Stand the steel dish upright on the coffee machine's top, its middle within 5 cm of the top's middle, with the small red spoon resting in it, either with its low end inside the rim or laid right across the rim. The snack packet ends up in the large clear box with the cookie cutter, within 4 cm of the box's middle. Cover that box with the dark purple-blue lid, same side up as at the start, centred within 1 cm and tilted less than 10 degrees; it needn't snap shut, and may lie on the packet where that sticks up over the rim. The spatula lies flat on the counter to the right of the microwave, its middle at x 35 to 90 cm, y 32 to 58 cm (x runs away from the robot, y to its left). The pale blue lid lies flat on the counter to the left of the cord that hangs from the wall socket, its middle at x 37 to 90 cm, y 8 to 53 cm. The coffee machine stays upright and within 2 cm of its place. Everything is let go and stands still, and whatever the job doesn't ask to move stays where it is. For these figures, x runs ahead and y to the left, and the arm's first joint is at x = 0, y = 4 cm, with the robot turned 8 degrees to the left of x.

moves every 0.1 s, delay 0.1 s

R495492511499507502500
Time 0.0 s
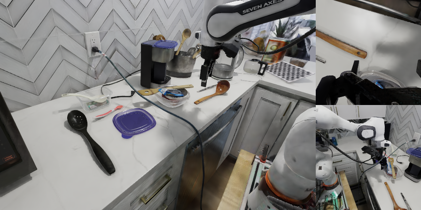C532 R558576426510599511455515412086e620489322

R490484522499515504500
R481471539498526507460
R475461554496535509460
R471455564495540510460
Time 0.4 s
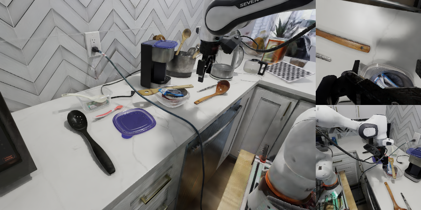C532 R555571431506599511441512420079e618489325

R469454570494543510462
R467454572493544510472
R466454572493544510480
R465453572493544510489
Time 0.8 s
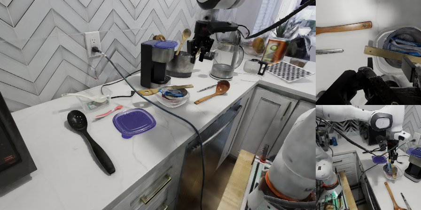C532 R547557449496600507413500451043e606488338

R465452572493544510500
R466452572494544510500
R466452572494543510500
R470458564494537508500
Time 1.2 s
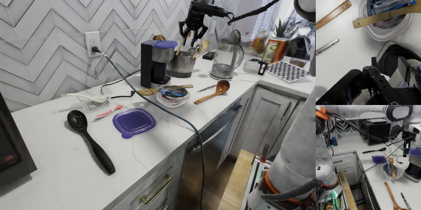C532 R538544468486599506401486494037e594491354

R474464556495532506500
R482477539496521503500
R489487524498512501500
R494493513498505500500
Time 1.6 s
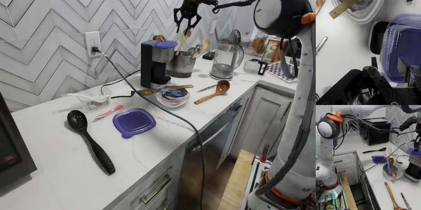C532 R532535482480598507405479523037e585499368

R497494505498503500500
R500494502
R501494501
R501496502
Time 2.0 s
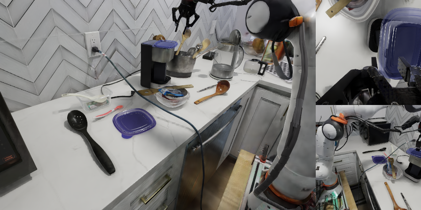C532 R531534484481598507406480526037e583501372

R500498502
hold
hold
hold
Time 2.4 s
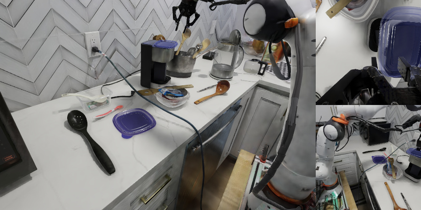C532 R531533485481598506406480527037e583502374

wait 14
R496513497499499497500
R491527496498499493500
R489538497499499493500
R489544499500500493500
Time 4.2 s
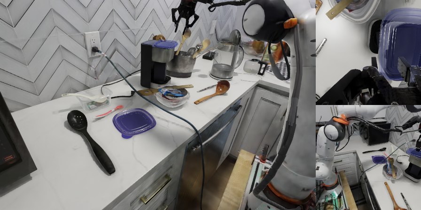C532 R530536484482598504406482527037e582502374

R491539504501500495500
R495532505502500497500
R498523506503500498500
R498518505503500498500
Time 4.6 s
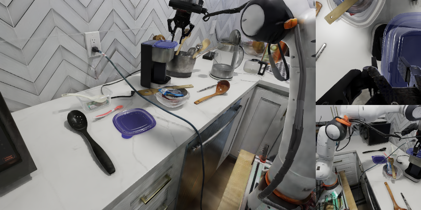C532 R527547483485599502405485527037e581503373

R499511503503500498500
R498506502503500498500
R499503502503499498500
R499502502503499498500
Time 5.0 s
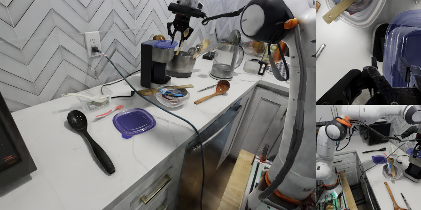C532 R527550484486599502405486528037e580503373

R499502503503499498500
R499502503503499498500
R499501502503500499462
R499501500502500499462
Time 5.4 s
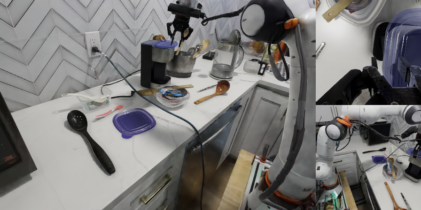C532 R527550484487599503405486527036e580502372

R500500499501500500464
R501501499500500500474
R501502500500501500483
R501502501500501500485
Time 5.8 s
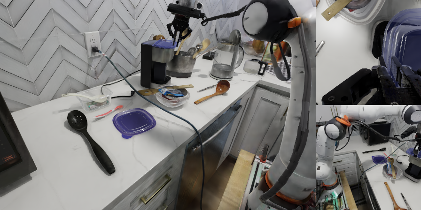C532 R527550484487599505405486527015e581502371

R500502501500500500485
R500502501500500500485
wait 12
R500489497
R500476493
R499470476499502499490
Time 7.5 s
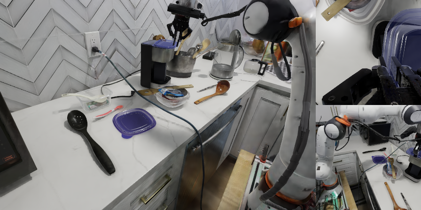C532 R527550484487599505405486527014e581501370

R498465459499505499490
R496470434499508499490
R496479414498510500490
R496489401498511500490
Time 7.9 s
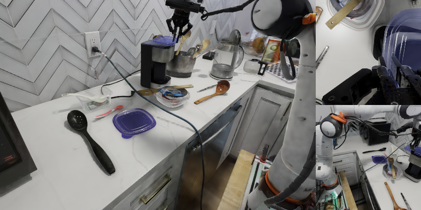C532 R525543475489599507406487532014e584497364

R497495398498512501490
R497504398499512501490
R497511400500513501490
R495519405500513501490
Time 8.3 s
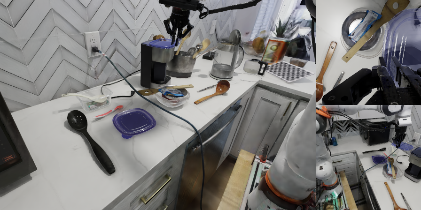C532 R522543447491599506410490543014e595489346

R493525408500513502490
R491530414500513502490
R489534418501514501490
R488536421501514501490
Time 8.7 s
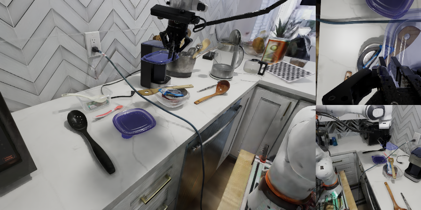C532 R517551419493600506416491554014e608487332

R486536423501514501490
R485535425500514501490
R484533426500514502490
R482532426499514502490
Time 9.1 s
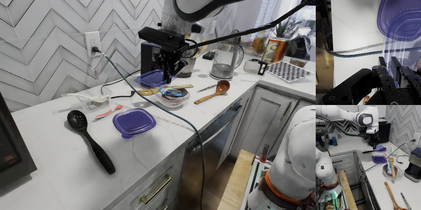C532 R512565395496600508424492564014e614488324

R480532425498514503490
R478532424498514503490
R477532424498515503490
R477531424498515502490
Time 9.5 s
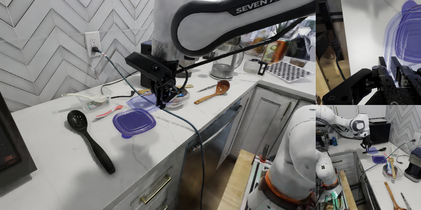C532 R507578372497600509432491573014e616489319

R476531424497515502490
R478534437497512502490
R479537450496510502490
R482543470496507502490
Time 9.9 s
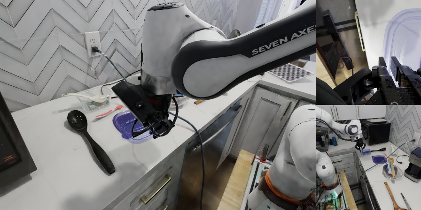C532 R503590351498599511441490580014e615489316

R484546483495505501490
R486542491495504501490
R487536495495503501490
R487526498496503501490
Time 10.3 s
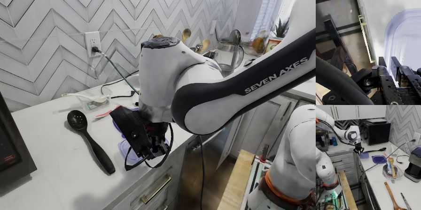C532 R502605345498599510444490582014e609489318

R487519499497502501490
R487512501498502501490
R487508501
R487503502
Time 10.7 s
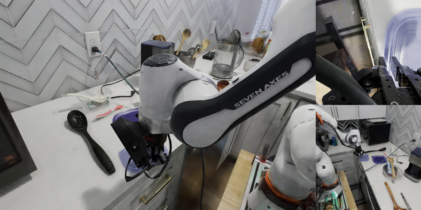C532 R502612344498600509444491583014e605488321

R489501501
R489500501
R489499501
R489499501498502500523
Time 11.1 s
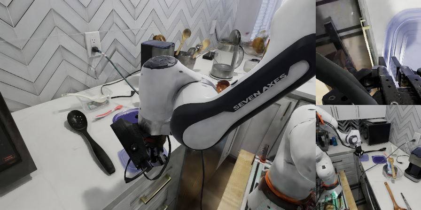C532 R501613344497600509444491583014e604488321

R489499501498502500523
R490499501498502500523
R490499501498501500516
R493498500498501500507
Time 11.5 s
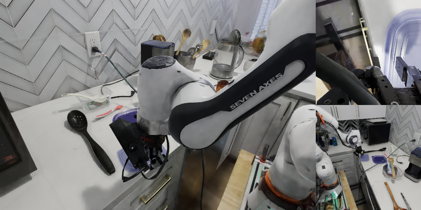C532 R500614345497600508445492583033e602488322

R495497499
R499497499
R501497499
R503497499
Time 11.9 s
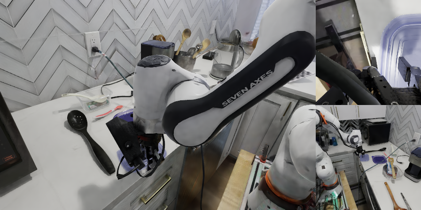C532 R498614345497600507446492584037e600488323

R503498499
R503498499
R503498499
R503498499
R503498499
R503498500
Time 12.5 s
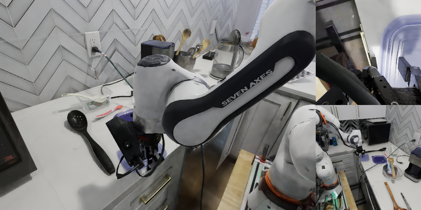C532 R498613345497600507446493584037e600488323

R503498500
R502499500
R502499500
hold
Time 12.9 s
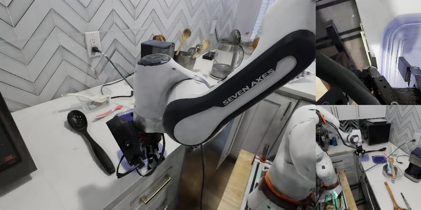C532 R498613345497600507446493584037e601488323

hold
hold
hold
hold
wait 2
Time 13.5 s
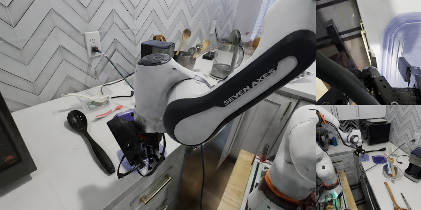C532 R499613345498600507446493584037e601488322

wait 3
R500487499
R501474498
R503454496
R504438495
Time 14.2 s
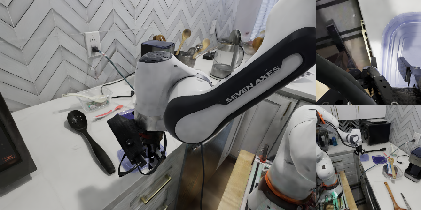C532 R499610344498600507446493584037e604488321

R508428502
R513425510
R521441535500502500500
R527458557499503500500
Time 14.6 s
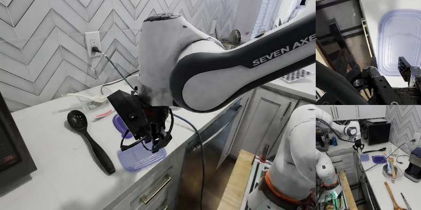C532 R502590345497600507446492584037e615489316

R530476575498505499500
R532487586499505498500
R533493590499505497500
R534494590500505497500
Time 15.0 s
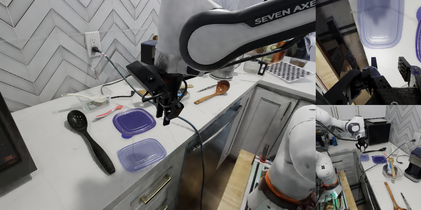C532 R510581364496600504449494586037e621491314

R534493589500505496500
R532492589500505496500
R530492591500505495500
R529493593500505495500
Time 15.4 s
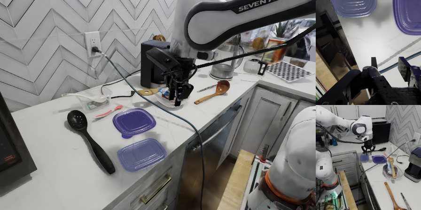C532 R521578389495600504453495588037e619490316

R529493594499505495500
R530494595499505495500
R530494596498505494500
R531494597498505494500
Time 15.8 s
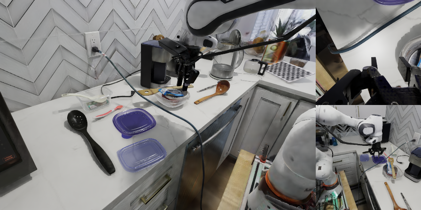C532 R531575413495600503457495590037e613488323

R530495596498505494500
R530496596498505494500
R527498585498504493500
R523499574498503493500
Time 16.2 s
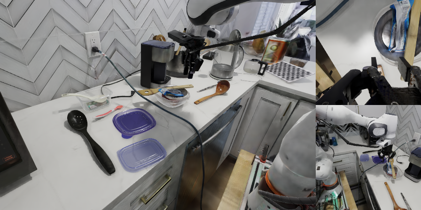C532 R540572437495600502462497592037e605487335

R514501552499502494500
R507502533499502495500
R503503520499501495500
R503502513499501496500
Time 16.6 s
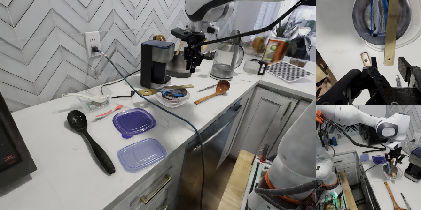C532 R544571450497600501463498593037e600488343

R504502512500501496500
R504503511500501496500
R504504510500501497500
R504504508500501497500
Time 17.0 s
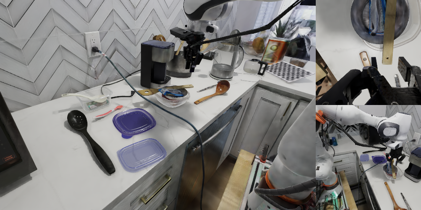C532 R544571451499600500463499593037e599489345

R502503505
R501500502
hold
R500498498
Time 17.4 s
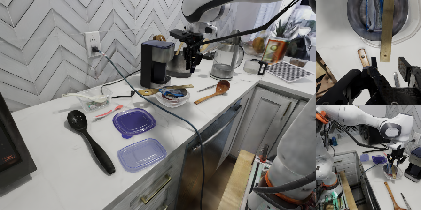C532 R545572453501600500463500593037e597489347

R500498498
R501499498
R501499498
R501499498
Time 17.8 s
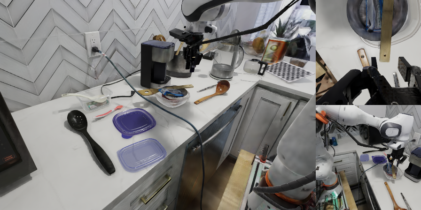C532 R544572454501600500463500593037e597489347

R501499498
R501499498
R501499498
R501500498
R501500498
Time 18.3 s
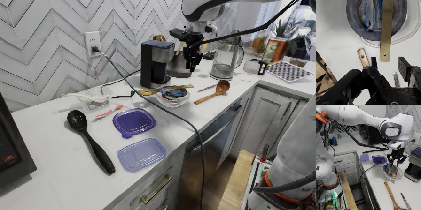C532 R544572454501600500464500593037e597489347

R501501498
R501502498
R500502498
hold
hold
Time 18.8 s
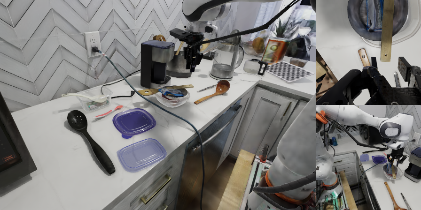C532 R545572453501600500464500593037e597489347

hold
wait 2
R499513504
R500526507
R500543512
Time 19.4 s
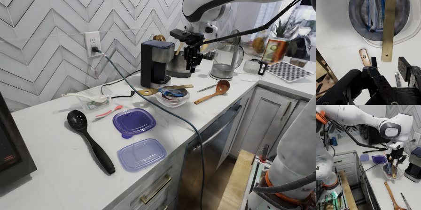C532 R545573452501600500464501593037e597489347

R499554516501501500500
R499556517
R499552515
R499541513
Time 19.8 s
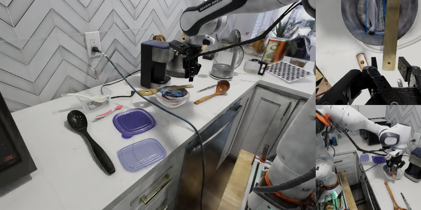C532 R545586454502600500464501593037e595490349

R499532510
R498522509
R498517508
R498512507
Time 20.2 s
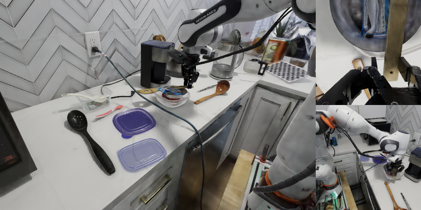C532 R545595455503600500464500593037e593491352

R499511507
R498510507
R498509507
R498509507
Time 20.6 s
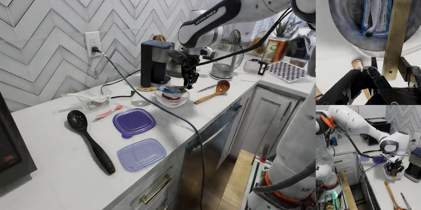C532 R545596455502600501464500593037e593491353

R498509507
R498508506499500502462
R498506504499500502462
R498502503499499501464
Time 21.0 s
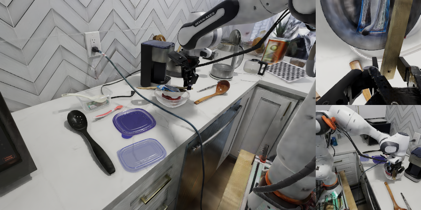C532 R545598456502600501465500594030e593491354

R499498502500499501474
R499500499499499500482
R499502497499499500491
R499501497
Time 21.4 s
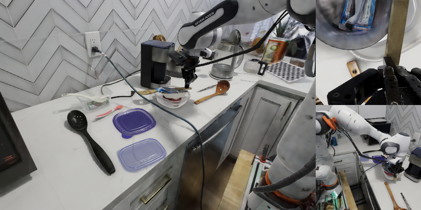C532 R545598457501600501466499594000e592491354

R499498498
R499497498
R499497498
R499497498
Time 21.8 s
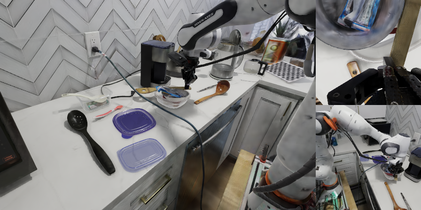C532 R545599457501600501465500594000e592492355

R499497498
R499497498
R499497498
R500497498
R500497499
R501498499
R501498499
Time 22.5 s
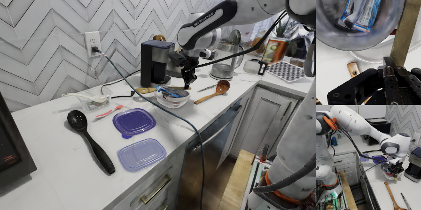C532 R544598457501600501465500594000e592492355

R501499499
R502500499
R502500499
R502500499
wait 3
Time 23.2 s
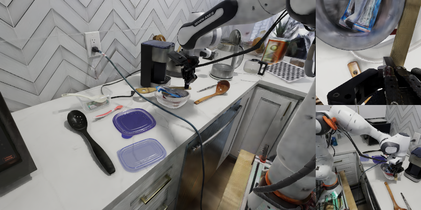C532 R545598457501600500465500594000e592491354

R501494501
R501487501
R502478506500506500538
R503470511500511500538
R503467516500515500536
R503468518500516500527
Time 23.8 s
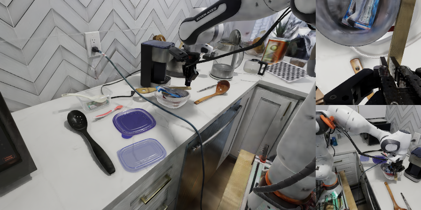C532 R546592457500600500469500595014e593491353

R501478515500512499518
R499489511500508499510
R498497508500505499500
R499501507500504499500
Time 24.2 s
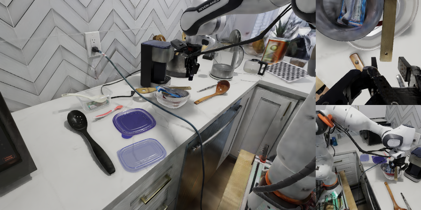C532 R546585459500600500478500598037e594491353

R499501507500503499500
R499501507500503499500
R499501507
R499502506
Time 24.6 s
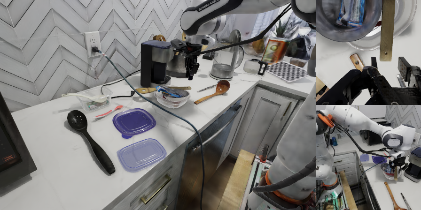C532 R546585460500600500480500598037e594491353

R499502505
R499502503
R500501502
hold
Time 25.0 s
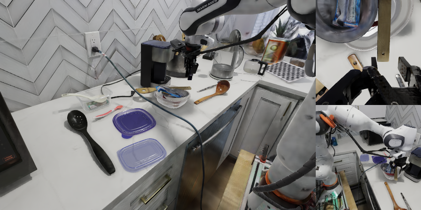C532 R546586461501600500482500598037e593491354

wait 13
R497510498
R494522498
R494532498
R493539501
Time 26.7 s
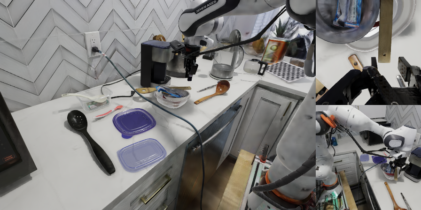C532 R546587460502600499481501598037e592492355

R494537504
R495532506
R495525506
R495519506
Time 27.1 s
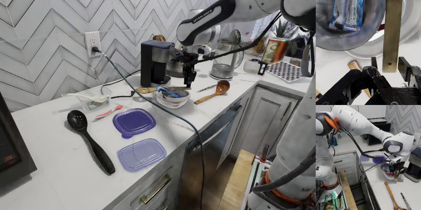C532 R545596459503600499480502598037e591492357

R495513506
R494509505502501502500
R494507505502501502500
R494507505502501502500
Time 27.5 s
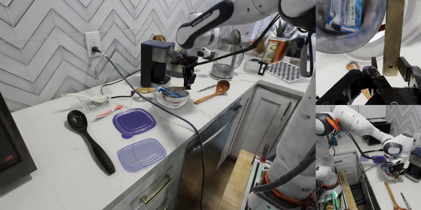C532 R546599460503600499480502598037e590493358

R494507505502501502500
R494507505
R495506504501501502462
R496505502500501502462
R497503501500500501465
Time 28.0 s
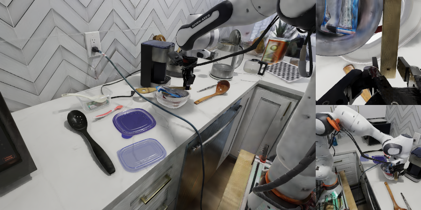C532 R545600461502600500481500598030e590493358

R498501500500500501474
R499500500500500501475
R499500500500500500475
R500500500500500500475
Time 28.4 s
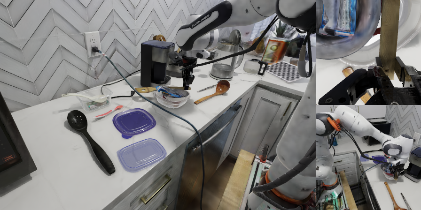C532 R544600461501600500482500598024e590493358

hold
hold
hold
hold
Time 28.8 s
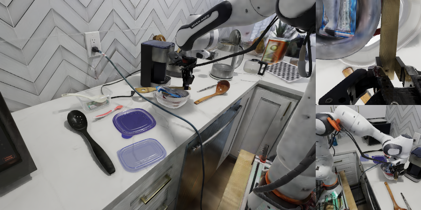C532 R544600461501600500482500598024e590493358

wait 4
R503492502500505501490
R505484505500511502490
R508475502499518505490
R510466498499523507490
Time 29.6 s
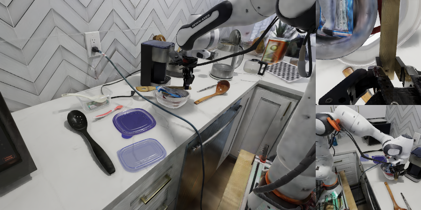C532 R545600462500600500488500599024e590493358

R504456475498507510490
R498450453498489511490
R484452434498473511490
R474457423498464510490
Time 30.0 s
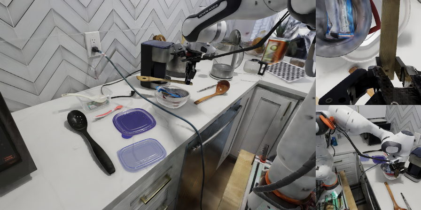C532 R545591459490600500493499600024e594491353

R457471422500462506490
R446484427501461502490
R438495433502462500490
R435500438502462498490
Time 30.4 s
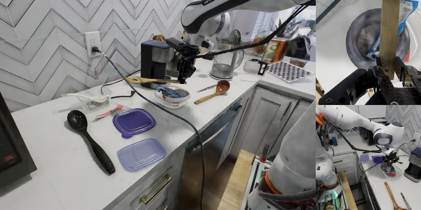C532 R530583439485599496459497591024e600488342

R436501443503463498490
R437501448504463498490
R436501452504463498490
R434501457505463498490
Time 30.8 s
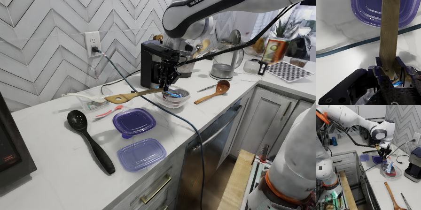C532 R509584420487599493429496570024e597488340

R431501460505463498490
R430502462506463497490
R428502462506463497490
R427502462506463497490
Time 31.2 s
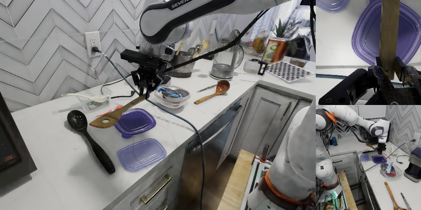C532 R489585404490599492409494540024e590489342

R427502462505463497490
R427501462505463497490
R427501462505463496490
R427500462505463496490
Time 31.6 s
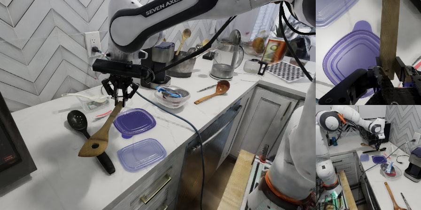C532 R467587389492600495400493505024e578493345

R427500461505463496490
R426500462505463496490
R427501463505463496490
R427502464505464496490
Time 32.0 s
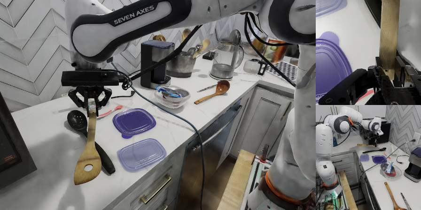C532 R446589374495600497405494469024e564501347

R440513474504471496490
R453524484503479497490
R471536498502487497490
R484541506501493497490
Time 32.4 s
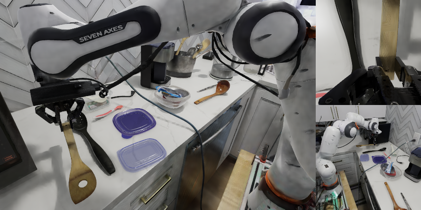C532 R429596362497600499417497444024e549512347

R491535510501496499490
R493527510502497500490
R495517510502497501490
R497512509502497501490
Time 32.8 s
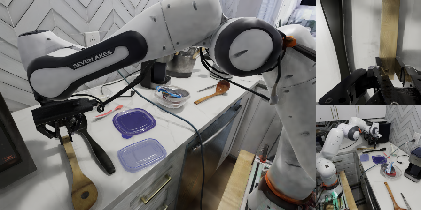C532 R427609361500600498419499442024e544518349

R498507509503498501490
R500505509503498501490
R500501509503498500490
R500499508503498500490
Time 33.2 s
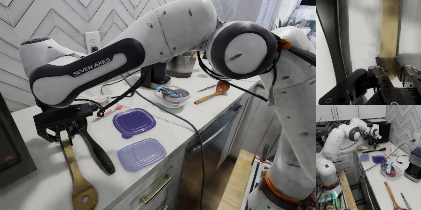C532 R426613362499600498419498442024e543520349

R501499508503498500490
R501499508503498500490
R501499508503498500514
R501499508503498500513
R501499507502498500513
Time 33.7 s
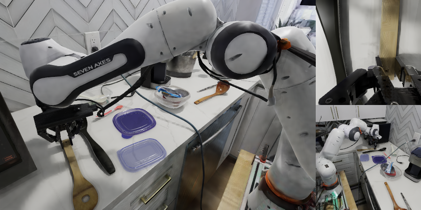C532 R426613362500600499419499441027e543520349

R500499506502499500508
R500497505
R499497503
R499497502
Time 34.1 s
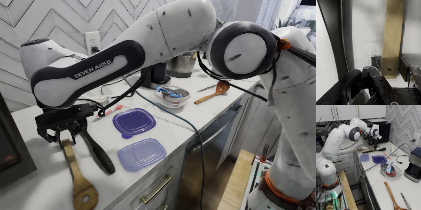C532 R426613363500600501420500440037e543520349

R500497501
R500497501
R500497501
R500497500
R500497500
R501498499
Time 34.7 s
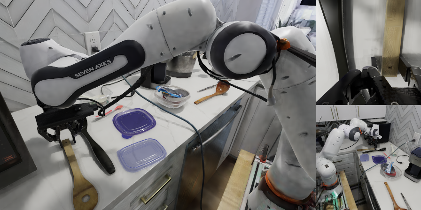C532 R426613364499600501420500440037e543520349

hold
R501499499
R501499499
R501499499
R502500499
R502500499
R502500499
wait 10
R501487500
R501475500
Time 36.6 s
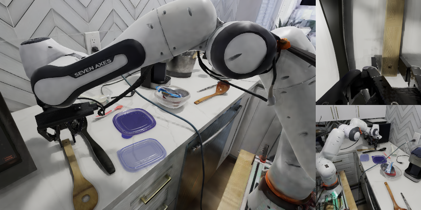C532 R426613364500600501420500440037e543519349

R503457500
R504443499
R509434501
R514431502
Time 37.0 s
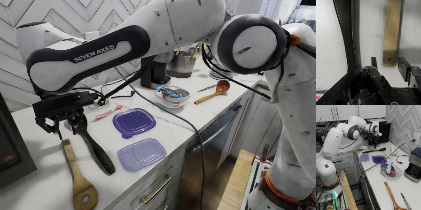C532 R428601364500600502420501440037e546515348

R531443513498509502500
R546456522498519503500
R563475531499527503500
R575487536500532503500
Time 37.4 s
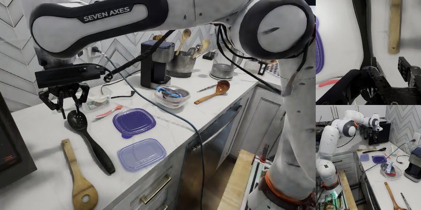C532 R436583368499600501415500447037e555507347

R579494537501535505483
R580497536501536506483
R581498535501536506485
R580497535501535507494
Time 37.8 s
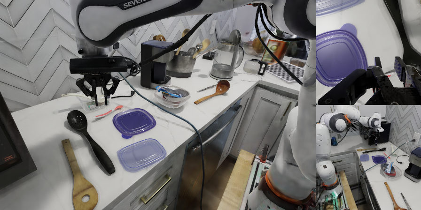C532 R459580381499600502403499476023e573495344

R578496535501535507500
R576495535501535507500
R574494535502536508500
R572493535502536508500
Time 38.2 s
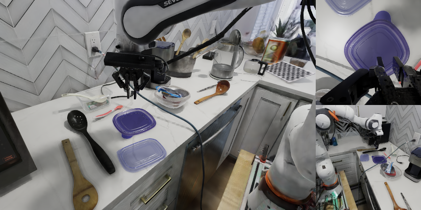C532 R484578394498600504400498509020e590489338

R571493535502535508500
R570493536502535508500
R569493537502535508500
R568492539503535508500
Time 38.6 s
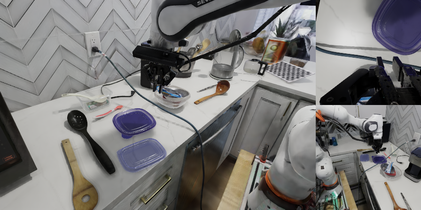C532 R508577405496600506409494542020e604487331

R566492539503534507500
R564492540503533507500
R554492536504529506500
R544493532504525505500
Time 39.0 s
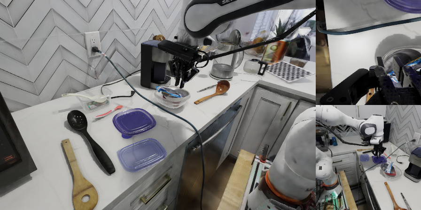C532 R530575416494600507428491569020e613488324

R524495522504517503500
R508496515504510503500
R498497511504506502500
R495497510504504502500
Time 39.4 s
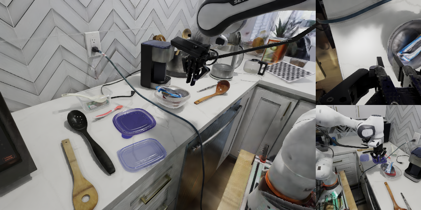C532 R540574420494599509439489578020e617489321

R494497510503504502500
R494496510503503502500
R495497508503502501500
R496498506
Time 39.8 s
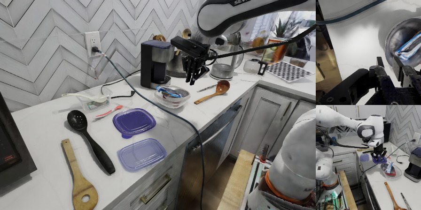C532 R539574421493599511441487580020e617489320

R497499504
R497500502
R498501501
R498501500
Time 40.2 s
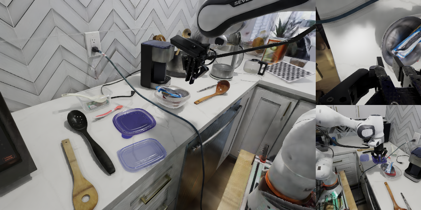C532 R539573422492599513442485580020e617489320

hold
hold
hold
hold
hold
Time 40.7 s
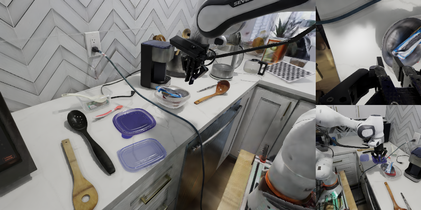C532 R539574422493599512442486580020e617489321

R500499501
R499498501
hold
hold
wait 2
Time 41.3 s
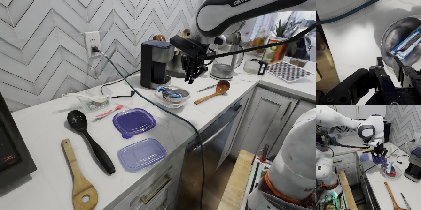C532 R538573422492599512442485580020e617489321

hold
R500513501507501506500
R499525503514501512500
R501540502522501518500
R506548497526501521500
R509545493520501516500
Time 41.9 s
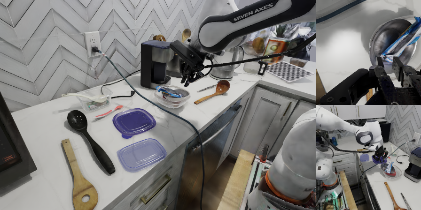C532 R535580427481595526445468577020e618489320

R511539492512501510500
R509528496506501505500
R506520502504501502500
R504516504
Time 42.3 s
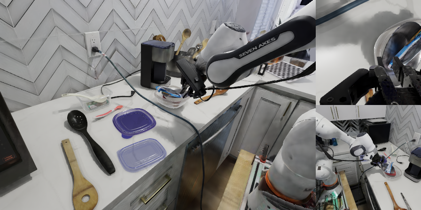C532 R535592425471588537449453572020e619490318

R504514505
R505511504
R506507503
R506504502
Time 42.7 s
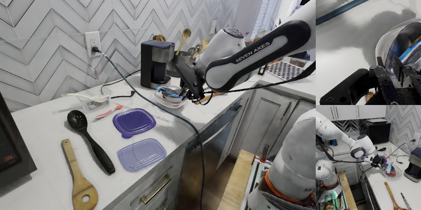C532 R535595426471588538449452571020e617489321

R506502502
R507502502
R507502501
R506502501501501500479
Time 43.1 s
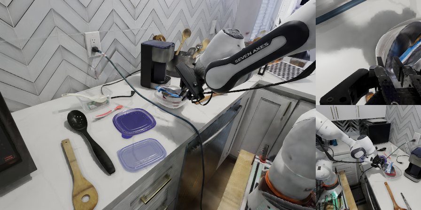C532 R535596426471588538449452571020e617489321

R504502499501501500479
R502501499500500500481
R501500499500500500490
hold
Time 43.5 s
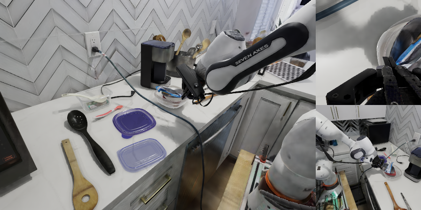C532 R536596427471587539450451571003e616489320

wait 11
R500488500504500502497
R499477501509500505497
R499466503514500507497
R499459504516500509497
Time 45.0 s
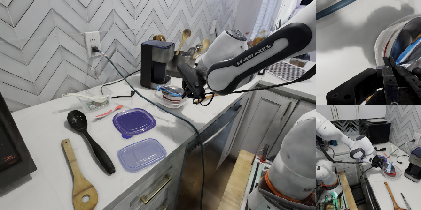C532 R536594427469585542451448570002e617489318

R501452508513500507497
R502445511508500504497
R503432519505500502497
R504421525503500501497
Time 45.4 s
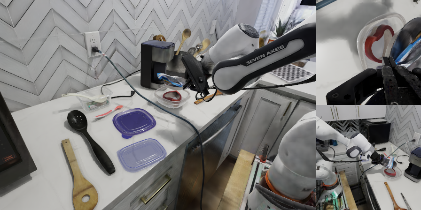C532 R536582429464578551455438564002e622492311

R506412531
R506410533
R505411534
R503413536
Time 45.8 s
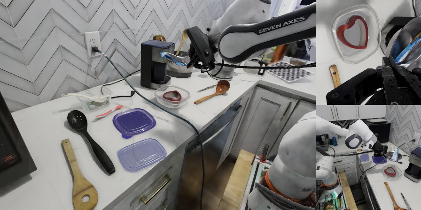C532 R539558436464576554456435563002e626494306

R494421545
R485428554
R469452569498498499497
R455473581498498498497
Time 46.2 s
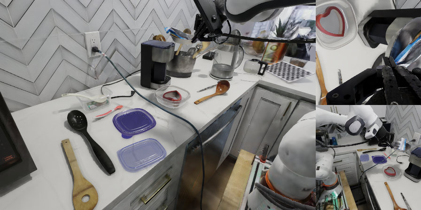C532 R540533445464575555457434562002e625493310

R444498587497498498497
R438513590497498498497
R441518584498498498497
R446516577
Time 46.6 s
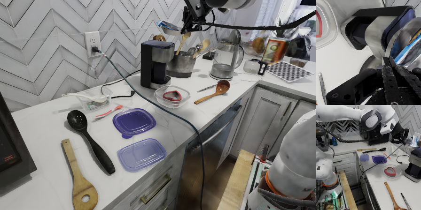C532 R529531464464577552456436564002e612488327

R459516559
R469516543
R480517528503498500497
R486517518503498501497
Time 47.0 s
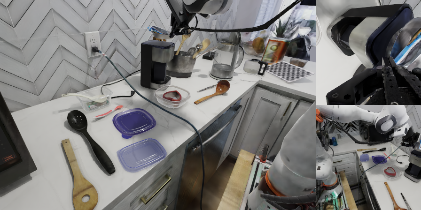C532 R519539478465579551455438564002e600488342

R490516513503498501497
R492517510
R493516508
R493514507
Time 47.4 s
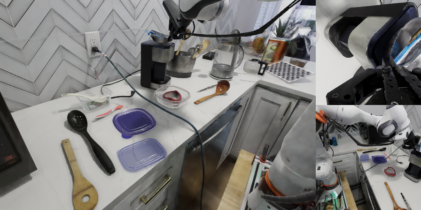C532 R518544480465578551455438564002e598488344

R492509507
R492505507
R492502507
R493502507
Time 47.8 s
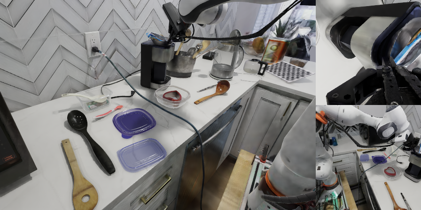C532 R518546480465578552455438564002e598489345

R493502507
R494502506
R495502505501500500519
R497501503500500500519
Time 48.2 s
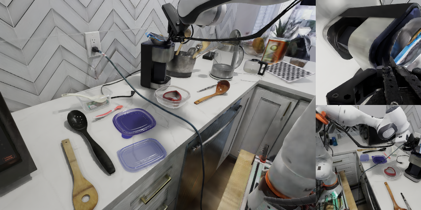C532 R517546481464577553455436562003e598489345

R498501502499500500518
R499499502499500500509
hold
hold
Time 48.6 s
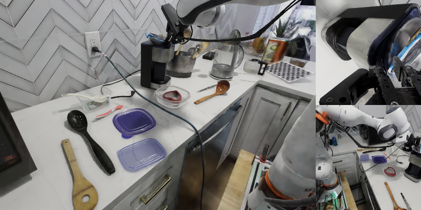C532 R516547482463577553455436562021e597489346

hold
R501501499
R501501498
R501501498
R501501498
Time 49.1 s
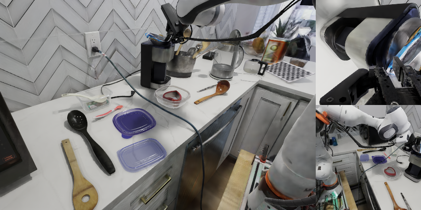C532 R516546482463577553455436562021e597489346

hold
hold
hold
hold
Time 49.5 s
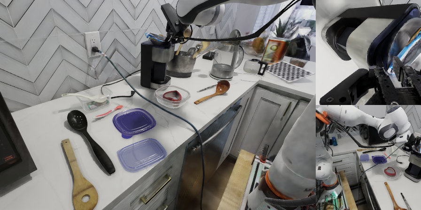C532 R516547482463577552455436562021e597489346

hold
R505491494
R509482488
R507474490494506502500
R505469494487511504500
R497469505479519506526
R489471517473525508526
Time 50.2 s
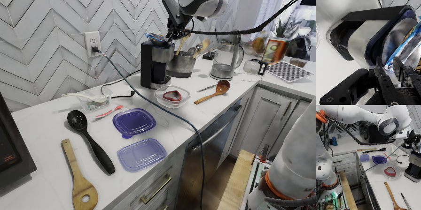C532 R517540479464581547459441569022e597489346

R482475529470528509524
R477480538469530509515
R475484544469530508507
R477486544472527507500
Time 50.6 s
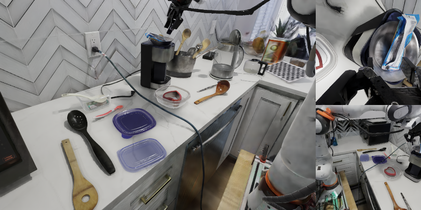C532 R514532480465590528482465592047e590493356

R480484541480522505500
R484474537492515504500
R487462529501510503500
R493468515502507501500
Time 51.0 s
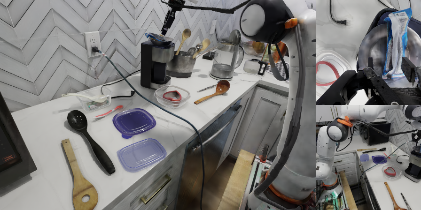C532 R509535488465593512500487599047e580504374

R499484510501506500500
R503496511500506500500
R505502512500506500500
R506503510499505500500
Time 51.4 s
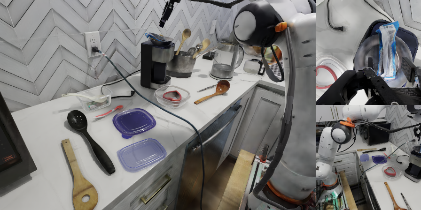C532 R507528489465592514502485599047e578507378

R504501506500503500500
R501499502
R499498498
R499498497
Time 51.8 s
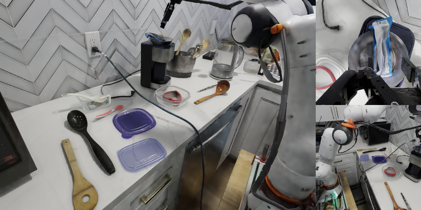C532 R508529492465593515505486599047e578508379

R499499497
R500499497
R500499497
R501499498
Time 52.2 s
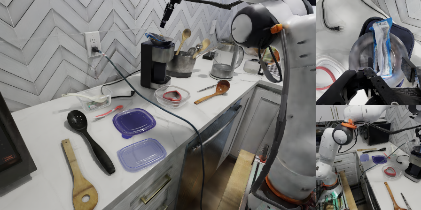C532 R508529492465592515505486599047e578508379

R501499498
R501500498
R502500498
R502501499
R501502499
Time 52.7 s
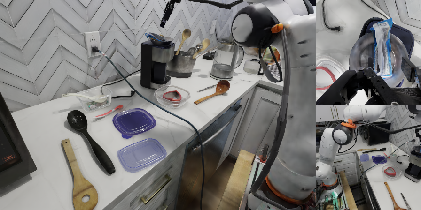C532 R508528491465592515505485599047e578508379

hold
hold
hold
hold
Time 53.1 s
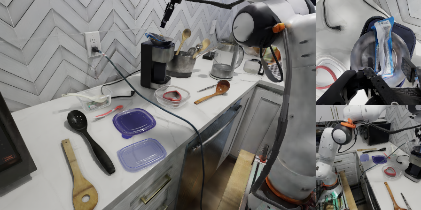C532 R508529491465593515505486599047e578507379

R499499502
hold
hold
hold
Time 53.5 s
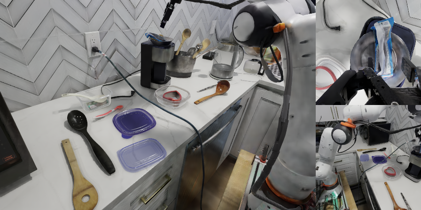C532 R508529491465592515505486599047e578508379

hold
R494513505499497500500
R488525509499494500500
R483537512498493501500
R479544514499493501500
R481540513499495502500
R484532510499496502500
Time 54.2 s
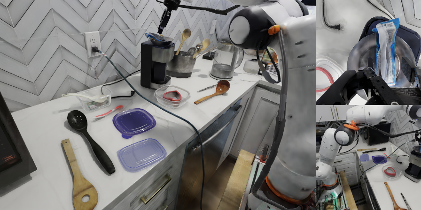C532 R505538493466593513501487599047e577510381

R488521506499497502500
R490514504500498503500
R492508503500498503500
R494505502500498503500
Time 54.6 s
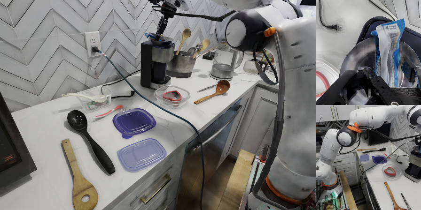C532 R502545495466593512499487599047e575512382

R495502501499498503500
R496500501499498503500
R496500501499498502500
R497500501
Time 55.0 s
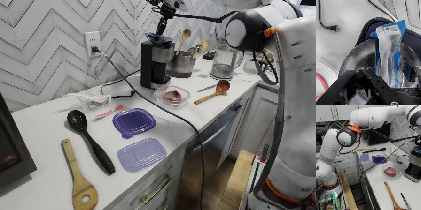C532 R501546495465593512499487599047e575512382

R498500501499499502460
R499501502500499501460
R501501503500500500460
R501502503500500500463
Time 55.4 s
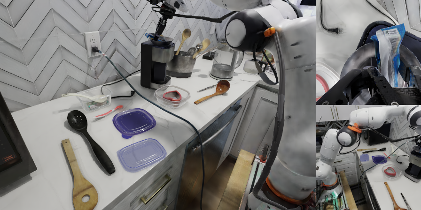C532 R500545494464592511498487599034e575512382

R501502503500500500467
R501502502500500500469
R501502502500500500470
R500502502500500499470
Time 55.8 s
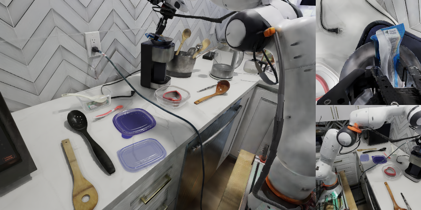C532 R500545495463592511498487599029e575512382

R500502502
hold
hold
R501502499
R501501498
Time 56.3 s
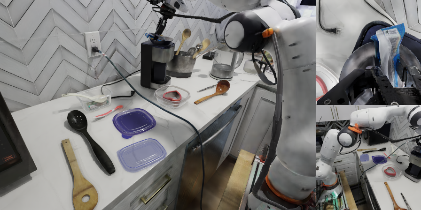C532 R500545495463592512498486599029e575512383

R501501498
R501501498
R501501498
R501501498
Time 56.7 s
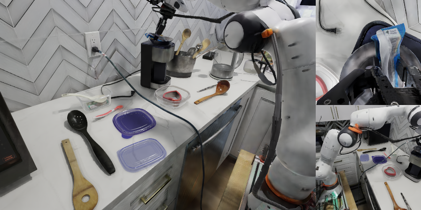C532 R500546495463592512498487599029e575513383

R501501498
R501501498
R501501498
R500489499501501500490
R500477499503501500490
R500465498505501500490
R500454498506501501490
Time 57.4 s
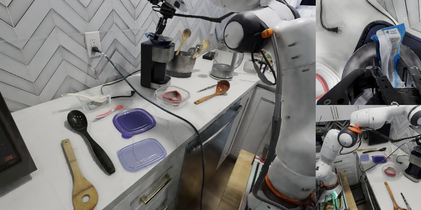C532 R500544495464593511497487599029e575513383

R506447489506501501490
R513443481505501501490
R524457462504495498490
R533470445503489495490
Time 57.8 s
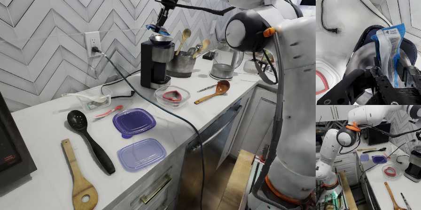C532 R502533493464592515496482598029e576510381

R540491428502482493490
R544506416501477492490
R542528415501474491490
R538546418501472491490
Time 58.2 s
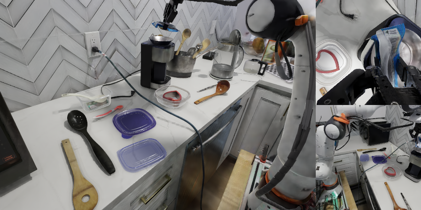C532 R512530478470595511479482596029e582500368

R528564431502472492490
R519576443503473493490
R513583453504474494490
R510584458504474494490
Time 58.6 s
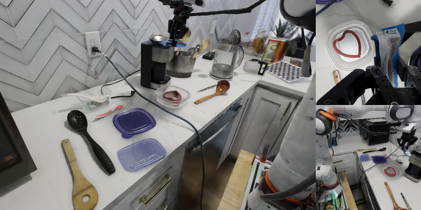C532 R521548462479598501452489587029e590492356

R509581461505474494490
R509576463505475494490
R507562468506478496490
R506550473506481497490
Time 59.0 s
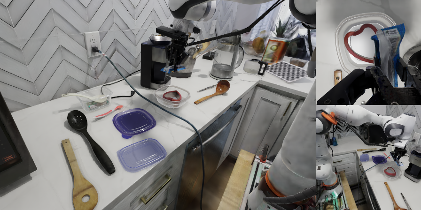C532 R523575453489599496432495573029e591491353

R503526481506487500490
R501508487505491501490
R500495492505495502490
R499490494505496503490
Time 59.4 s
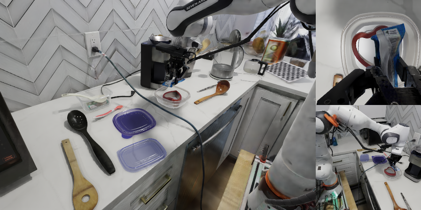C532 R525587448493600495424498565029e591491352

R498490495505497503490
R498492495505497503490
R499494494504498502490
R499496495503499501490
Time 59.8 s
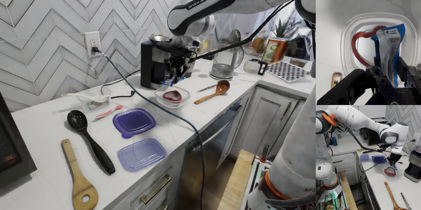C532 R525585448491600498423495563029e592490350

R500499497
hold
R499502502
R499502502
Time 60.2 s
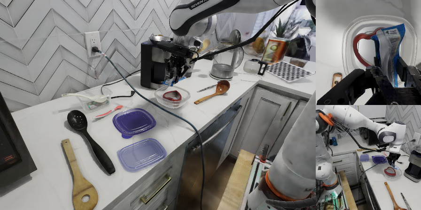C532 R525584446490600500422492562029e594490348

R499501503
R499501503
R499501503
R499501503
R499501503
R499501503
R499500503
R499500503
R499499502
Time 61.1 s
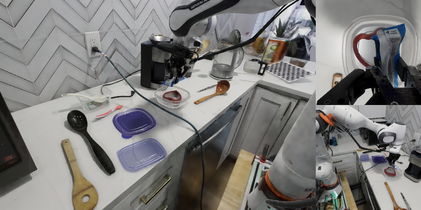C532 R525585446490600500422493562029e594490348

hold
hold
hold
hold
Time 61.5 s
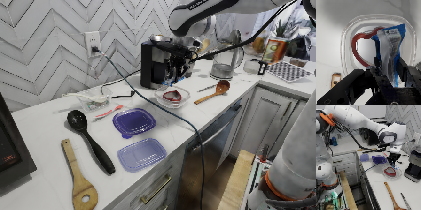C532 R524585447491600500423493563029e593490349

hold
R500510500
R499520500500499499490
R498529501500499498490
R497535501
R497533500501499498490
R498528499
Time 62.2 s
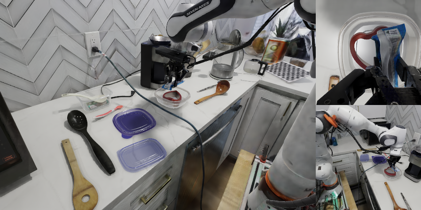C532 R524592448493600499422495563029e591491351

R498522497
R499517497
R499514496
R499512496
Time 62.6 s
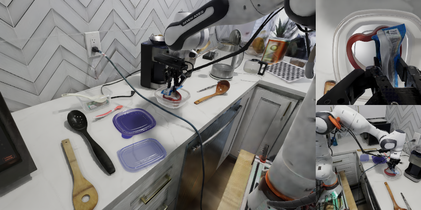C532 R524598448494600500422496563029e588492354

R499509496
R499506495
R499503495
R499502495
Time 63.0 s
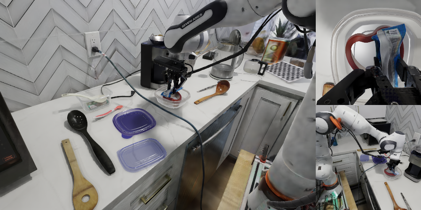C532 R524600449494600500422496563029e588492354

R499502495
R499502495
R500501495501499501514
R500500496500499501512
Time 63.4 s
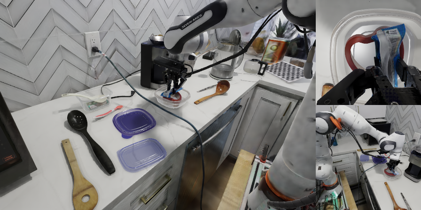C532 R524601448494600500422495562029e588492354

R501499496500499501512
R501499497500500501507
R501498498
R501498498
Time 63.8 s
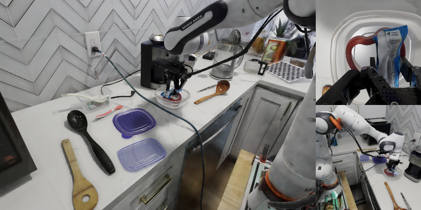C532 R524601448494600501422495562041e588492354

R500498499
hold
hold
hold
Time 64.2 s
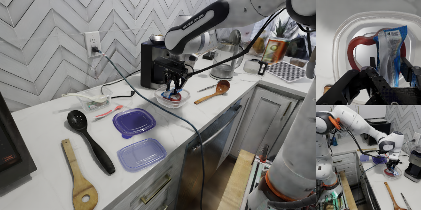C532 R524601447493600501422494562041e589492353

hold
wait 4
R501489501
R502477501
R504461500
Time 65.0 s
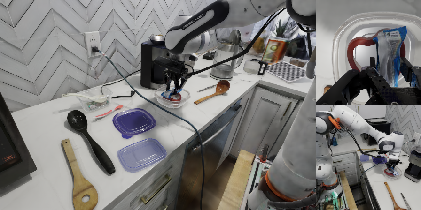C532 R524600447493600501422494562041e589492353

R508448498
R511443496
R513443496
R512460497499500497500
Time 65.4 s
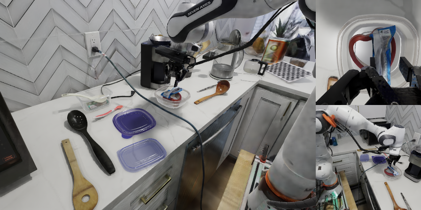C532 R524587447490600501422492562041e592490349

R511478499499500496500
R509492501499500496500
R509499502499500496500
R508500503499500496500
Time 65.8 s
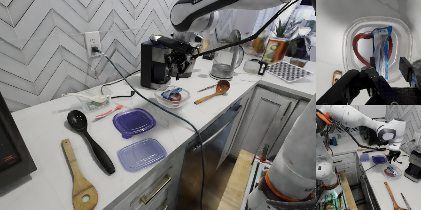C532 R524580446489599501422491562041e595489346

R508500503499500496500
R506499503499500496500
R503499503
R501499504
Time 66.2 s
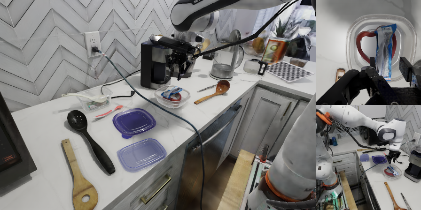C532 R526580446492600500421494561041e595489347

R499500503
R499501502
hold
hold
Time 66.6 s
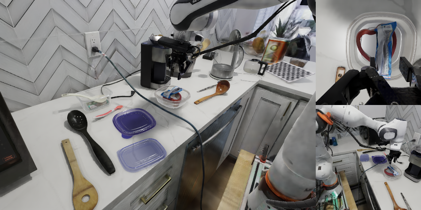C532 R527580447493600500421495561041e594489347

hold
hold
hold
hold
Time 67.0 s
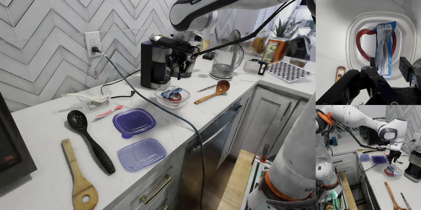C532 R526580447494600500422495562041e594490348

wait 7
R498514501500499501500
R496529502500498501500
R494545504
R491557507501497501500
R491554507501497502500
R491546505501497502500
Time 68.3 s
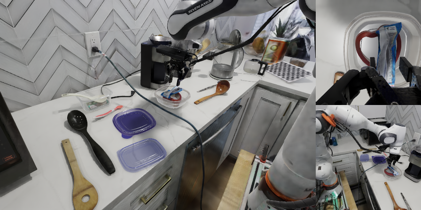C532 R526590447495600499421497562041e592490350

R493533504501497503500
R493522503501497503500
R494513503501497504500
R494508502501498504500
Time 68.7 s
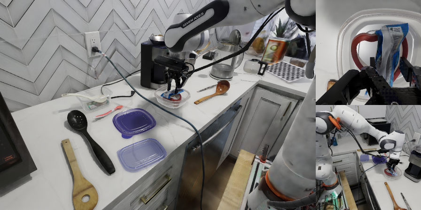C532 R525599447497600499421498561041e588492353

R494506502501498504500
R495506502501498504500
R495506502501498504500
R495506502501498504500
R496505501501498503460
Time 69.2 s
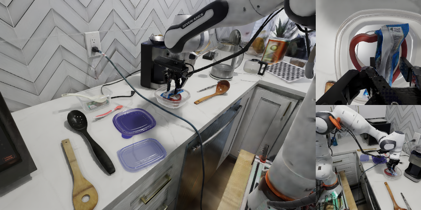C532 R524600447495600500420496560041e588492354

R498504501501499502460
R499502501500500501461
R501503499500500500466
R502503499500500500469
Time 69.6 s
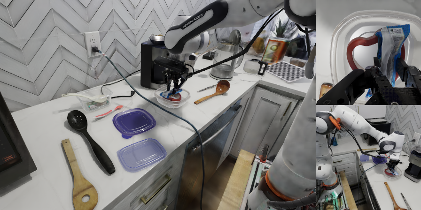C532 R523601448493600501420494560030e588492354

R502503499500500500470
R502503499500500499470
R502503499500500499471
R502503499
R502503499
R502503499
R502503499
R502503499
R502503499
R502503499
R502503499
R502503499
R502503499
R502503499
R502503498
R501502499499498499490
R501501499499496499490
R501501499499496499490
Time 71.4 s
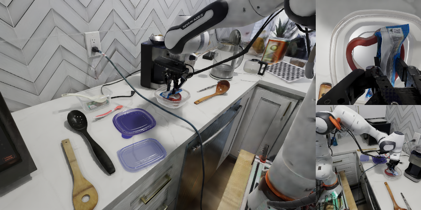C532 R523601448492600501419493559029e588492354

hold
R500501499499499499514
R500501499499500499512
R500501499499500499512
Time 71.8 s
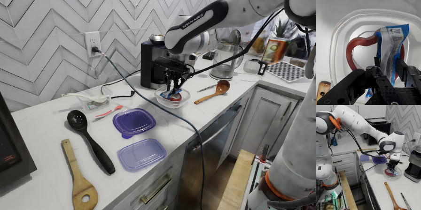C532 R523601448492600501418493557031e588492354

R500500500499500499507
R499497501
R499494501
R499494501
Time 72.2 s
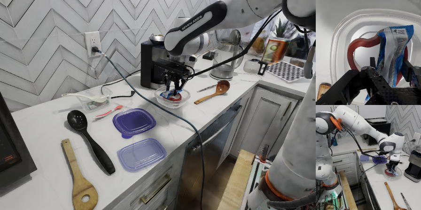C532 R524602448493600500418495557041e588492354

R499494500
R500495500
R500497499
R501498499
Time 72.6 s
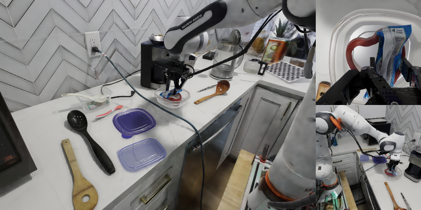C532 R523601448493600500418494557041e588492354

R502487499
R503476499
R505460498
R507450497
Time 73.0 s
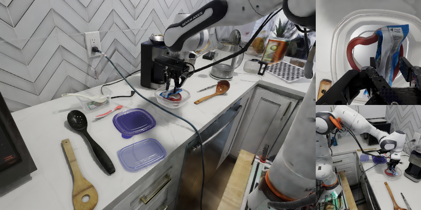C532 R523598448493600499418495557041e588492353

R509447496
R511448496
R509465497
R507482498
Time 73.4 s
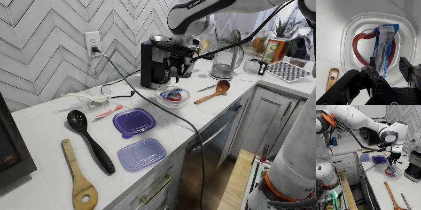C532 R525582447492600499417494556041e592490350

R505496500
R504502501
R504503501
R504503501
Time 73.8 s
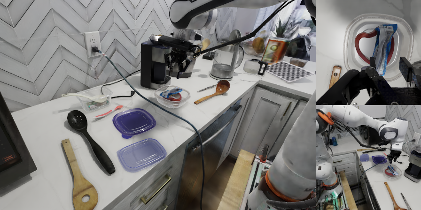C532 R525579447492600499417494556041e594490348

R503503501
R501503500
R500503500
R500502500
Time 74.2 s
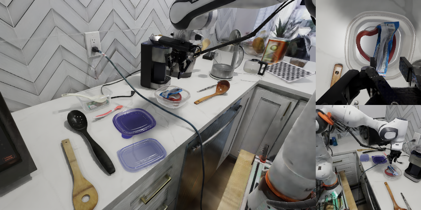C532 R526579447493600500418495556041e594490348

hold
hold
hold
hold
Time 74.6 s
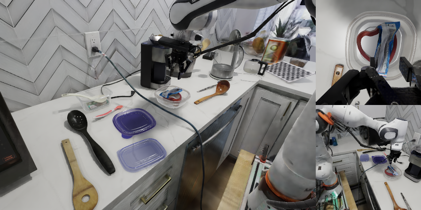C532 R526580447494600499418495557041e594490348

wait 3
R485501496
R471501491502500501500
R448502482502501501488
R431502476503501502488
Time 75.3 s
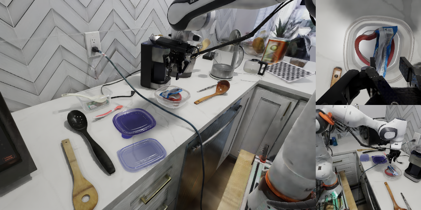C532 R522580445493600500418495557040e593490348

R419502473503501501490
R413502473503502501500
R412501475503502501500
R411502477503502501500
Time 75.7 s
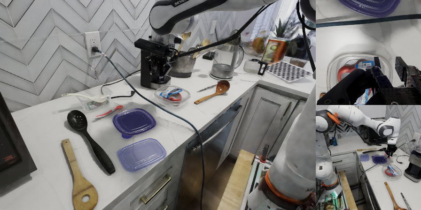C532 R500581434492600503419492558029e587491349

R411502478503502501500
R411502478503502501500
R411502479503502502500
R411502479503502502500
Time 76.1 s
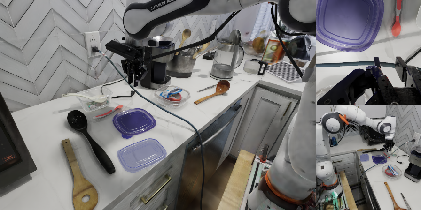C532 R475581424491599506420489559029e577495352

R422501483503502501500
R432501486502502501500
R456500494
R476498500
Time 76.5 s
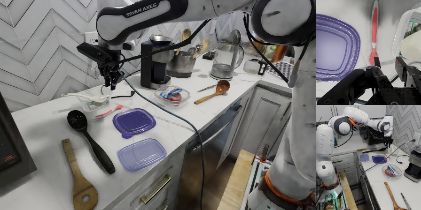C532 R453583417488599509421485560029e566501354

R490496503
R497495503
R499495502
R500496501
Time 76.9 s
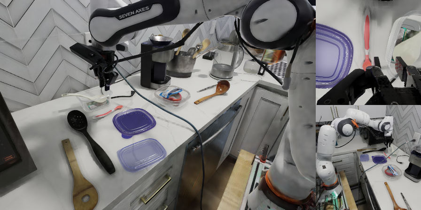C532 R449583417488599509421485560029e562504356

R500497501
hold
hold
R499501499
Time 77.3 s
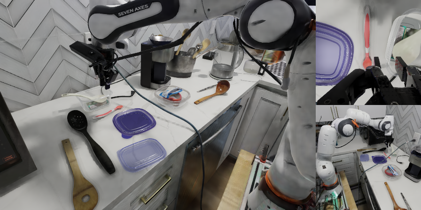C532 R449582418489599509422486560029e562504356

R499501498
hold
hold
hold
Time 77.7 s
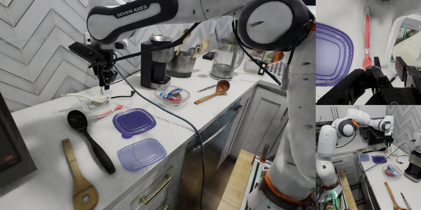C532 R448582417489599509421486560029e561505356

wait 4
R501511497502500502500
R501523494503500503500
R501539490505500506500
R503549487506500507500
R506553485507500508500
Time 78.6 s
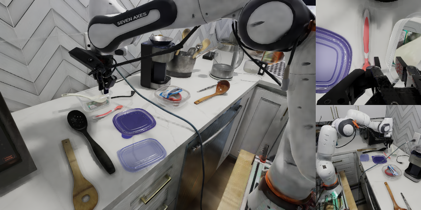C532 R447589416487599511422483560029e561505355

R509552484507500508500
R511543487506500507500
R512534490504500505500
R511524494502500503500
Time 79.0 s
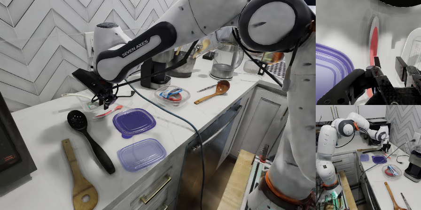C532 R447606413481597516423475559029e560505354

R508517497
R505512499
R503511499502500502500
R501508499
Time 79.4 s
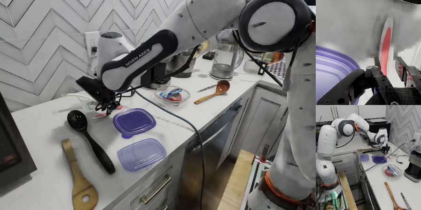C532 R449611412481597516423475559029e560505354

R501506499
R500504499
R500503500
R500503500
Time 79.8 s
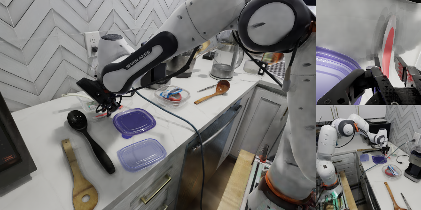C532 R449612412481597516423475559029e560505354

R500503500
R501503499501500502470
R501502499501500501470
R502502498500500501472
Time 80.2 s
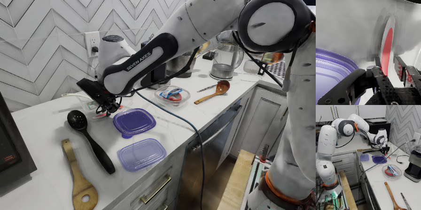C532 R448613412479596518424473558022e560505354

R503501499500500500482
R503500499500500500486
R503500498499500499486
R503500498499500499486
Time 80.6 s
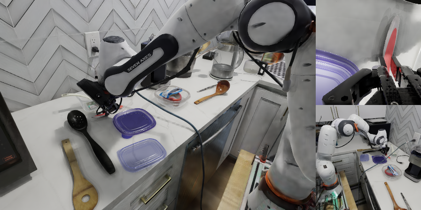C532 R448613412478596518424472558013e560505354

R503500499
R503500499
R503500499
R502500499
R502500499
R502500499
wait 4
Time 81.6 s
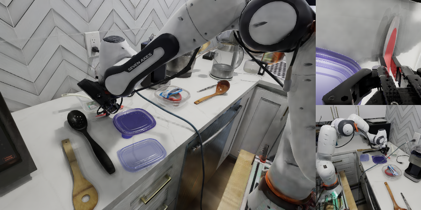C532 R449613412479596518424473558013e560504354

hold
hold
R499489500
R499478500
R498457501
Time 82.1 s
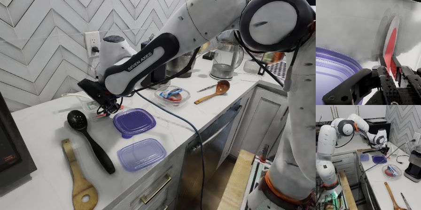C532 R450613412480596517424474559013e561504353

R496438502
R497424505
R498418507
R504415515500499503490
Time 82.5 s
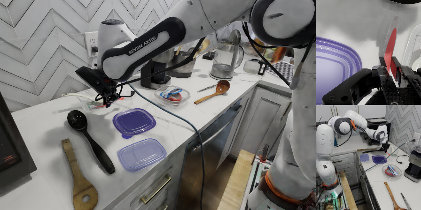C532 R451598412481597517424474560013e566500351

R510413523500500505490
R515413531499501505490
R518412536499501505490
R518412537499500505490
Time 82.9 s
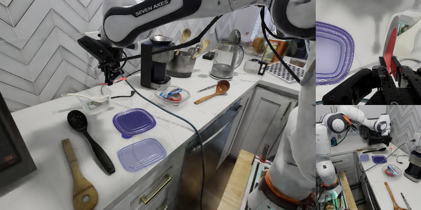C532 R455573417478596515426473561013e573496349

R517413537499500505490
R520418542499500506490
R523422547499501506490
R530434557499501506490
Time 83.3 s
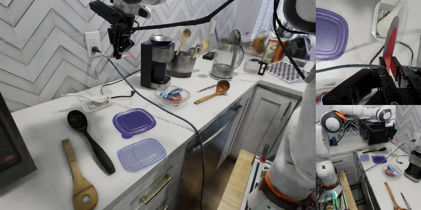C532 R463549427474596513428471563013e579494350

R535445565499501505490
R539461572500501505490
R541473578500501505490
R541484581500501504490
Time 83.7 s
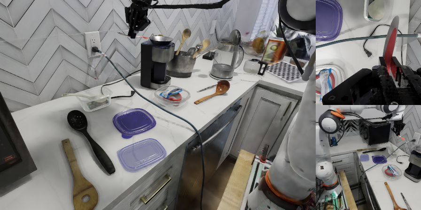C532 R477533443469594511431470566013e581494353

R541490583500501504490
R540492583500501504490
R540491583500501504490
R533491574501501503490
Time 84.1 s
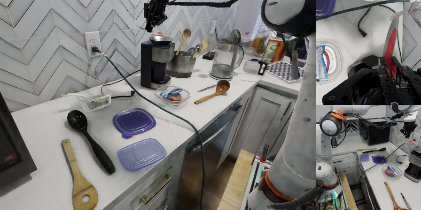C532 R494530465465593509434469568013e581497362

R527492566501501502490
R512494546
R501496531
R494496520503499500490
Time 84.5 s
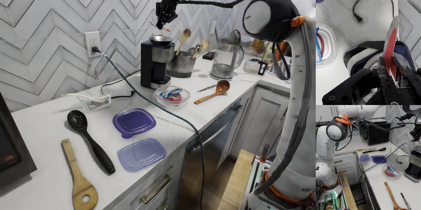C532 R504529479462592507435468569013e580502372

R493496514504499500490
R495496512503500500490
R497495511503500500490
R499493509503500500490
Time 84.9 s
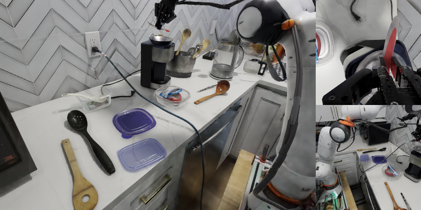C532 R502530482462592507435468569013e579505375

R501493506
R502494503
R502497500
R502499499
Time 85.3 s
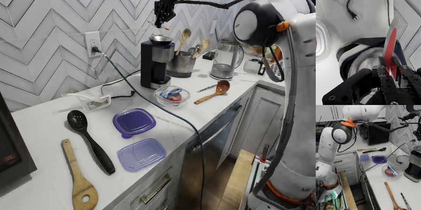C532 R502528484462592509435466568013e578507377

R501501499
R501502498
R501501498
R501501499
R501501499
R501501499
R501501499
R501501499
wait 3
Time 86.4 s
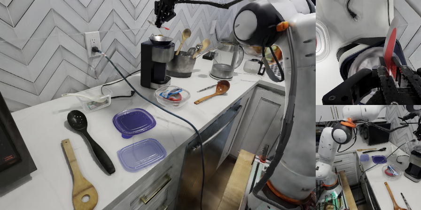C532 R502528484462592509435466568013e578507377

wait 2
R498510502
R496520505501500501490
R494528508
R492531509502501502490
R492528505
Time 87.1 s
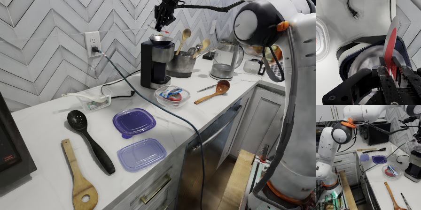C532 R502534486463592509434467568013e578506377

R493523501
R495516498
R496512497
R497506497
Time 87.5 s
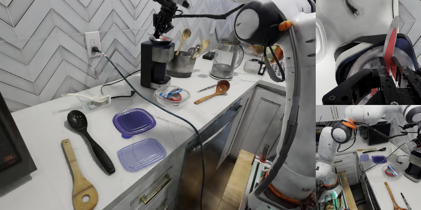C532 R501542487462592509435467568013e578506376

R497502498
R497499499
R496498500
R495498500502500502514
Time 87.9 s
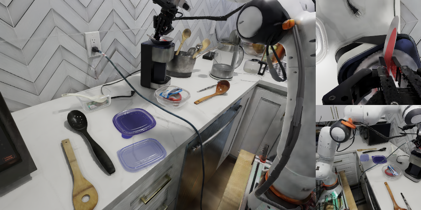C532 R501544486462592509435467568013e578505375

R495498501502500502513
R496498500502500501513
R497498499501500501512
R498499499
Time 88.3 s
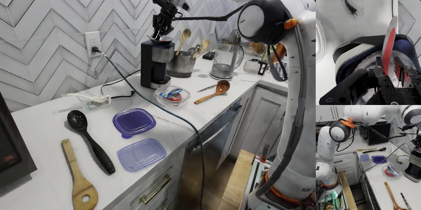C532 R500544487461592511435465567024e578504374

hold
hold
hold
hold
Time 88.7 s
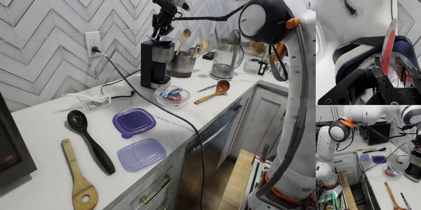C532 R500543486461591511435464567026e579503373

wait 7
R505487499
R511475498
R511474483499501498500
R512479468498502496500
R506498444496503493508
R500515425495505491508
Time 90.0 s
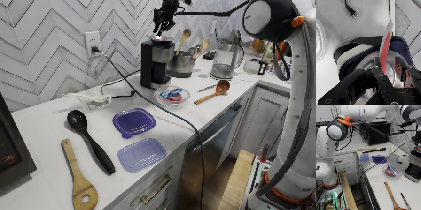C532 R502537483461591512435464567027e580501370

R495528410494506490506
R494534406495507490500
R496538405495507491500
R499539407496508491500
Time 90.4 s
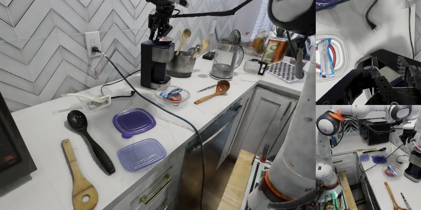C532 R497543460471595508434474570034e585494357

R501542411497508491500
R501543414497508491500
R500546418497508491500
R500548421498509491500
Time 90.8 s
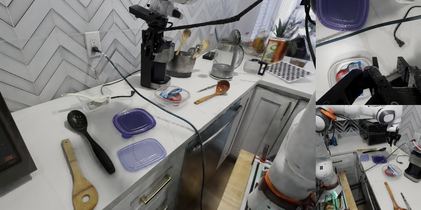C532 R494556433481598505435484574034e591490345

R499549425498509491500
R498550427498509491500
R498549429498508491500
R497548431498508491500
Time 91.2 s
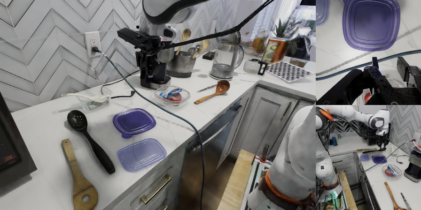C532 R492571409491600502437493578034e594488339

R497540442499507492500
R498533452500507494500
R499518473501506497500
R500508490501505498500
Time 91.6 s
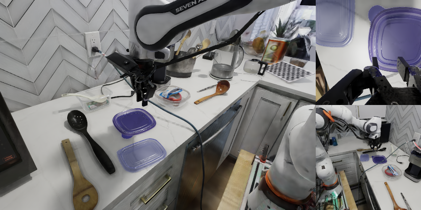C532 R490585389500600500440500580034e594488336

R501500501501504500500
R501497505501504500500
R501497505501504500500
R501497505501504500500
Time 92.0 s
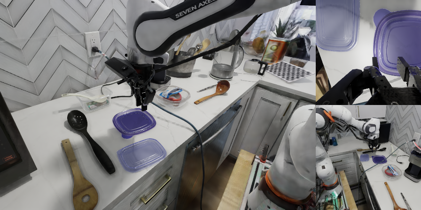C532 R490586387501600500441501580034e594488336

R501497504501503500500
R500497503
R499498501
hold
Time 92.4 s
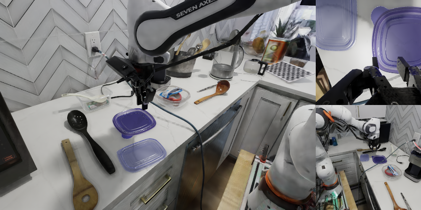C532 R491586388501600501443500582034e594488336

hold
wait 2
R500514498
R501528496
R503546494
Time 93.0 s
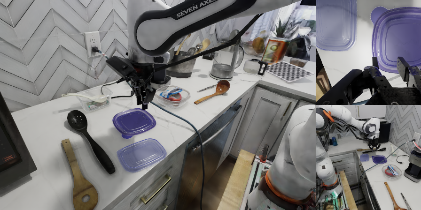C532 R491586388500600501443500582034e594488336

R504559493
R503560494
R502557495
R501545497
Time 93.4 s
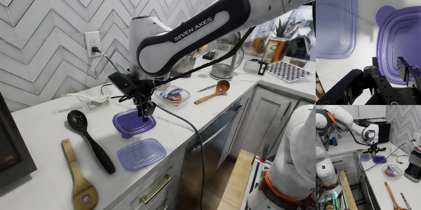C532 R492600386500600501443500582034e591489338

R500535498
R500525499
R499520499
R499514499
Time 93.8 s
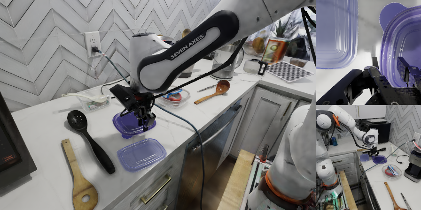C532 R492610386501600501443500582034e587490340

R499510499
R500507499
R500506499
R500505499
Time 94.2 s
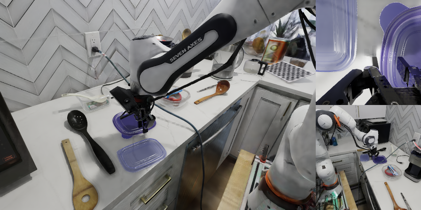C532 R492612386501600501443500582034e586490340

R500504500
R500502500500501500465
R500500501500501500465
R501499501500501500467
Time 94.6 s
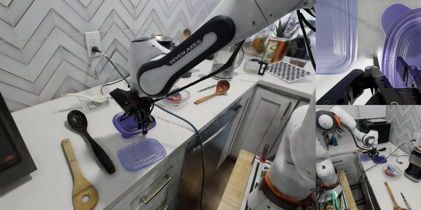C532 R492613385501600501443500582027e586490341

R502500501500500500477
R502500501500500500478
R502500501500500500478
R502500501500500500479
hold
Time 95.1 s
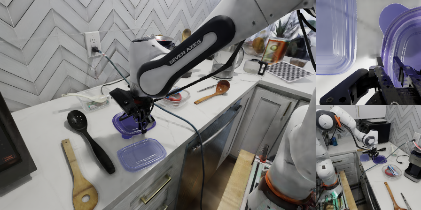C532 R492613385500600501444500583021e586490341

hold
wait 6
R497493495
R493486490
R489470486
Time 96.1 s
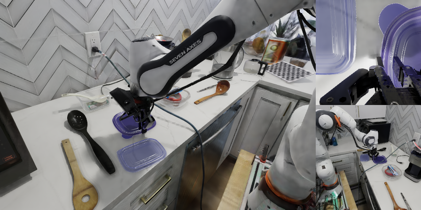C532 R492613386500600501444499583021e586490340

R486454484
R488436487
R492425491
R508423493498500499490
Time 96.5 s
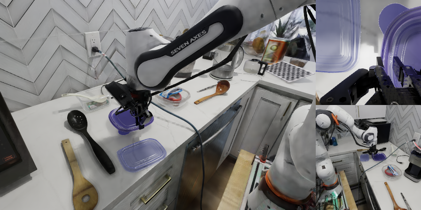C532 R489603383500600502443498582021e589489338

R522426494498498500490
R541443508497495501490
R554458523496492502490
R560478540495490502490
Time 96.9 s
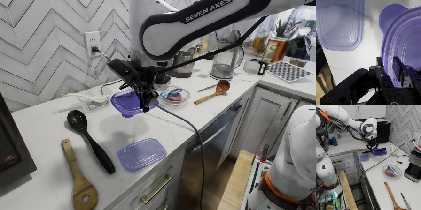C532 R495584385500600503441497581021e599488333

R561493551494490502490
R557502555494489503490
R553505556494489503490
R549504557495489503490
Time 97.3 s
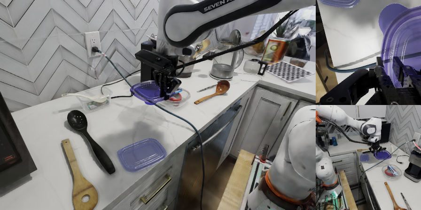C532 R514582402499600501434499575021e607487331

R546503559496489504490
R544503561497489504490
R542505563497489504490
R533504557498490503490
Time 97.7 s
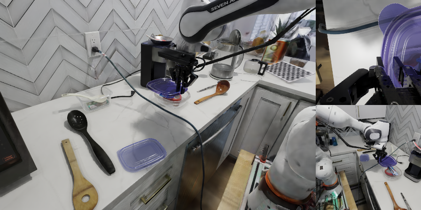C532 R532585420497600497428500569021e608487333

R524503551498492503490
R509500535498494502490
R497498521498496502490
R490497512499497502490
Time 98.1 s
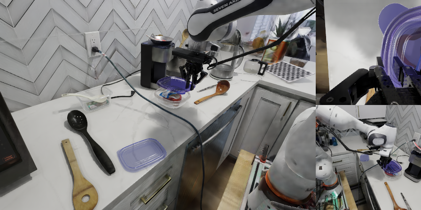C532 R543587433496600496423500564021e607487337

R488495507
R489495506
R489494506
R491496505
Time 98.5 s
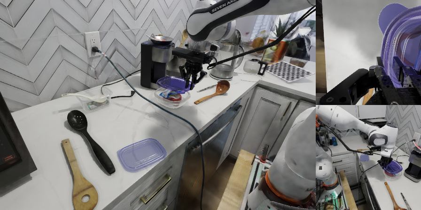C532 R542587434496600496423499563021e606487338

R493498503
R496500501
hold
R501500498
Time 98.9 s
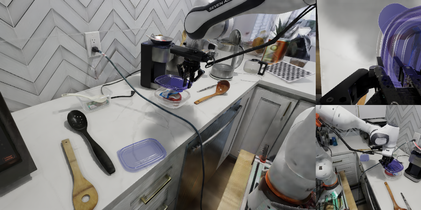C532 R540586436494600496422498562021e604488340

R503499498
R503498497
R503498497
R502498498
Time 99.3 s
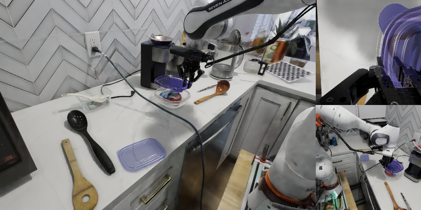C532 R540586436495600495422499563021e604488340

R501499498
R501499498
R501499498
R501499498
R501499498
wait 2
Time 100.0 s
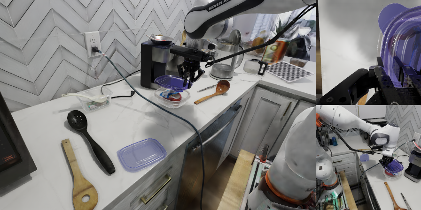C532 R540586435495600495422499563021e604488340

hold
hold
hold
hold
hold
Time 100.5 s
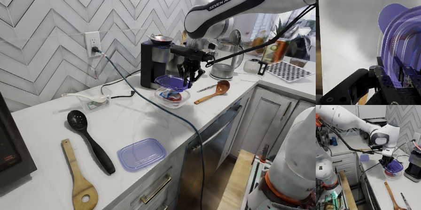C532 R540586435495600495422499563021e604488340

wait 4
R498509505
R497518508
R497523509
R496526510
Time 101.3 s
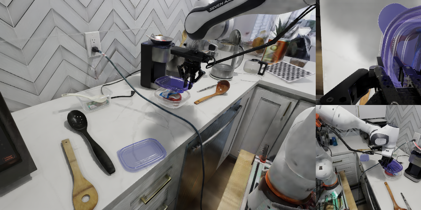C532 R541587434495600495422499562020e604488340

R496525510
R495522509
R495518508
R495516508
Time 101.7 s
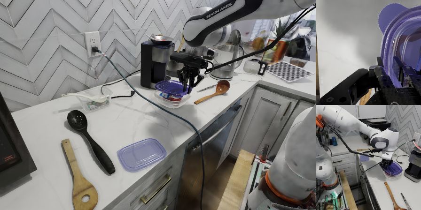C532 R541593435496600495422500562020e602488342

R495512507
R496509507
R496506507
R496505507
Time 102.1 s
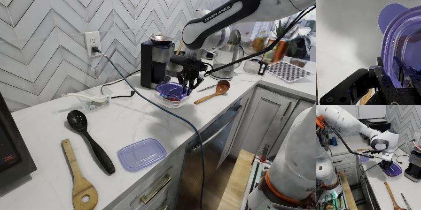C532 R541595435496600495422500562020e602488342

R495505507
R495505507
R496505506500500500514
R498504505500500500509
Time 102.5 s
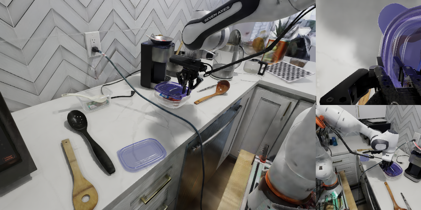C532 R540596436495600495422499562020e601488343

R498502504500500500509
R498499503
R499498502
R499498501
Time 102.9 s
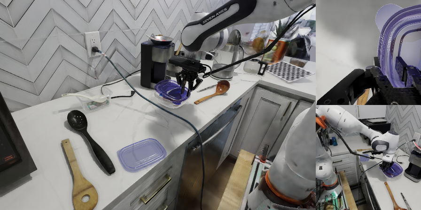C532 R540597437495600495422499563029e600488344

hold
hold
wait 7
R501488499
R501476499
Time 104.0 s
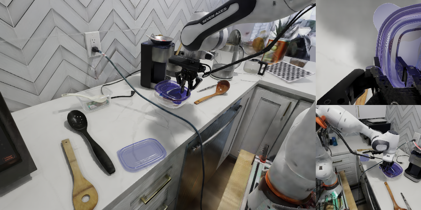C532 R539596437495600495422499562029e600488344

R501461499
R501450499
R501438499502501498532
R502430499505501496532
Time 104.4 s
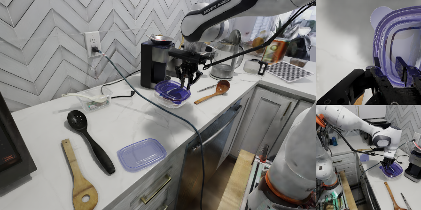C532 R538587438494600494421499562030e601488343

R502434500506501494530
R502441500507502493521
R503462499505503494513
R504480500504503495500
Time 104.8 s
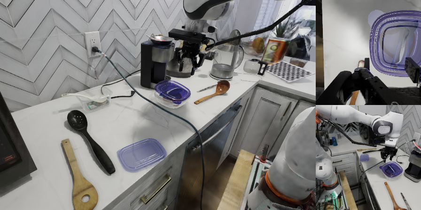C532 R537569438497600498421498561059e604488339

R505493500502503496500
R506498500502503496500
R506498500502503496500
R506498500502503497500
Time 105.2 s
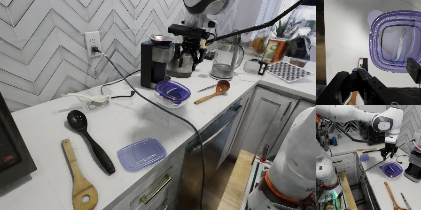C532 R537566438498600499421499561061e604487339

R504498500502502498500
R503498499
R502498499
R502498498
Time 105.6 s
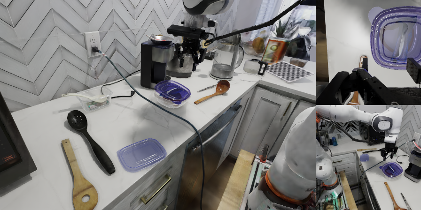C532 R538566438500600501422500563061e604487339

R502499498
R502499499
R502501499
R501502499
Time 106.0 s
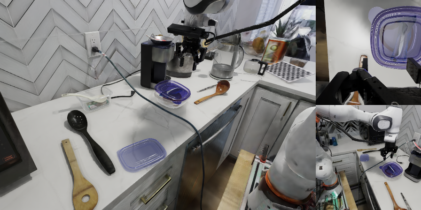C532 R538565438500600501422499563061e605487338

R501502499
R501502499
hold
hold
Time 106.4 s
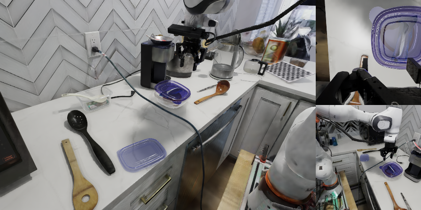C532 R539565438501600501422500563061e605487338

hold
hold
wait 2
R501514500501499502472
R503527499502498505472
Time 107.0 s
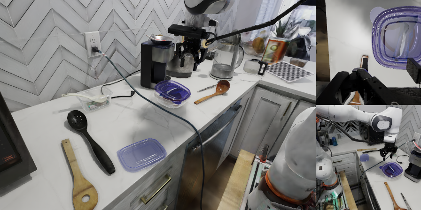C532 R539565438500600501422500563060e605487338

R505544498503498508475
R506554495503497510484
R507558493503496512493
R508559492504496513500
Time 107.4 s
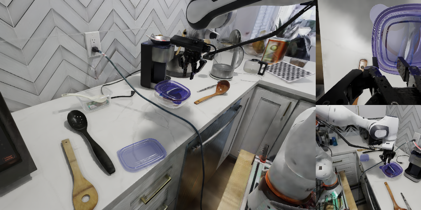C532 R540577438496600504422494562034e607487336

R504552493503497511500
R501546495502498509500
R497534498501498507500
R494526501501499505500
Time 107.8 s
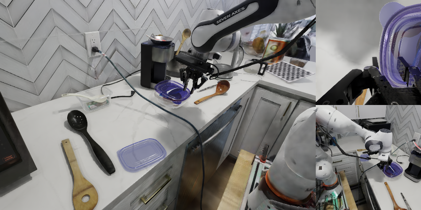C532 R542594435488599506421487560034e608487336

R493519504501499503500
R493516506
R493512506
R492508506
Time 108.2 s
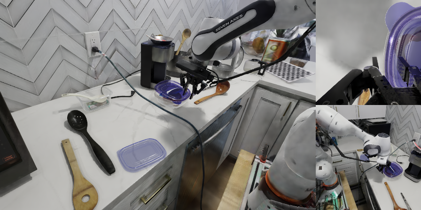C532 R543599435486599507421485560034e608487336

R492505506
R493504506
R493503505
R493504505
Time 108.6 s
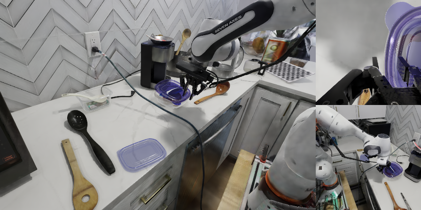C532 R542600435486599507421485560034e607487337

R494503505500499502465
R496503504500499501465
R497501504500500500467
R498499503500500500477
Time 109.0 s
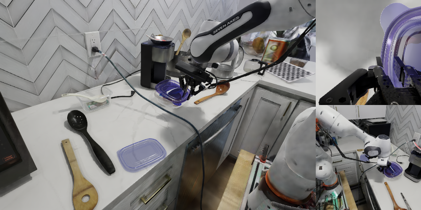C532 R541601436484598507421483559021e607487338

R499498502500500500479
R500499501499500500479
R500499500499500500479
hold
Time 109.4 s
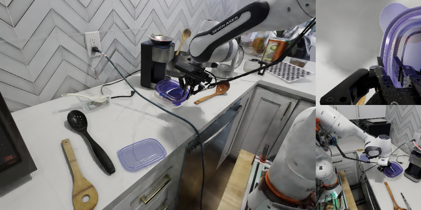C532 R541601436484598507421483559020e606487339

hold
R501499498
R501499498
R501499498
R501499498
R501499498
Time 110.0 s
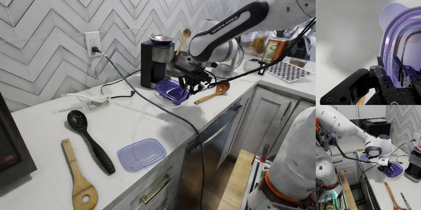C532 R540601437484598507421483559020e606487339

hold
hold
hold
hold
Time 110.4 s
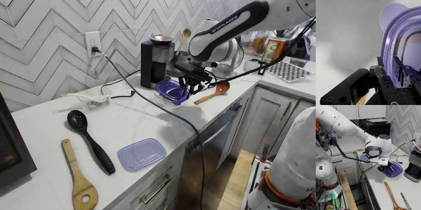C532 R541601436484599506421484559020e606487339

R500492500499501498490
R500484501497501497490
R498476503492503492490
R497472505489504488490
R497479507492505490490
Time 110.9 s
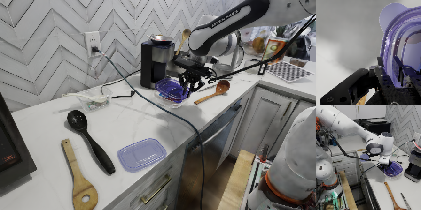C532 R541596435487599500420489559020e606488339

R497491509496504492490
R499502508499503494490
R501506506500503495490
R502505504500503495490
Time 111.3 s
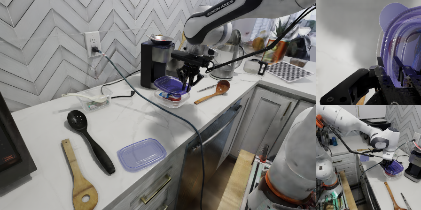C532 R539591436491599494421497561020e603488342

R502503504501503496490
R501501503501502497490
R501501502
R501500501
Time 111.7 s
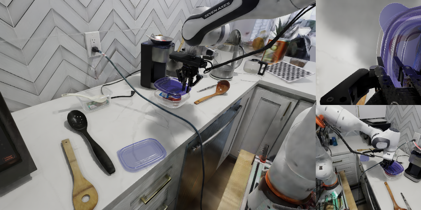C532 R539592437494600494422499562020e601488343

R502500501
hold
hold
hold
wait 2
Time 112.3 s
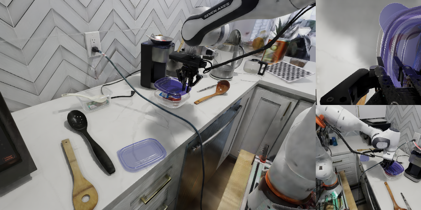C532 R540592437495600495422499563020e601488343

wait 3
R499504501498499500490
R499507502495498499490
R498510502495498499490
R497511504497498500490
R496509503
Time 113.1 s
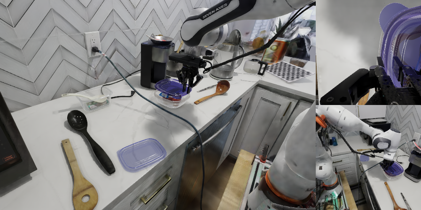C532 R541594437497600492422503563020e600488344

R496506502
R496502502499499503490
R495500502499499503490
R495500502499499503490
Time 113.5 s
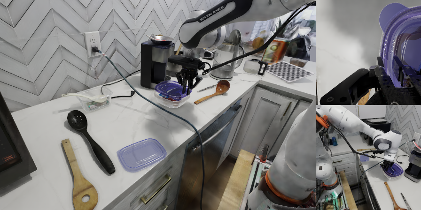C532 R541596437498600491422504562020e598489345

R496500502499499503490
R497501502499499502514
R498501502500500501512
R499501501500500501512
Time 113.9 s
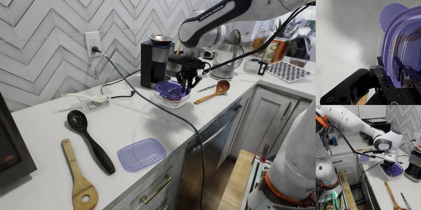C532 R540596437496600491421503562022e598489346

R499501501500500501506
hold
hold
hold
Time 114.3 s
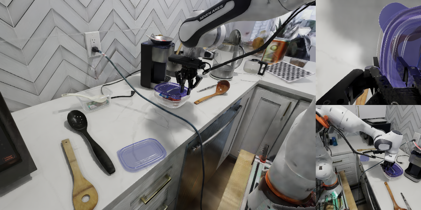C532 R540596438496599490421503562032e598489346

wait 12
R501495499
R501490499
R501481499
R501472498
R502459497
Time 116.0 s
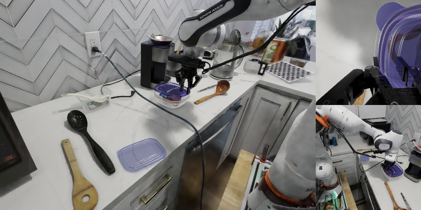C532 R539594439495600491421501562032e598489346

R503448494500500498500
R503438495503501496529
R504431496506502494529
R504435496507502493527
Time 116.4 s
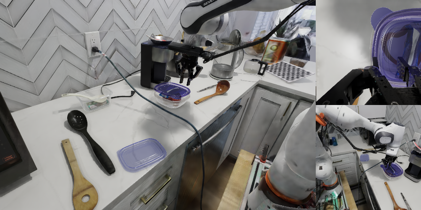C532 R538582440494600493421500561038e600488344

R504441495507503493519
R505461495505503494510
R507478495503503495500
R508490496501502495500
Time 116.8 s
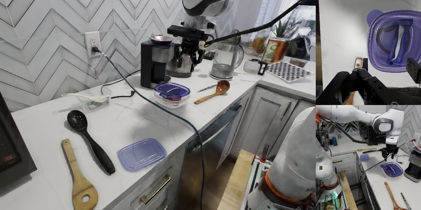C532 R536566440496600500421497561061e604488340

R509495496500502495500
R509495495500502495500
R508495496500502496500
R506495496500502497500
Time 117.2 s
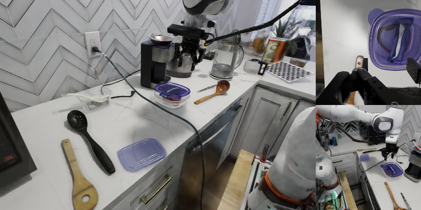C532 R537566440498600501421498562061e604488339

R504495497
R503497498
R503498499
R502500500
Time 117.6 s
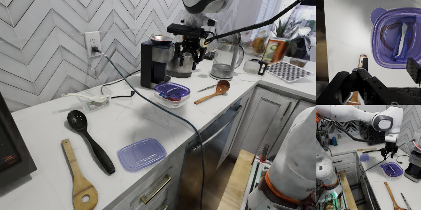C532 R538564439500600501422500563061e604487339

hold
hold
hold
hold
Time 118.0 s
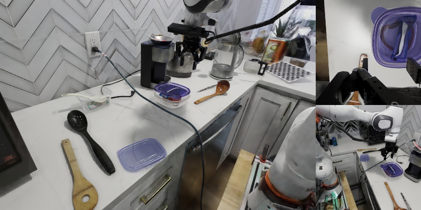C532 R538564439500600501422500563061e604487339

hold
hold
hold
hold
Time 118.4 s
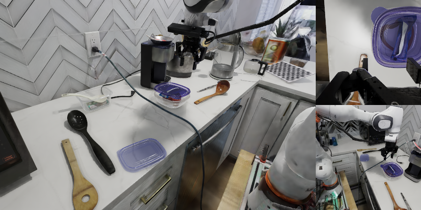C532 R539564439501600501422500563061e604487339

hold
hold
hold
hold
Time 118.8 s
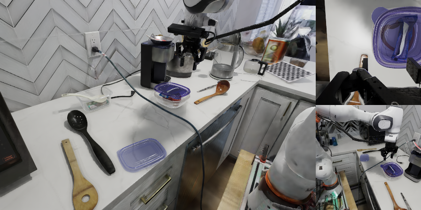C532 R539565439501600501422500563061e604487339

hold
hold
hold
hold
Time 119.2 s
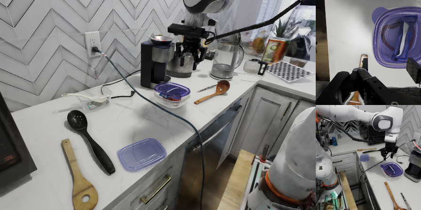C532 R539565439501600501422500563061e604487339

done
